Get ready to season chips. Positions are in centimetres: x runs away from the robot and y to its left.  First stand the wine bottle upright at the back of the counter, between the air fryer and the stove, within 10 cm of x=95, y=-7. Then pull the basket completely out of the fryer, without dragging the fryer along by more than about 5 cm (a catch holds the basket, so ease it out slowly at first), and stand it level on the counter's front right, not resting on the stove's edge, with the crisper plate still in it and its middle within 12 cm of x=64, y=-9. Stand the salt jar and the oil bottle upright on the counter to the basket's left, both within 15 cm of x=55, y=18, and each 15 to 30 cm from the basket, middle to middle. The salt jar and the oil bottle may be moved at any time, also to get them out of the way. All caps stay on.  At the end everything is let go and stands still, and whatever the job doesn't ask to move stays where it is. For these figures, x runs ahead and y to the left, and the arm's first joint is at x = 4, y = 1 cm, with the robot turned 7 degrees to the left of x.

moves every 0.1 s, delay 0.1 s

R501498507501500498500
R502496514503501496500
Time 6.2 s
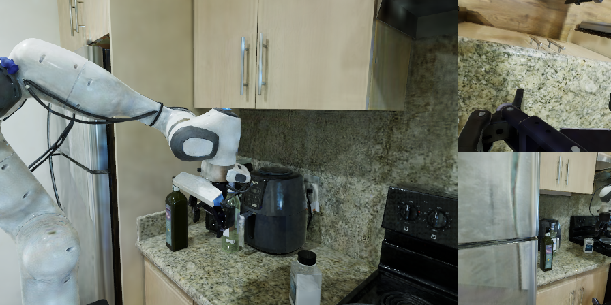C509 R486588442484597517422477559088e390493381

R504490534507502491500
R505485552510503487500
R504479569513504484500
R503476577515504481500
R503475581516505480500
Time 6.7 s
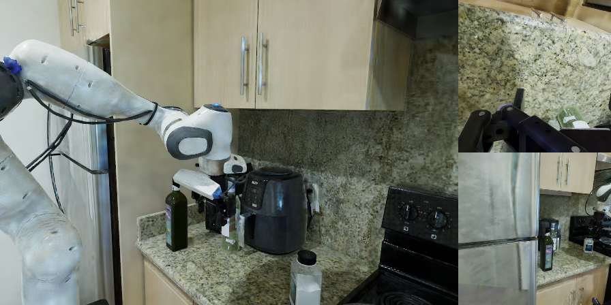C509 R490585457497597526420482558088e390493381

R503475580517505480500
R504475579517505480500
R505475578517505481500
R507476579517505481500
R509478580516505481500
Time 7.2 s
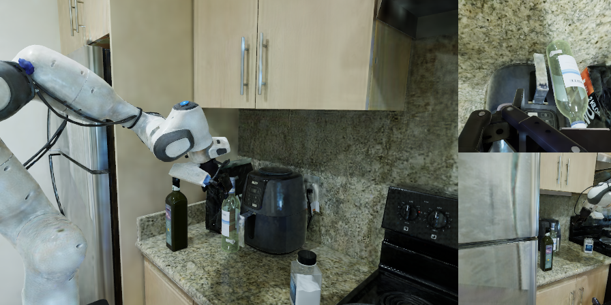C509 R492574488524586545420492559088e390493383

R510482574515505483500
R510484569513504484500
R510488553510504488500
R511489541507503492500
R512492524504502495500
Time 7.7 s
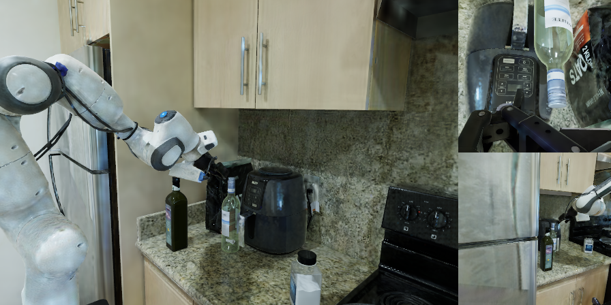C509 R492568511542571557421498561088e394491393

R512493513502502497500
R510494506
R508494504
R506495504
R506496504
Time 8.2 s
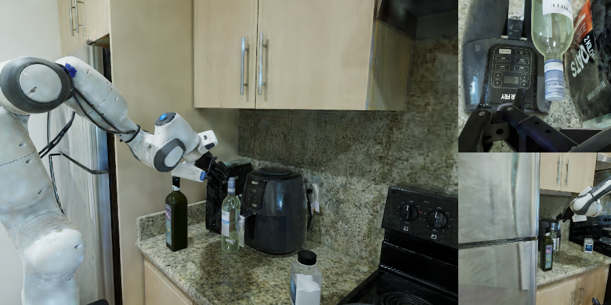C509 R494567516545568558422499562088e396491398

R505497503
R504499503
R502500502
hold
hold
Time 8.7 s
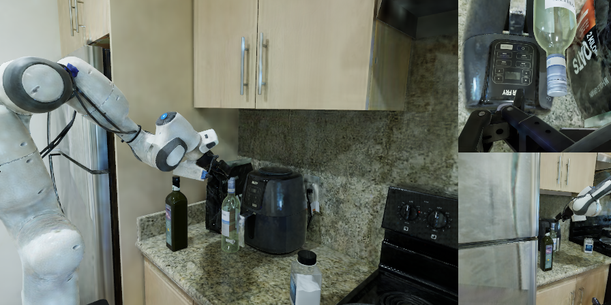C509 R495566517546567558422499563088e397491399

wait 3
R502503503
R505508506
R511517514
R517525521
R521531526
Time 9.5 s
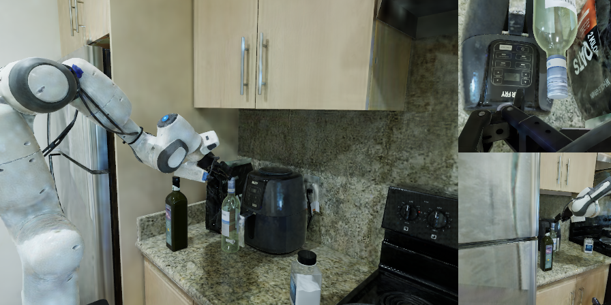C509 R497568519546567558422500563088e399491402

R524534530
R525535531
R525534531
R521527526
R517520522
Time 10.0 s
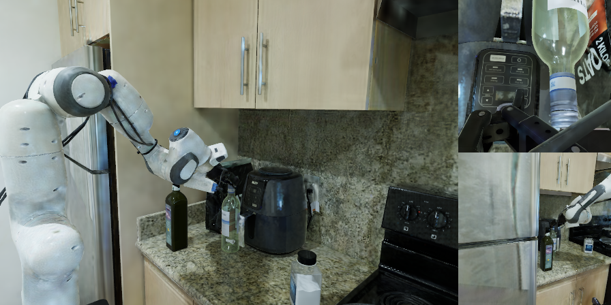C509 R504580528546567558422499563088e410493413

R511510514500500499460
R506503509500500499460
R502499505500499499460
R500498502500499499460
R500498501500500500460
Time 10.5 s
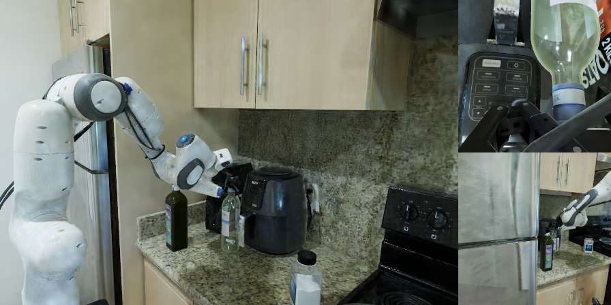C509 R507585532546567558422499563062e416495419

R500499500500500500460
R500499500500500500460
R499500500500500500462
R499500500500500500471
R499500499500500500472
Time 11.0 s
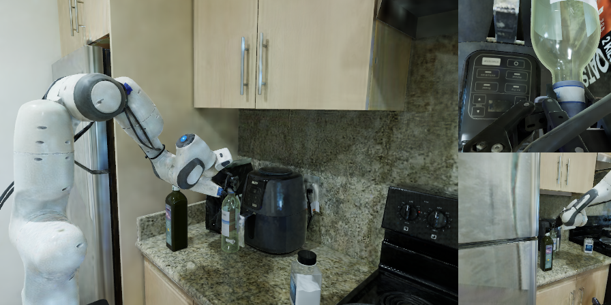C509 R507584532546567558422499563029e416495419

R499500499500500500472
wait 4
R499493499
R499486499
R499479499
R499473499
R500473500
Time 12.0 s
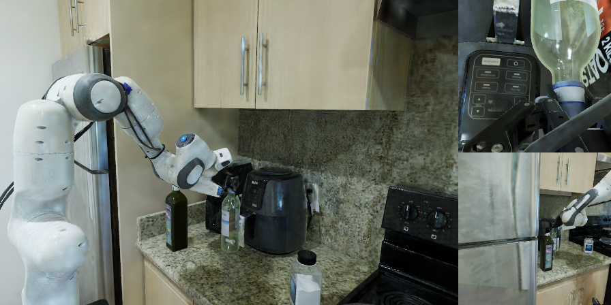C509 R507584532546567558422499563028e416495419

R501474500
R502476500
R502479501
R501480501
R501480501
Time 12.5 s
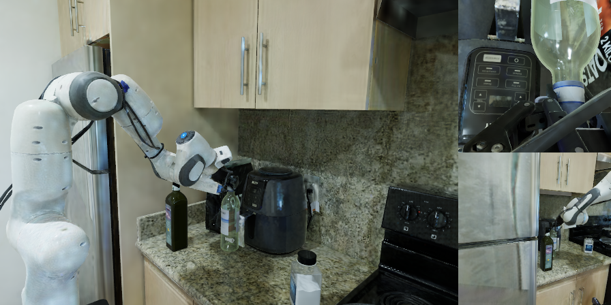C509 R507582532546568557422500563028e415494418

R501481501
R501486500
R501493500
hold
R500503501
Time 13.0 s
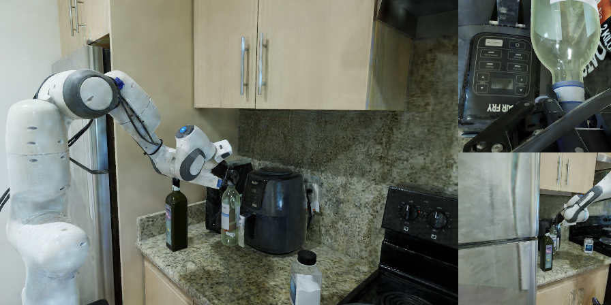C509 R507577532546567558422499563028e413494415

R500504501
R496504494
R491503488500502500490
R484502474500503500490
R483501470500505499490
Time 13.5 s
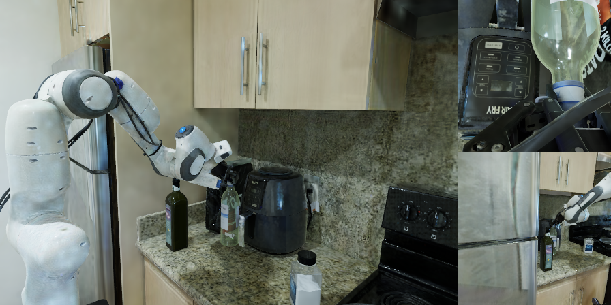C509 R506578531546568558422499563028e412493414

R477499455500507499490
R486498440501509498490
R495498426501511498490
R517497423501511498490
R536496426501512498490
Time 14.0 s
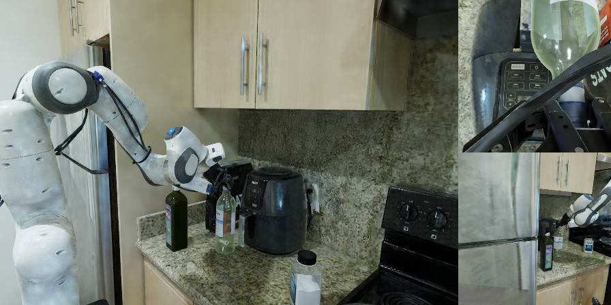C509 R503578518550568553428499569028e405491408

R557495442501511498490
R570496459501510498490
R580498479501509498490
R588500495500509498490
R595502506500508499490
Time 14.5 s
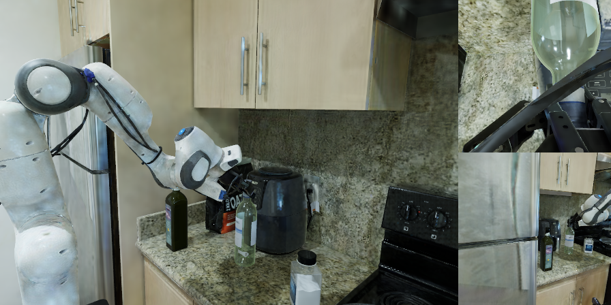C509 R525577493559568544442499581028e407491404

R600504510500509499490
R603505511500510499490
R604505512500510499490
R603504514500510499490
R602504516501510499490
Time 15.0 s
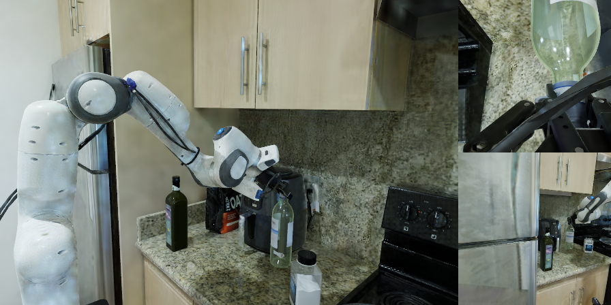C509 R558577491565568535452500588028e427497414

R602503516501510499490
R603504515502510499490
R593506514502509499490
R583509513502508499490
R562517512502506499490
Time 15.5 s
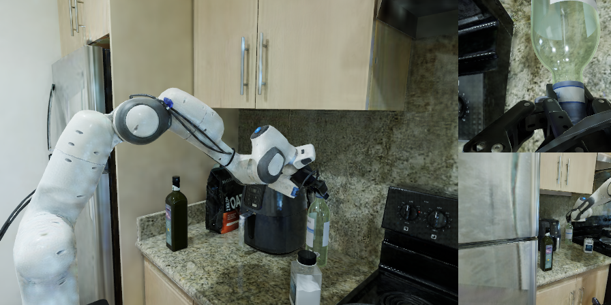C509 R589576493569568526464501593028e446510425

R544523511502504500490
R527526510502502500490
R517526508
R511518505
R509510504
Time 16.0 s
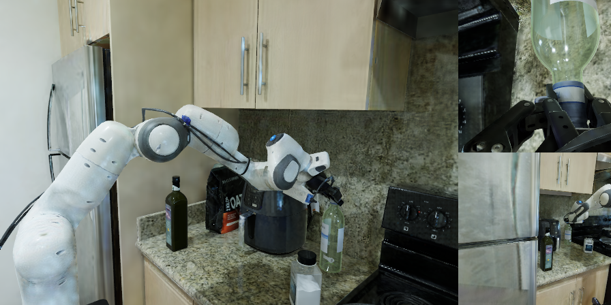C509 R601584495570568523468502595028e455520430

R508504503503500499490
R506504503
R506505502
R506505502
R506505502
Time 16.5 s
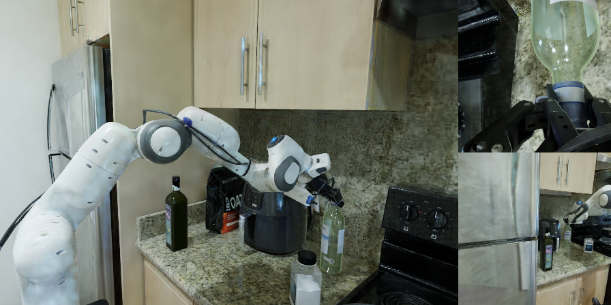C509 R602584495570568523468501595028e456522430

R505504502
R503503501
R501503500
R499503500
R499503500
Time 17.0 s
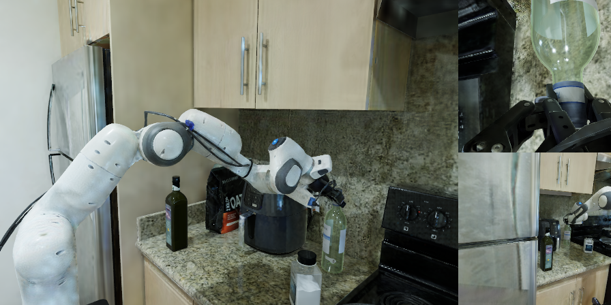C509 R604584495571566524468499595028e457523431

R498503500
R498503500
R498503500499500501527
R498503499500500501527
R498503499500500501527
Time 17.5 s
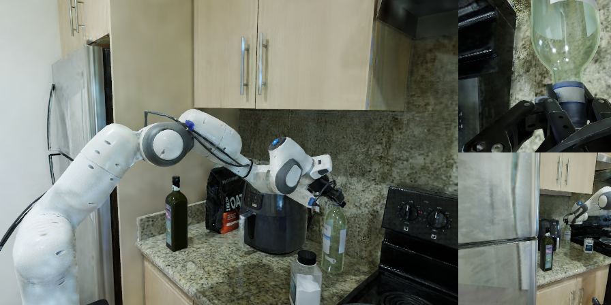C509 R604584496571566524468500595032e457523431

R498504499500500501520
R497505500500501502511
R497505500
R497505500
R497505499
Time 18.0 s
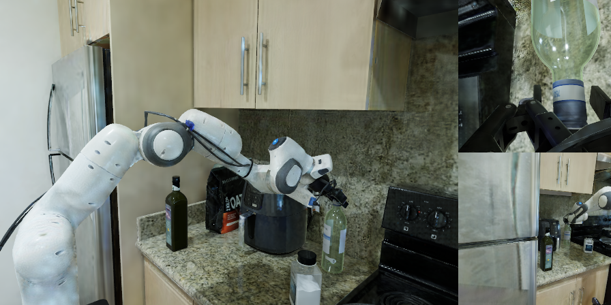C509 R604584496571566525468500595055e457523431

R498504499
R498503499
R498501500
hold
hold
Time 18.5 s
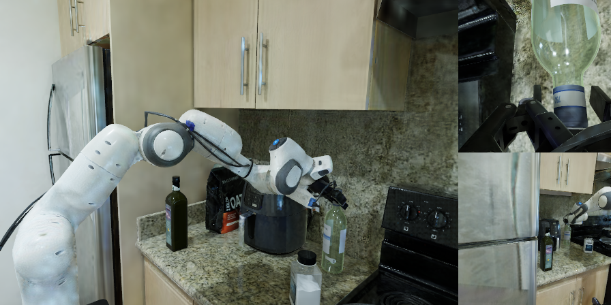C509 R603585495570567524468499595055e457523431

R491498498500500500533
R484496494500500500533
R464492486500500500531
R445487479500500499522
R434486470499500500513
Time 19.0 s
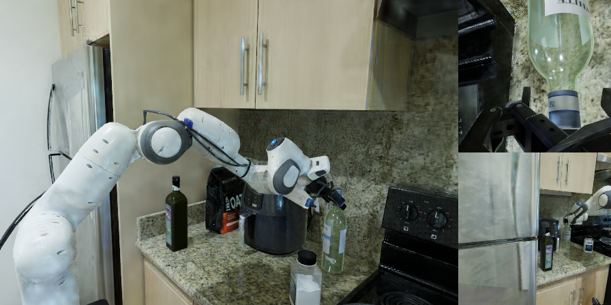C509 R600586495570567524468499595080e454520430

R428488463498500502500
R431496447497501507500
R436504434496501511500
R440510423495501515500
R441513417494500517500
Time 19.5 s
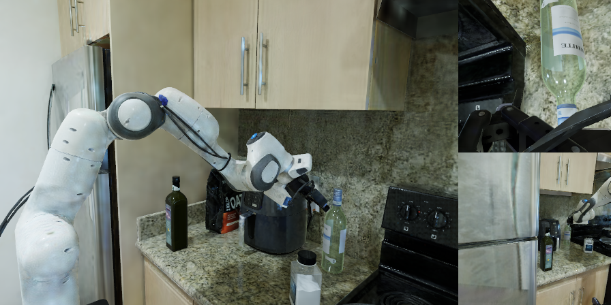C509 R580585481565573521471498596088e440506423

R441513418494500518500
R441512420494499518500
R444511428494499516500
R448509434495499515500
R460506451496499511500
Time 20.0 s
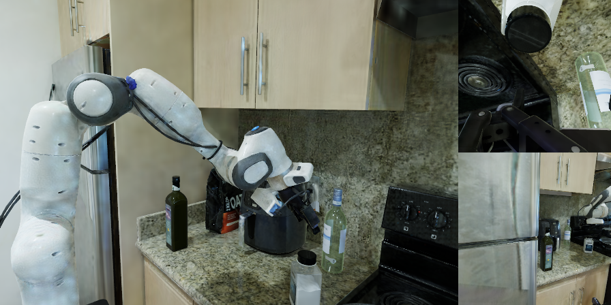C509 R565590454549586514475499597088e429497410

R470504464497498507500
R482501479498498503500
R489500488
R494499493
R497498494
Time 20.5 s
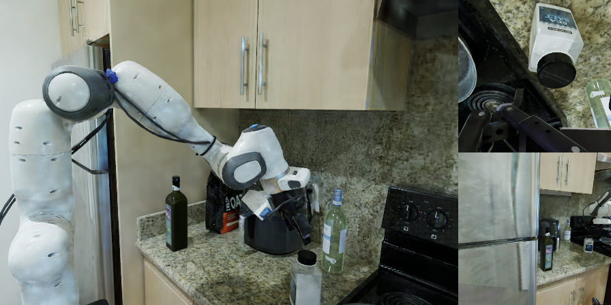C509 R554593442539591511476499597088e422494405

R498497495
R499496495
R499496495
R499497496
R499499497
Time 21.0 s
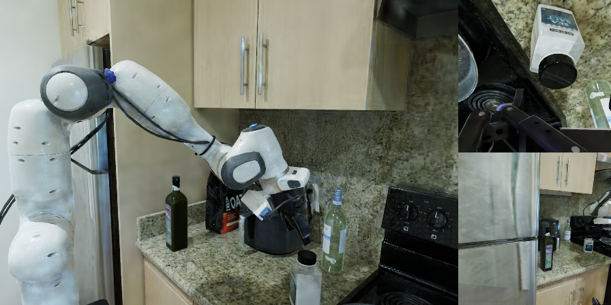C509 R554593441539591511474500597088e422494405

hold
hold
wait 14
R504507502
R507514503
R512528504
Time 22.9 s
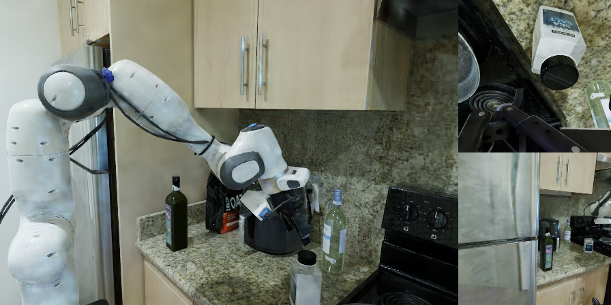C509 R553593440539591511474500597088e421494404

R517539506
R521547507
R523550508
R522541509
R520532509
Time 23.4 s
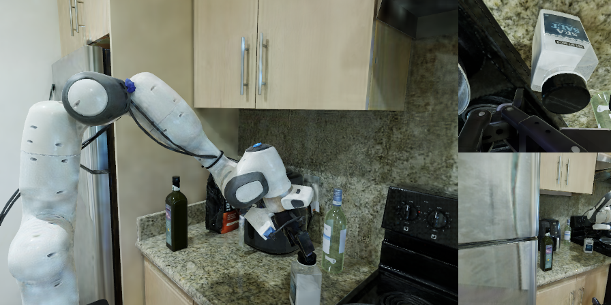C509 R557607441539592511475500597088e430497409

R516517507
R512507505
R509500503
R507497503
R506497503501499500460
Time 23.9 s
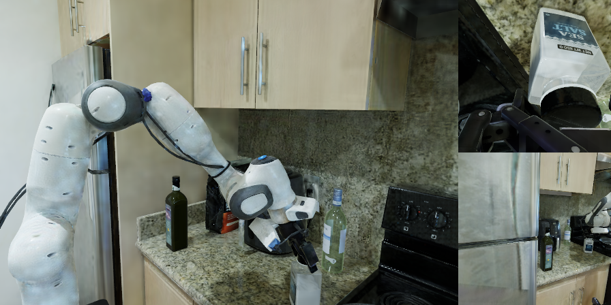C509 R560614442539592510474500597088e436500412

R505498502501499500460
R504500502500500500460
R503501501500500500460
R501502501500500500460
R500501500500500500460
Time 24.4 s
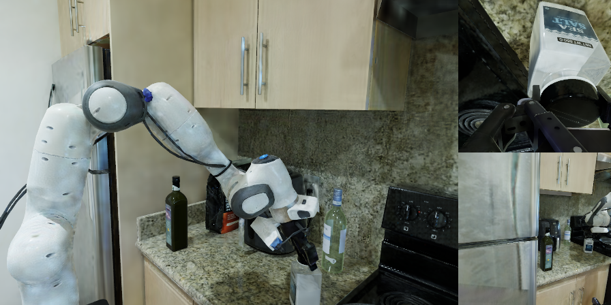C509 R561613443539591511474499597056e436500412

R500501500500500500460
R500501500500500500460
R500501500500500500460
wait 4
R500494500
R500487500
R500481500
R500474500
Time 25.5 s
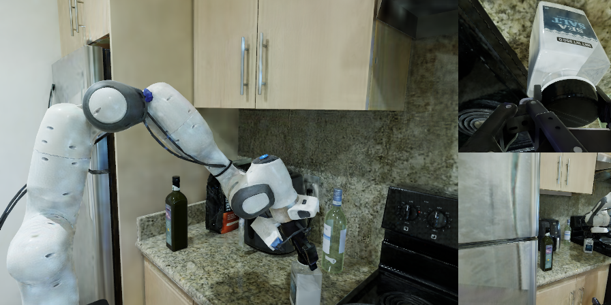C509 R562613443539591511474499597055e437500412

R500475500
R500475499
R499477499
R498478498
R498478498
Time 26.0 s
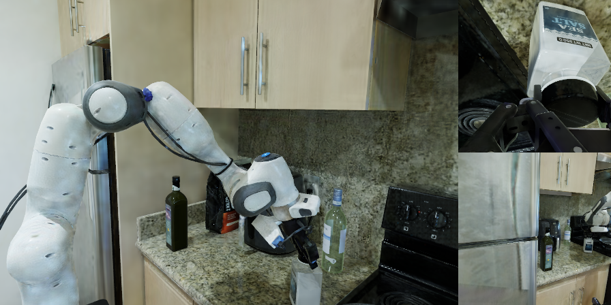C509 R562612443538592511474499596055e436500412

R498478498
R498480498
R498485498
R498493499
R498500500
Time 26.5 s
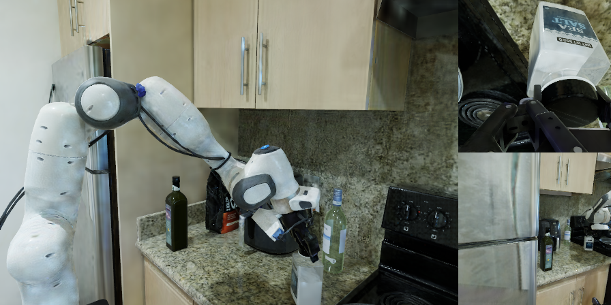C509 R562606443539591512473499596055e434499410

R498505501
R498506501
R499505501
R501503500
R503501500
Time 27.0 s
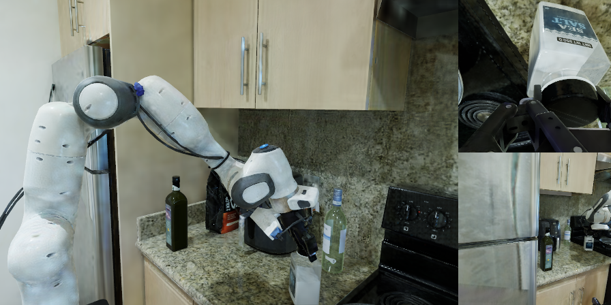C509 R561606443539592511474499597055e433498410

R503500500
R498500493500501499490
R493500487500502499490
R477500469500505500490
R462499453500507500490
R448496441500509500490
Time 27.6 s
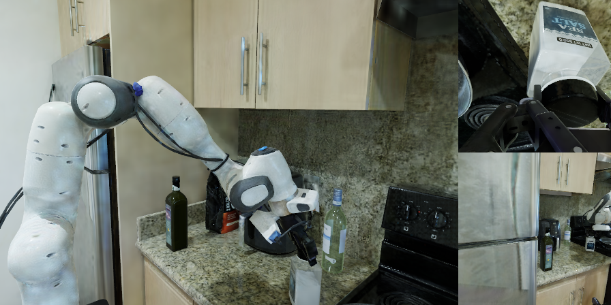C509 R559608438539592509477500597055e431498409

R439493435501509499490
R443493445501508499490
R450494456502506499490
R465502475502504499490
R479510489
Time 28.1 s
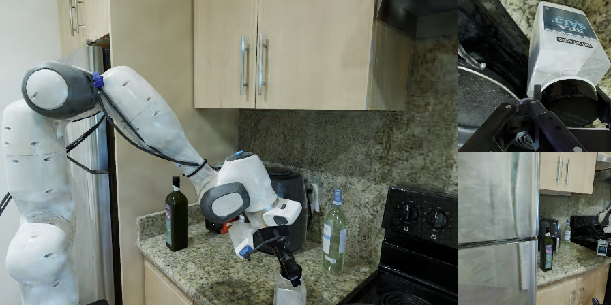C509 R543608416539592504488501599055e419493401

R489515497
R496518499
R500513500
R503508500
R503505500
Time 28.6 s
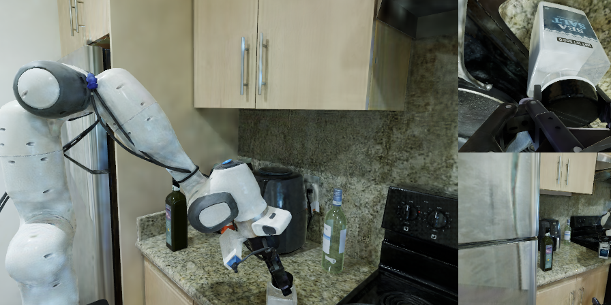C509 R538613415540592505488500599055e417492399

R502505500
R502505500
R502504500
R501504500
R500504500
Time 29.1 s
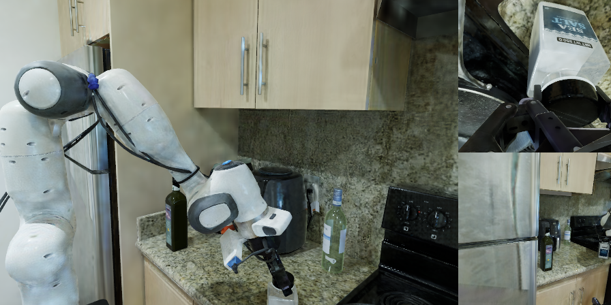C509 R539613415541591505489499599055e417493399

R500504500
R500504500
R500504500
R499504500
R499504500
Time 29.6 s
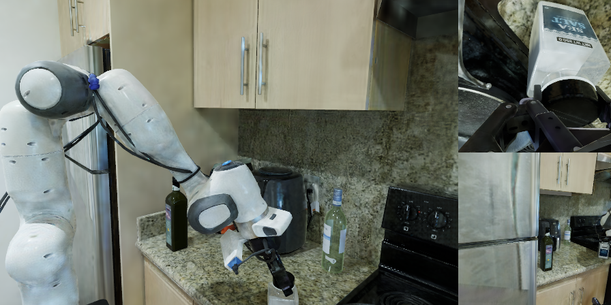C509 R539613415541591505489499599055e418493400

R499504500499500501525
R499504500499500501525
R499504500499500501525
R500503499500500501518
R501499498500500500509
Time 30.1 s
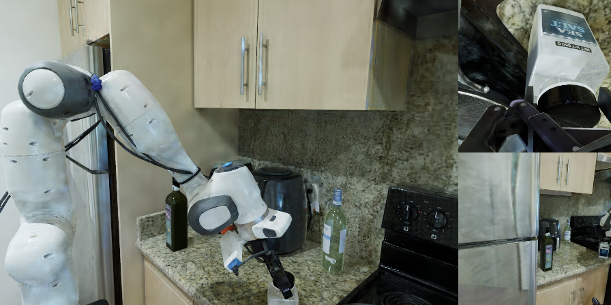C509 R539615415540592505488500599074e418493400

R502495498
R501495498
R500496499
R499497499
R498498500
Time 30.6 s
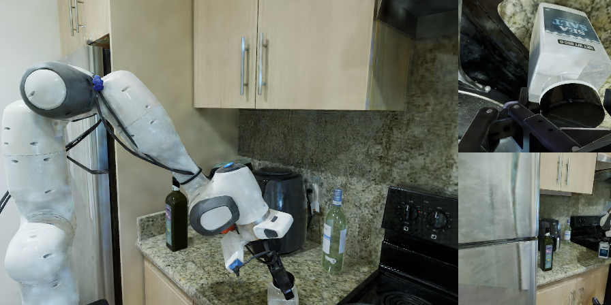C509 R539614415540591505489500599080e419493400

R498498500
R498498500
R494491500500500500509
R491484499500500500509
R481466498500500500508
R472450497
R466446506500499501500
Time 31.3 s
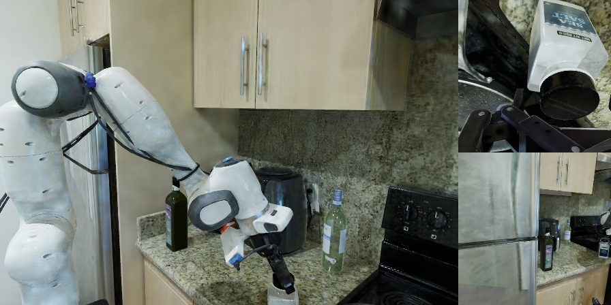C509 R539609415541591505487500599088e414492398

R463449515501498500500
R463466537501494500500
R466483554500492499500
R469498571500489499500
R472506582500487499500
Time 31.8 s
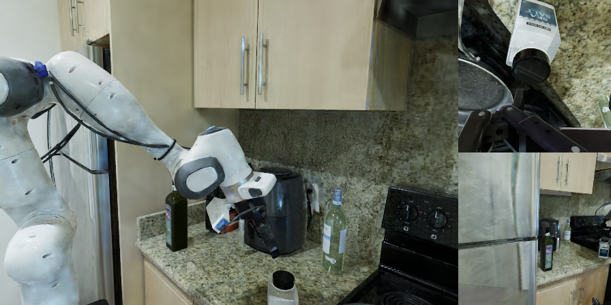C509 R530592426543590510480499598088e398491393

R475508586501486498500
R479507587501486497500
R481508587502486497500
R483509588502486497500
R485509589502486498500
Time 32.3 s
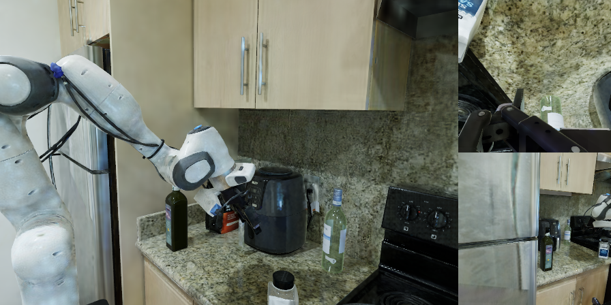C509 R520592458543588520460499591088e398491396

R487508591502486498500
R489508593502487498500
R490508594502487498500
R491509589502487498500
R493509583502488498500
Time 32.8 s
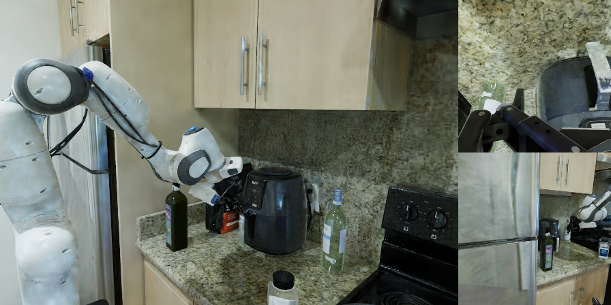C509 R513592487542586529443500582088e404491402

R497509564502491499500
R499508549501494499500
R503507530501497500500
R504505518
R504505510
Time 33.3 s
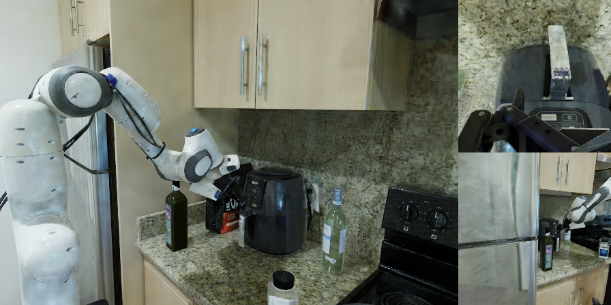C509 R510594509539585535433499575088e412492411

R502504508
R501504507
R501505507
R501505506
R501504505
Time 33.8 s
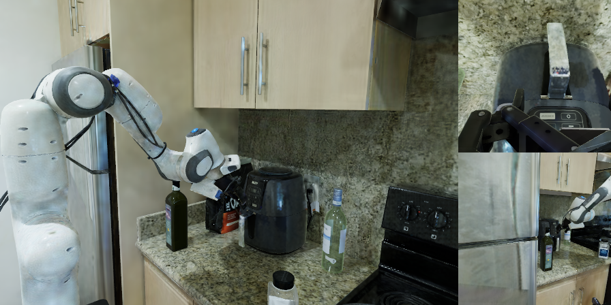C509 R510594510539585536433499574088e413493412

R501502503
hold
hold
R500499498
R500499498
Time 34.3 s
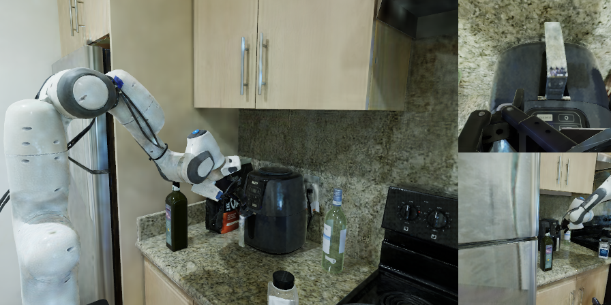C509 R511595512539585536433499574088e414493413

R500499498
R500499498
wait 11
R499501499
R499501499
R501508501498500501500
R504514504497500502500
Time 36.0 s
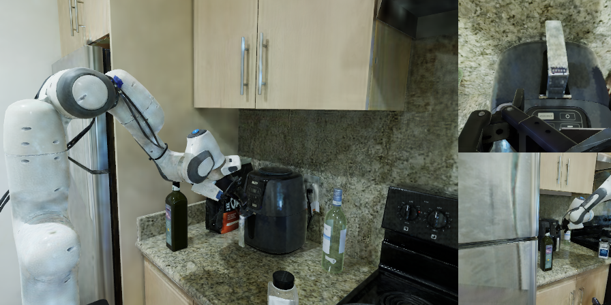C509 R511595512539585536433499574088e415493413

R510528509496500504500
R517539516495500506500
R523546522494500507500
R527550526493499507500
R525543525494499506500
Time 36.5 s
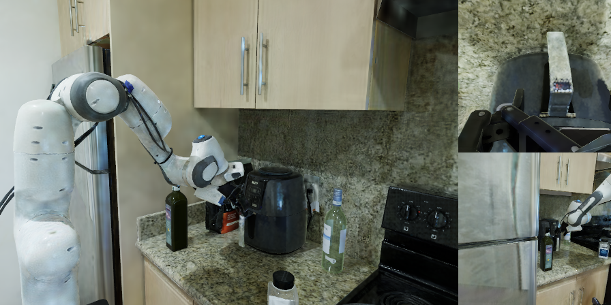C509 R513604513535588532433500575088e420495418

R522536522495499505500
R517523517497499503500
R512513512498499502500
R508506508498499501460
R506503506499498501460
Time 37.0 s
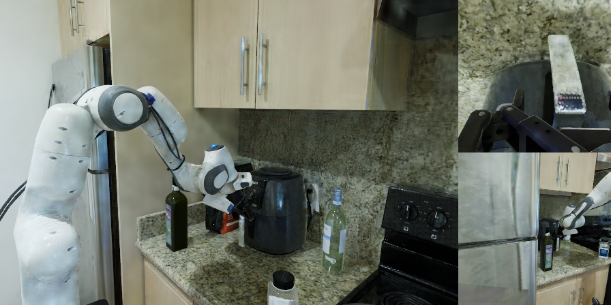C509 R518614518531591528434499575087e429501425

R505503505499498501460
R504504504499499501460
R503504504499499501460
R502504503500499501460
R501502502500500501460
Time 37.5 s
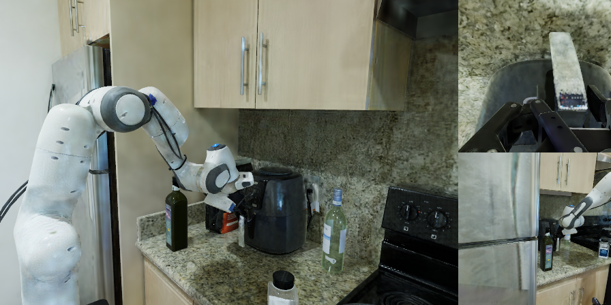C509 R519614519531591527433500574048e429501426

R500501501500500501462
R500500500500500501471
R500500500501500501471
R500500500501500500471
hold
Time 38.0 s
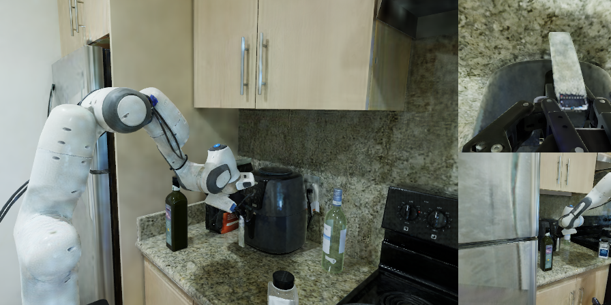C509 R519614519530592527432500574030e430502427

hold
hold
hold
hold
hold
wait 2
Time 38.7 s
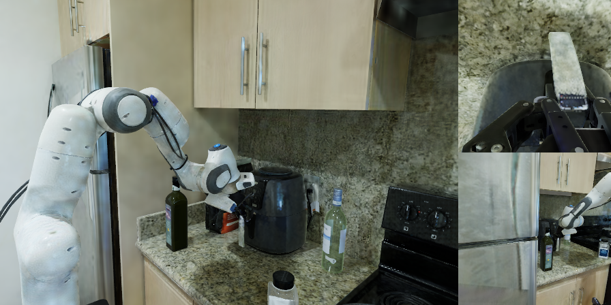C509 R519614519529592527432500574030e430502427

R498499498
R495498495
R492498493
R489497490
R487496488
R485496485
R484496485
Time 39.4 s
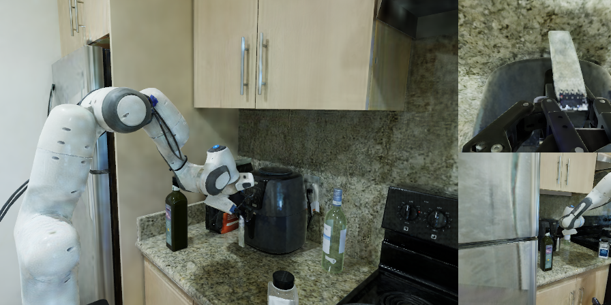C509 R519614519530591529432499574030e430502426

R483496484
R482496483498501502490
R481496482497501502490
R480496481497501502490
R479496480497501502490
R478496479497501502490
R478496479497501502490
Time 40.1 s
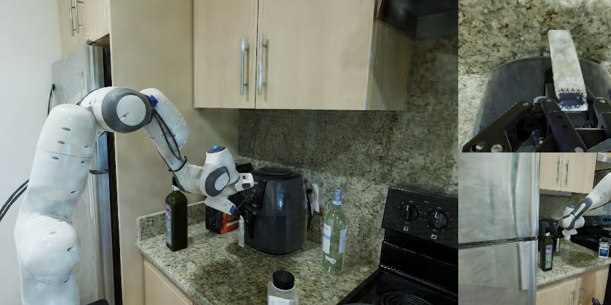C509 R519614519531590530432499574030e430502426

R477496478497501502490
R476496477497501502490
R475496476497501503490
R474496476496501503490
R473496475496501503490
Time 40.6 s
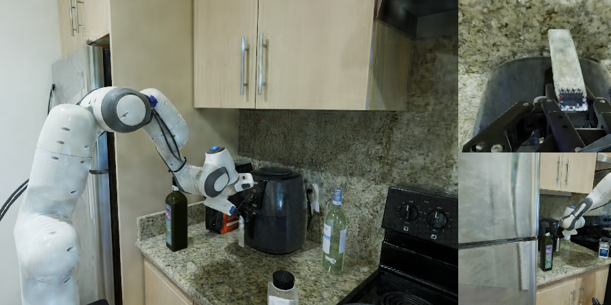C509 R519614519532590531432499574030e430501426

R473496474496501503490
R472496473496501503490
R471496473496501503490
R471496472496501503490
R471496472496501503490
R471496472495501503490
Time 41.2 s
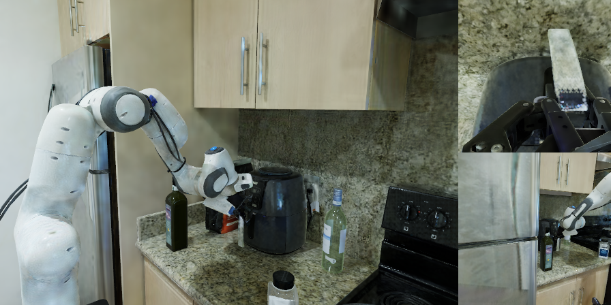C509 R519614519532589531432498574030e429501426

R472496473495501503490
R472496473495501503490
R474496474495501503490
R480496481496501503490
R485496486497501502490
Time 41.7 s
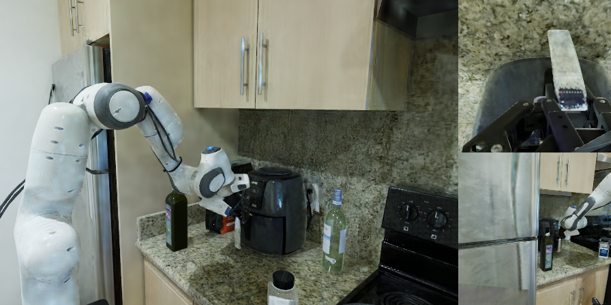C509 R515614515531590530432499574030e427499424

R488496490498501502490
R492496494
R496496498
R500496501
R503496504
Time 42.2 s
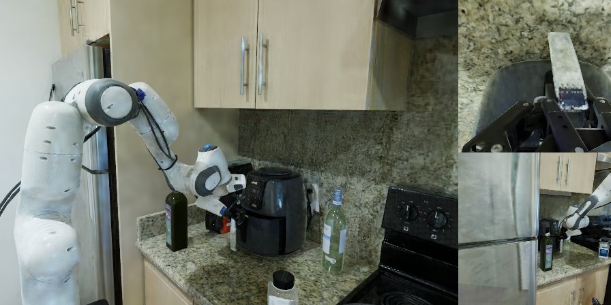C509 R511614511529592527433499574030e424497421

R504496505
R504496505
R498496499
R492496494
R478497481
R465497469
R455497459
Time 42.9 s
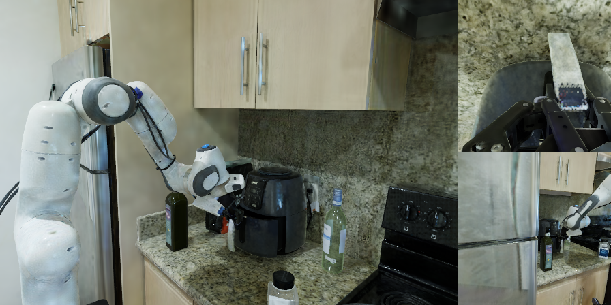C509 R508614509529592527433499574030e421496419

R449497452
R446496449
R446494449
R449492449
R453489450502500497490
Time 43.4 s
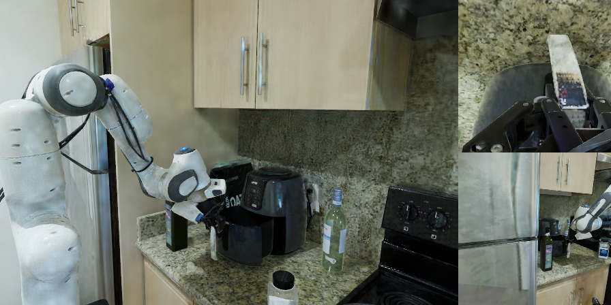C509 R490615493527593526433499574030e408492408

R472488452502501497490
R489487454503502496490
R517488457503504497490
R539488460502506496490
R555488463502507496490
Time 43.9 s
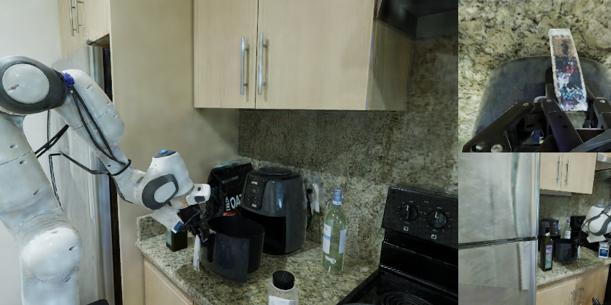C509 R481615476528593525436499577030e395491395

R564489465502508497490
R569490466501508497490
R573492468501508497490
R575494469500508497490
R576495469500507497490
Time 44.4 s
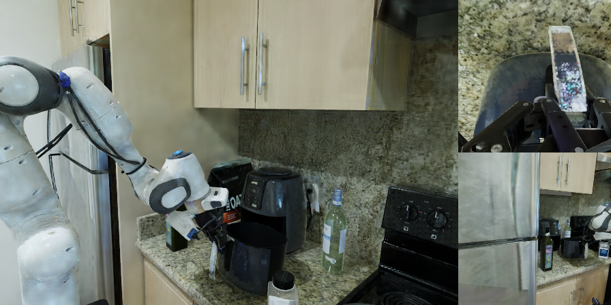C509 R498613461531592523445498583030e399491394

R576499469499506497490
R575502469499505496490
R564504477499502496490
R554504484499501496490
R540502493498499496490
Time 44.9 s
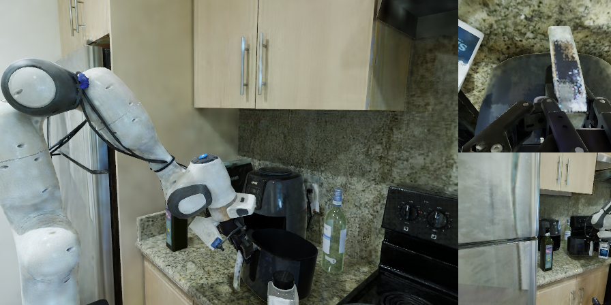C509 R517614449532592521452496588030e408491397

R530500499498499496490
R523498501498499496490
R520498501499499496490
R519497501499499496490
R519497501499499496490
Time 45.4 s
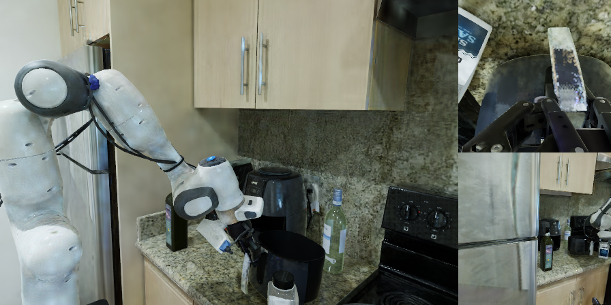C509 R521615448532592521452497588030e412492400

R517497501499499496490
R514498501499500497490
R509498500
R505498499
hold
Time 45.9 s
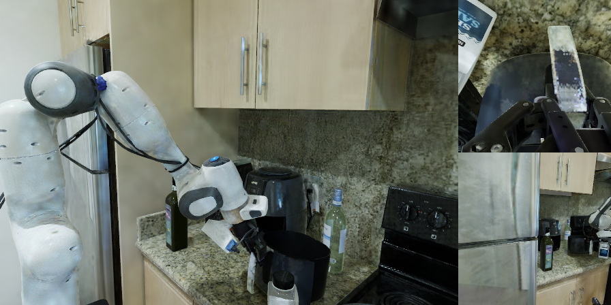C509 R526614448535591520451499587030e414492402

R499499499
R498499498
R498499498
R498499498500500500525
R498499498500500500525
R498499498500500500525
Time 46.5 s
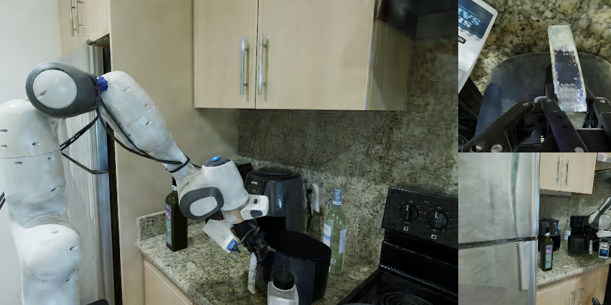C509 R527614448536591520451500587033e415492402

R494503498500500502518
R491508498499499503509
R490509498499499503500
R491509498499499503500
R493507499
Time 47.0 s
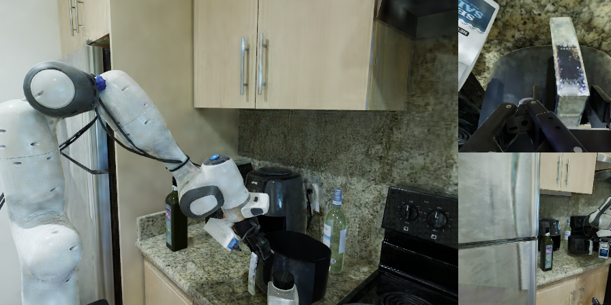C509 R527613448537591521452500588055e414492402

R496504500
R498502500
hold
hold
R497492499500500500533
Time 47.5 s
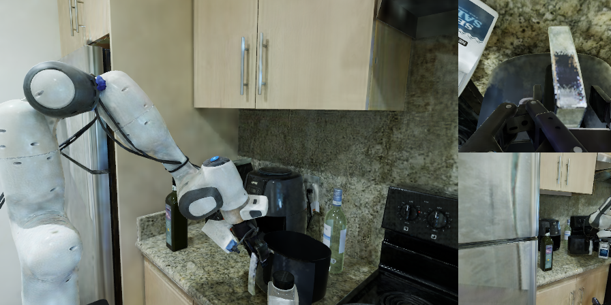C509 R526614448535591520451499587055e414492401

R494484497500500500533
R487463492500501500531
R480445488501502500522
R481440478501506499513
R484442469502509499500
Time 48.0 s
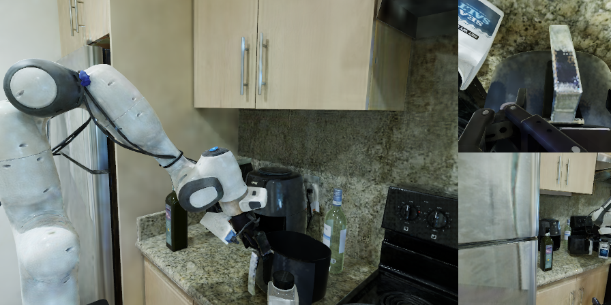C509 R524606446534592519450500587086e408491397

R498460451501517499500
R511476438501524499500
R521489432500527500500
R526497433499528500500
R523499449499523500500
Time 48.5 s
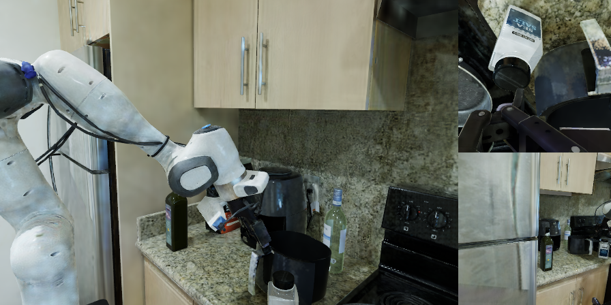C509 R525592428538591514467499595088e394491389

R522499465499518500500
R517500483499511500500
R513500494499507500500
R510501500499504500500
R509500501499503500500
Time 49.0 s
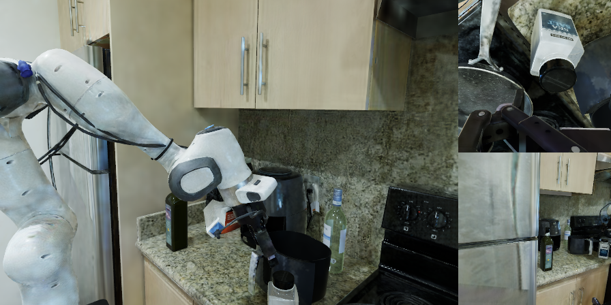C509 R529592413540591507487498599088e395491390

R509500501
R509499501
R508500501
R505500500
R503501499
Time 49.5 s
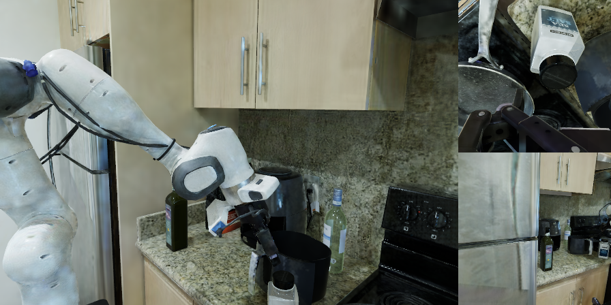C509 R531592413541591506489499599088e396491391

hold
hold
hold
hold
hold
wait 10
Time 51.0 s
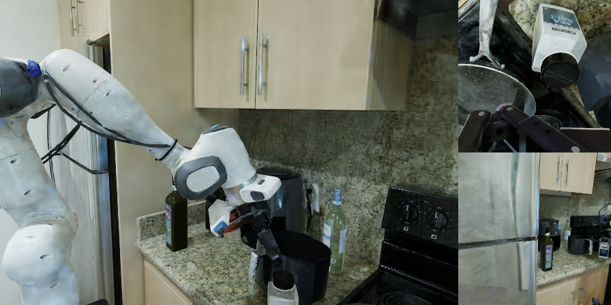C509 R532592413541591505489499599088e397491392

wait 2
R498501500
R501508501
R504515501
R511528503
R518539504
R523549504
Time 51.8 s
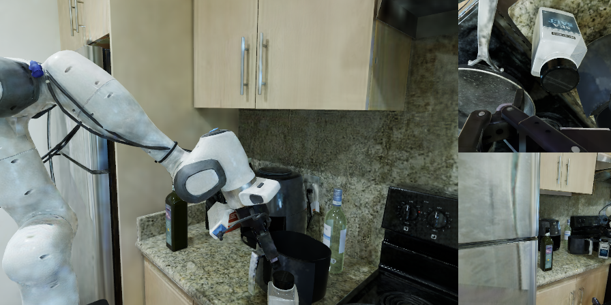C509 R531595413540591505489500599088e399491393

R527554504
R525547504
R523538503
R520523502
R518511501
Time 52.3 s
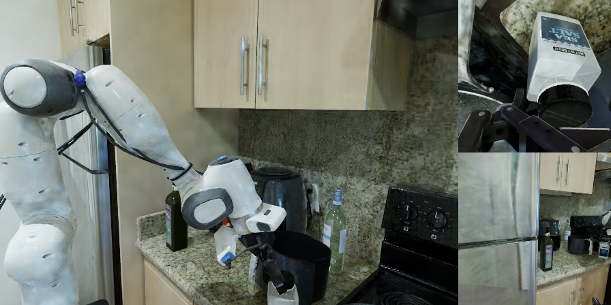C509 R535611415539592505489499599088e413492398

R515503500
R513500500
R511500500500500499460
R510501500500500499460
R509502500500500499460
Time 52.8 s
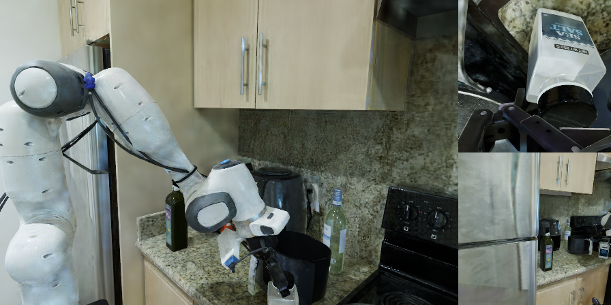C509 R537613415540592505489500599081e416492399

R507503500500500499460
R504503500500500500460
R502502500500500500460
R500502500500500500460
R499502500500500500460
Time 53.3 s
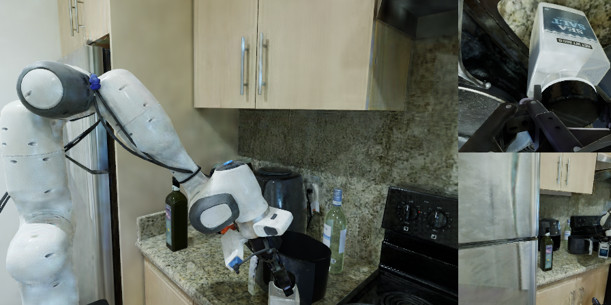C509 R540613415541591505489500599055e418493400

R499502500500500500460
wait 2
R499501499
R499501499
R498494499
R498487500
R498481500
R498475500
R498475500
R499475500
R500475500
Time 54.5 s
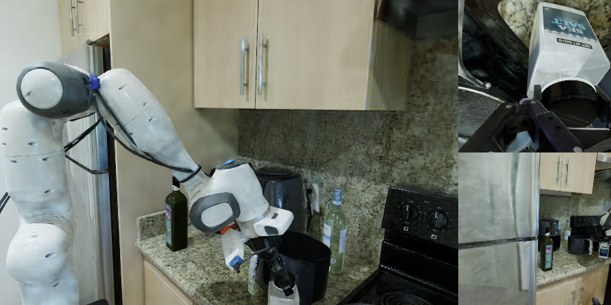C509 R539613415540592505489500599055e418493400

R500475500
R501475500
R501475500
R501477499
R500483499
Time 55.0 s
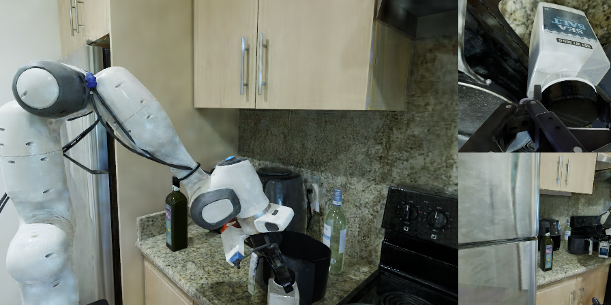C509 R539610415540592505488500599055e416492399

R499491498
R499498498
R499503499
R499505500
R499505501
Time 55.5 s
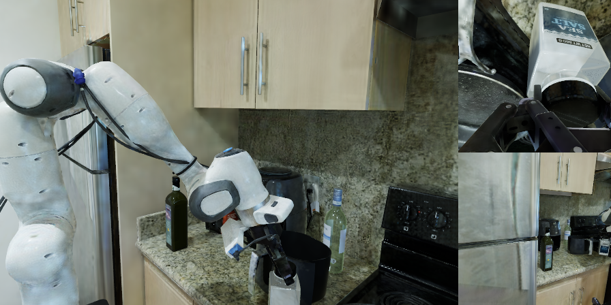C509 R539605414541591505489499599055e413492397

R500504501
R501503501
R502502501
R502501501
R502501501
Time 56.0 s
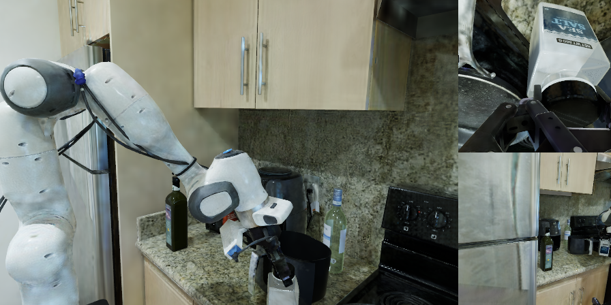C509 R539606415540592505489499599055e413492397

R495500503500499500490
R489500505500498499490
R468499511500495499490
R448498517500493499490
R428496525501490499490
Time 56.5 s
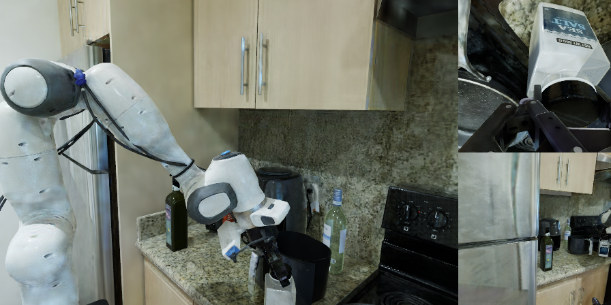C509 R536608417540592505486501599055e411492397

R416493530502489499490
R417491541502488499490
R421490550502487499490
R436491562502487499490
R449493571501487499490
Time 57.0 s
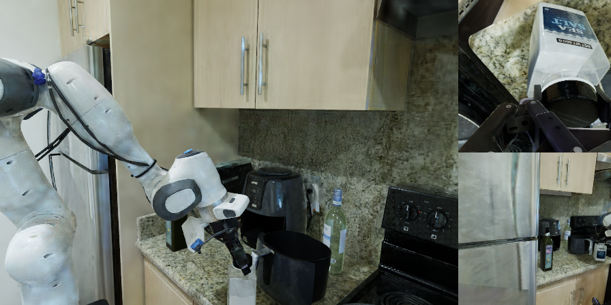C509 R511608432539592511472500596055e394491392

R469494578501488500490
R485496582501488501490
R499497583501488501490
R509499585501489502490
R514503576501491502490
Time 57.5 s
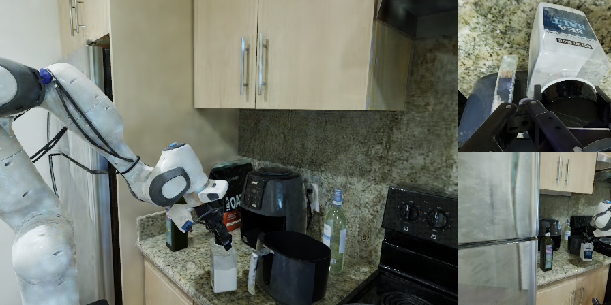C509 R500606460538591518456501590055e392491394

R515508566501492503490
R513515547501495502490
R511520531501497502490
R508522518
R506521510
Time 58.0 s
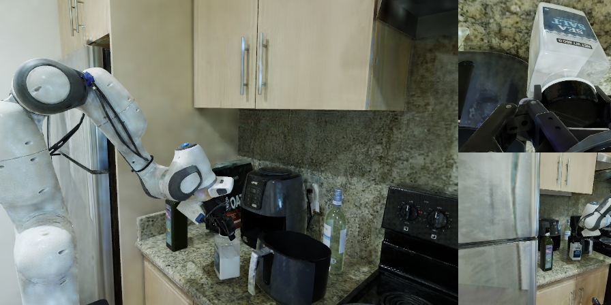C509 R503610479535591521448500585055e404491403

R505513506
R506505504
R503505502
R502505501
R502505501
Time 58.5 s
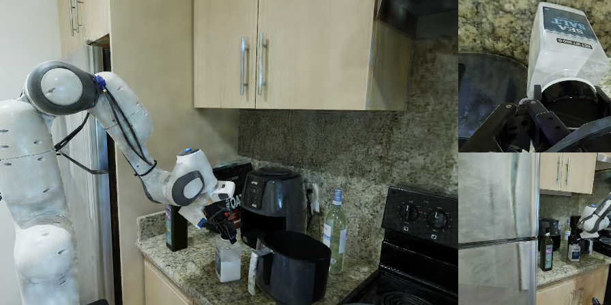C509 R503613481535591522448499585055e408491406

R502505501
R502505501
R502505500
R501505500
R500505499
R499505498
R498505498
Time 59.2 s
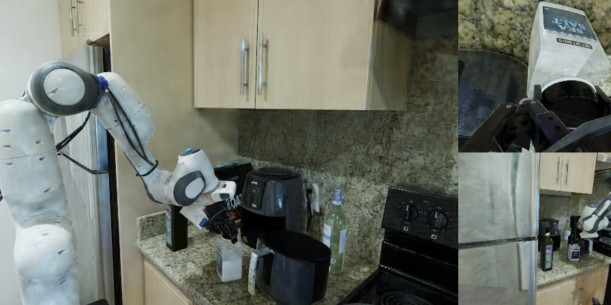C509 R505613481535591522448499585055e409492406

R498504498
R498504498499500501525
R498504498499500501525
R498504498499500501525
R498503498499500501518
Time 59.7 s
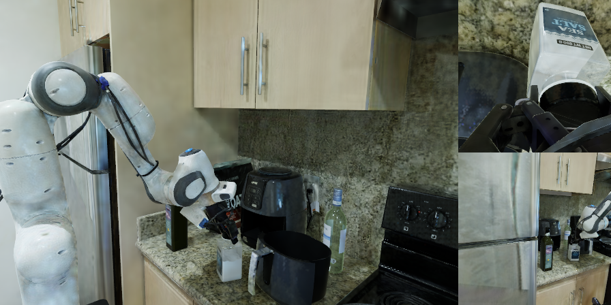C509 R504614481535591522448499585065e409492407

R499498499500500500509
R500495500
R500494500
R499495500
R499496499
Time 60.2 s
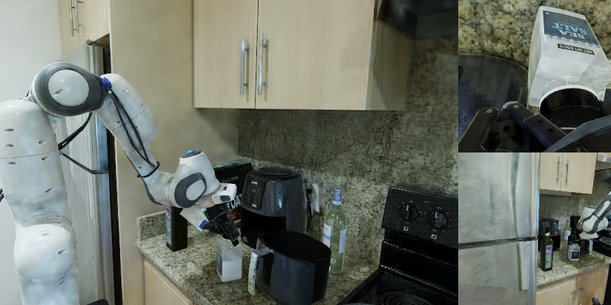C509 R504615481534592521448499585080e410492407

R498497498
R498498498
R498499498
R494493496500500500509
R491486494500500500509
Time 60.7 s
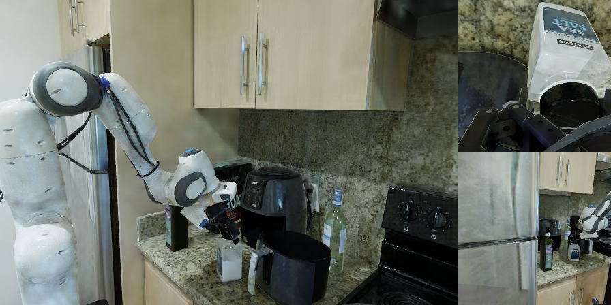C509 R505614481535591522448499585080e410492407

R483466490499500500508
R475448486
R463438494501497500500
R454436501502494500500
R442446518503490499500
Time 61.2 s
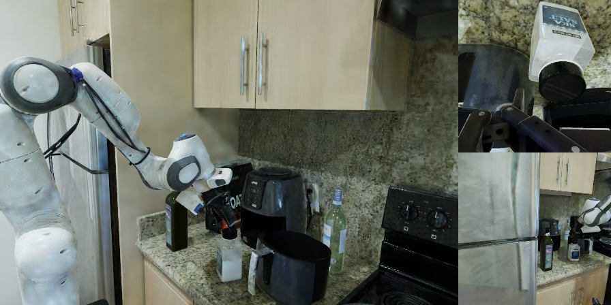C509 R500599480536591521448501585088e398491399

R435457531504487498500
R430466542504484498500
R429470548504483498500
R430471550504483498500
R432470551504483498500
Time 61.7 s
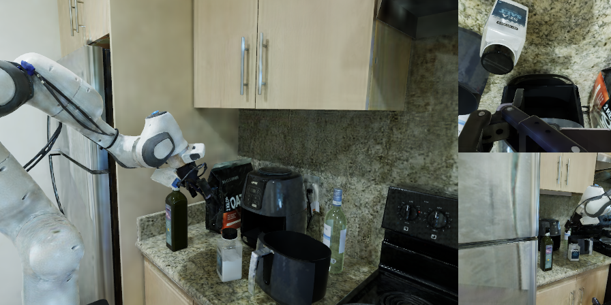C509 R477582494536588531434500575088e383494385

R434469552504483498500
R435468554504483498500
R440469552504485498500
R444471550503486499500
R457479539502489500500
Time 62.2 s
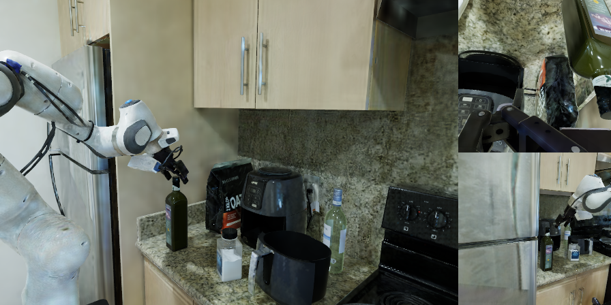C509 R453570513533584544420501559088e381495380

R469485531502492501500
R482493520501496502500
R491499514500498503500
R495502511499499503500
R496503510499499503500
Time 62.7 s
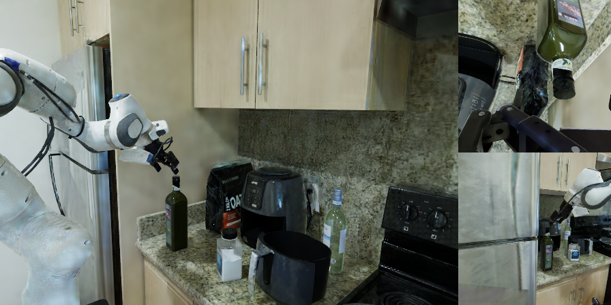C509 R444564520532582548415502553088e381495380

R496503509499499503500
R496502509500499503500
R497502508500499503500
R498501506
R499501503
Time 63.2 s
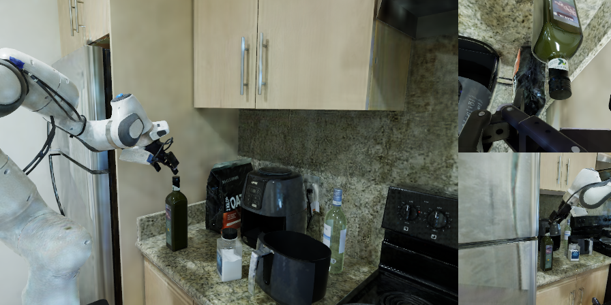C509 R443565522530583548415500553088e382495381

hold
hold
R501499498
R501499498
R501499498
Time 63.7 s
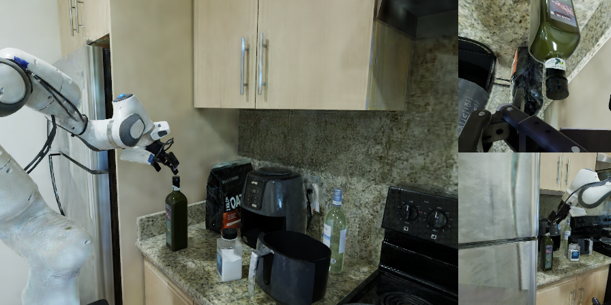C509 R443565523529583548415499552088e383494382

R501499498
R500499498
hold
hold
hold
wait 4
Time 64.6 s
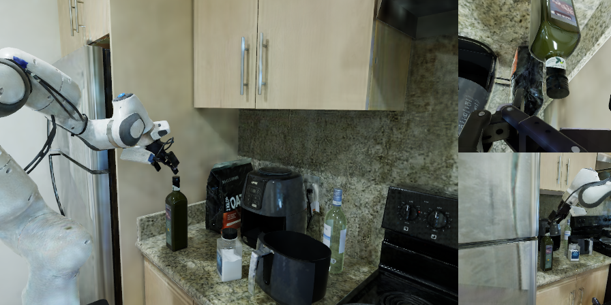C509 R443565522529583548415499552088e383494382

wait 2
R502508503
R505514506
R509525514
R514535523
R518542530
R521546533
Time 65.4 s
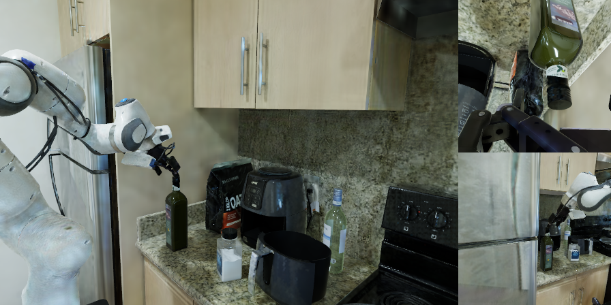C509 R444571524528583548414499552088e385493386

R518540530
R514531527
R509517522501501499460
R506506518502501499460
R504500515502501499460
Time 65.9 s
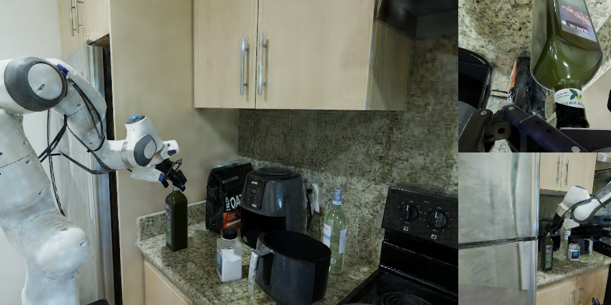C509 R449584529528584547414500551081e391491398

R504498513502501499460
R504498511502501499460
R504499510502501499460
R503500509501501499460
R502501507501500500462
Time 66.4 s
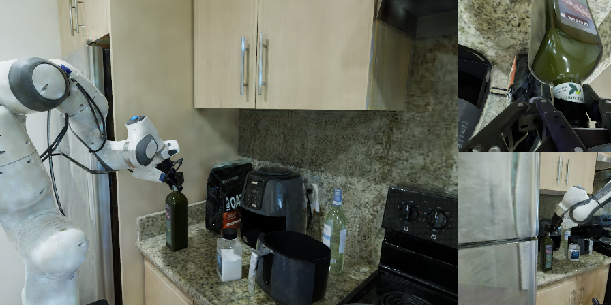C509 R449583531528583547415500552038e391491399

R502501504500500500471
R501501502500500500472
R500501501500500500472
hold
hold
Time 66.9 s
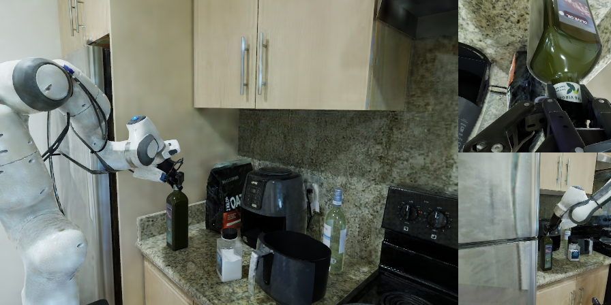C509 R450583533529583548415500552029e392491401

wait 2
R500494500
R500487500
R500481500
R500475500
R500475500
R499475500
R499475501
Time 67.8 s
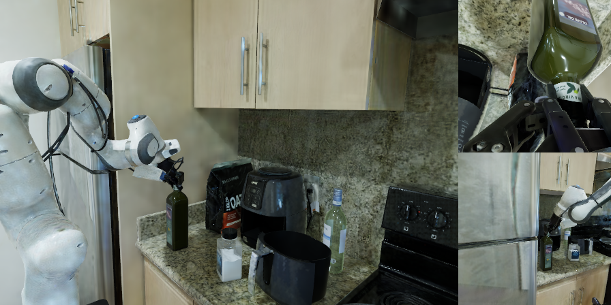C509 R450583533529584546415500553028e392491401

R499474501
R499474501
R499474501
R500475502503499499490
R500477502503499499490
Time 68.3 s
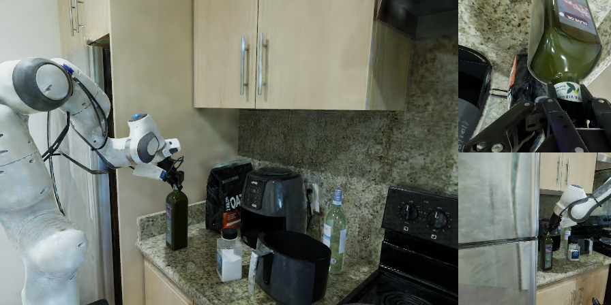C509 R449582533528584546415500553028e392491400

R500483500
R500492499
hold
R501504499
R501505499
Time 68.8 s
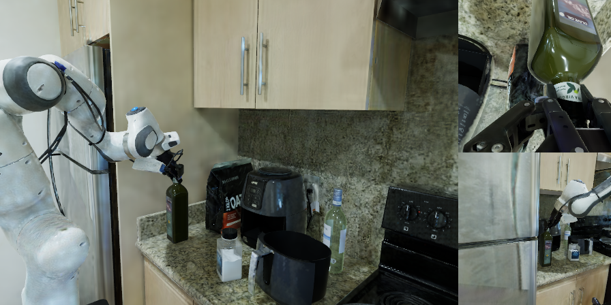C509 R449576533529583548415499552028e390491397

R501505500
R508504498500501500490
R515503496
R536502489500504500490
R555501484501506500490
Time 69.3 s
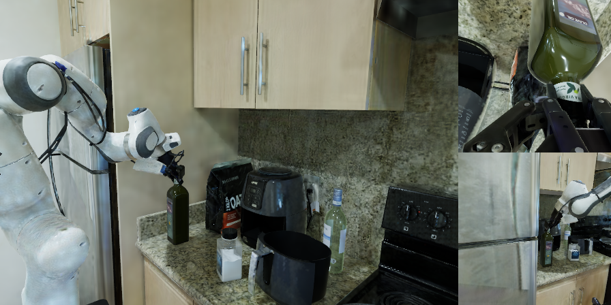C509 R451577532529583547415499553028e391491397

R572501478501507499490
R582501476501508499490
R586500477501508499490
R586499479501508499490
R584498483501508499490
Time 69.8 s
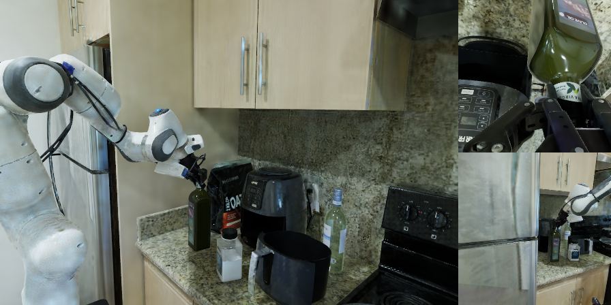C509 R478577520533584543421499561028e395491398

R582498485502508499490
R569500490502506499490
R558503494502505499490
R538510500501503499490
R522517506
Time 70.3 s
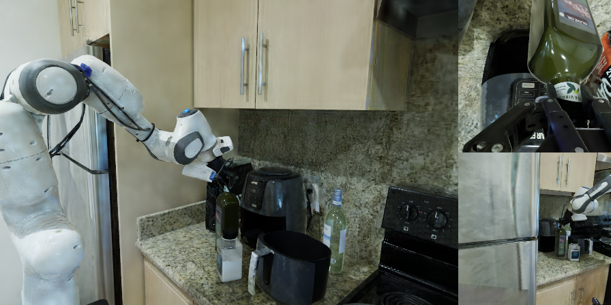C509 R504578510537584540427499568028e403491403

R511520509
R505520510
R504513509
R503507508
R501504506
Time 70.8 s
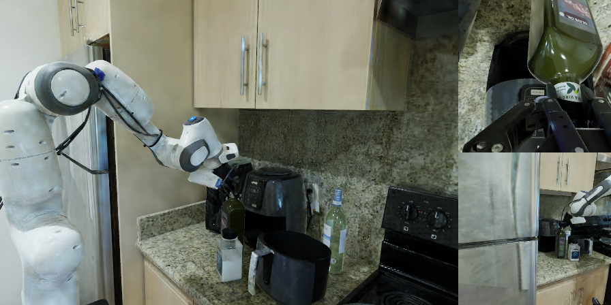C509 R508583510538584540428500569028e408491407

R500504505
R500504505
R500504505
R500504505
R500504504
R500504502
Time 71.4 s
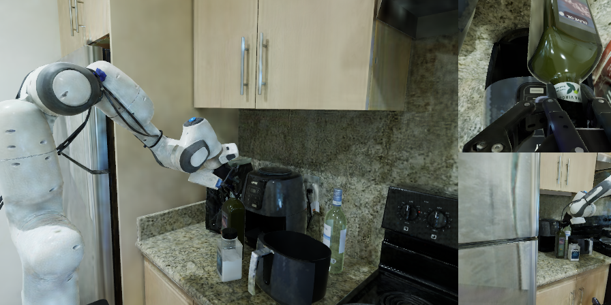C509 R508583511538583541428500569028e408492407

R500504501
R500504500
R500504499
R500504499500500500527
R500504499500500500527
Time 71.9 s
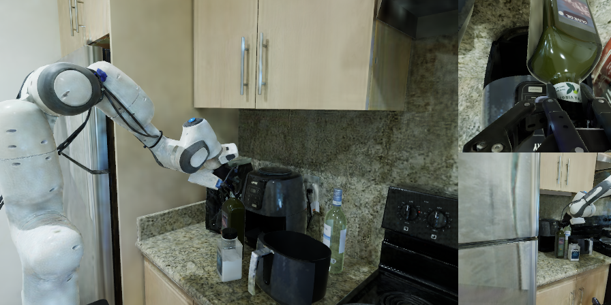C509 R508583512538583541427499569028e408492407

R500504499499500500527
R498507497498500501520
R497509496498500502511
R497509496
R497508496
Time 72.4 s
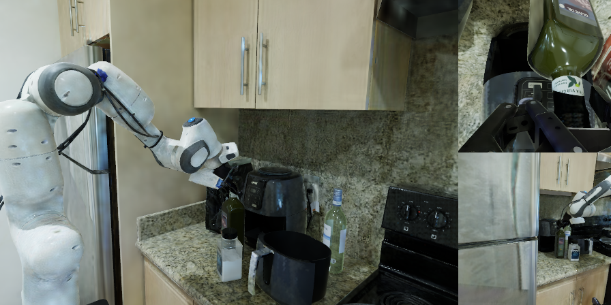C509 R509583513539582542428499569055e408492408

R497506496
R498503497
R498501497
R499500498
R499499498
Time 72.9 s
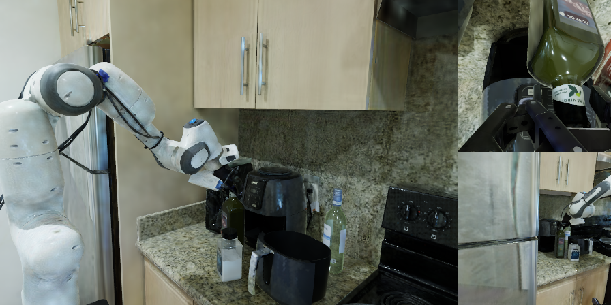C509 R508585512538583541428499569055e409492408

R499499498
R495496494500500500533
R492493490500500500533
R481483479500500500531
R472475469500500499522
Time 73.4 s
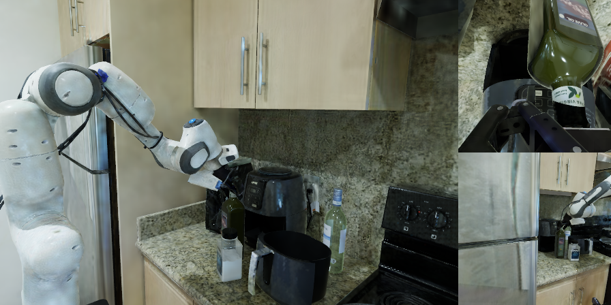C509 R507584511538583541428499569071e407492406

R461465458500500499513
R453459450
R452460449
R454464451
R464474461
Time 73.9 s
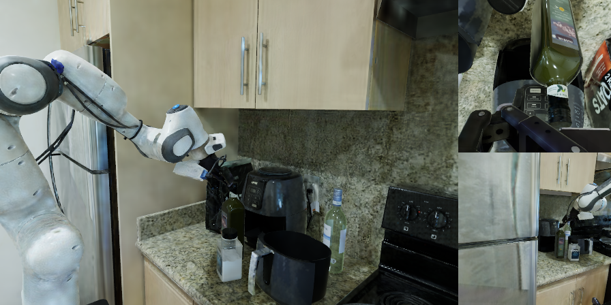C509 R495572499538583540428500569088e393491392

R474483471
R485492483
R493498491
R497501497
R500501499
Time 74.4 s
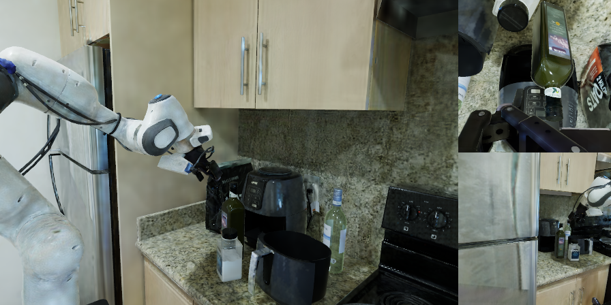C509 R487566490539583540428500569088e381495381

hold
hold
hold
hold
hold
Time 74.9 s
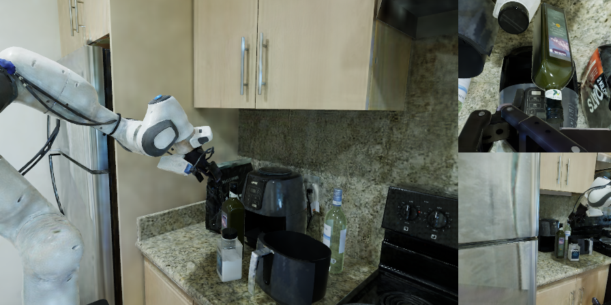C509 R487567490538583540428500569088e381495380

R500498501
R500498501
hold
hold
hold
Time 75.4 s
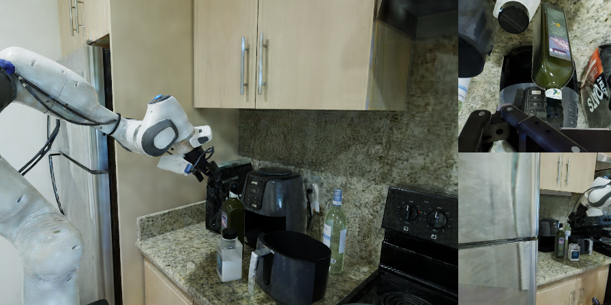C509 R487567490538583540428500569088e381495380

hold
hold
hold
hold
hold
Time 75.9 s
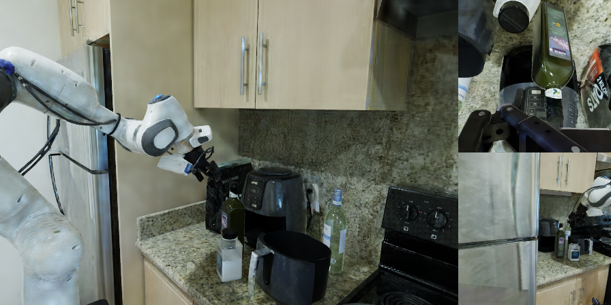C509 R487567490538583540428500569088e381495380

done
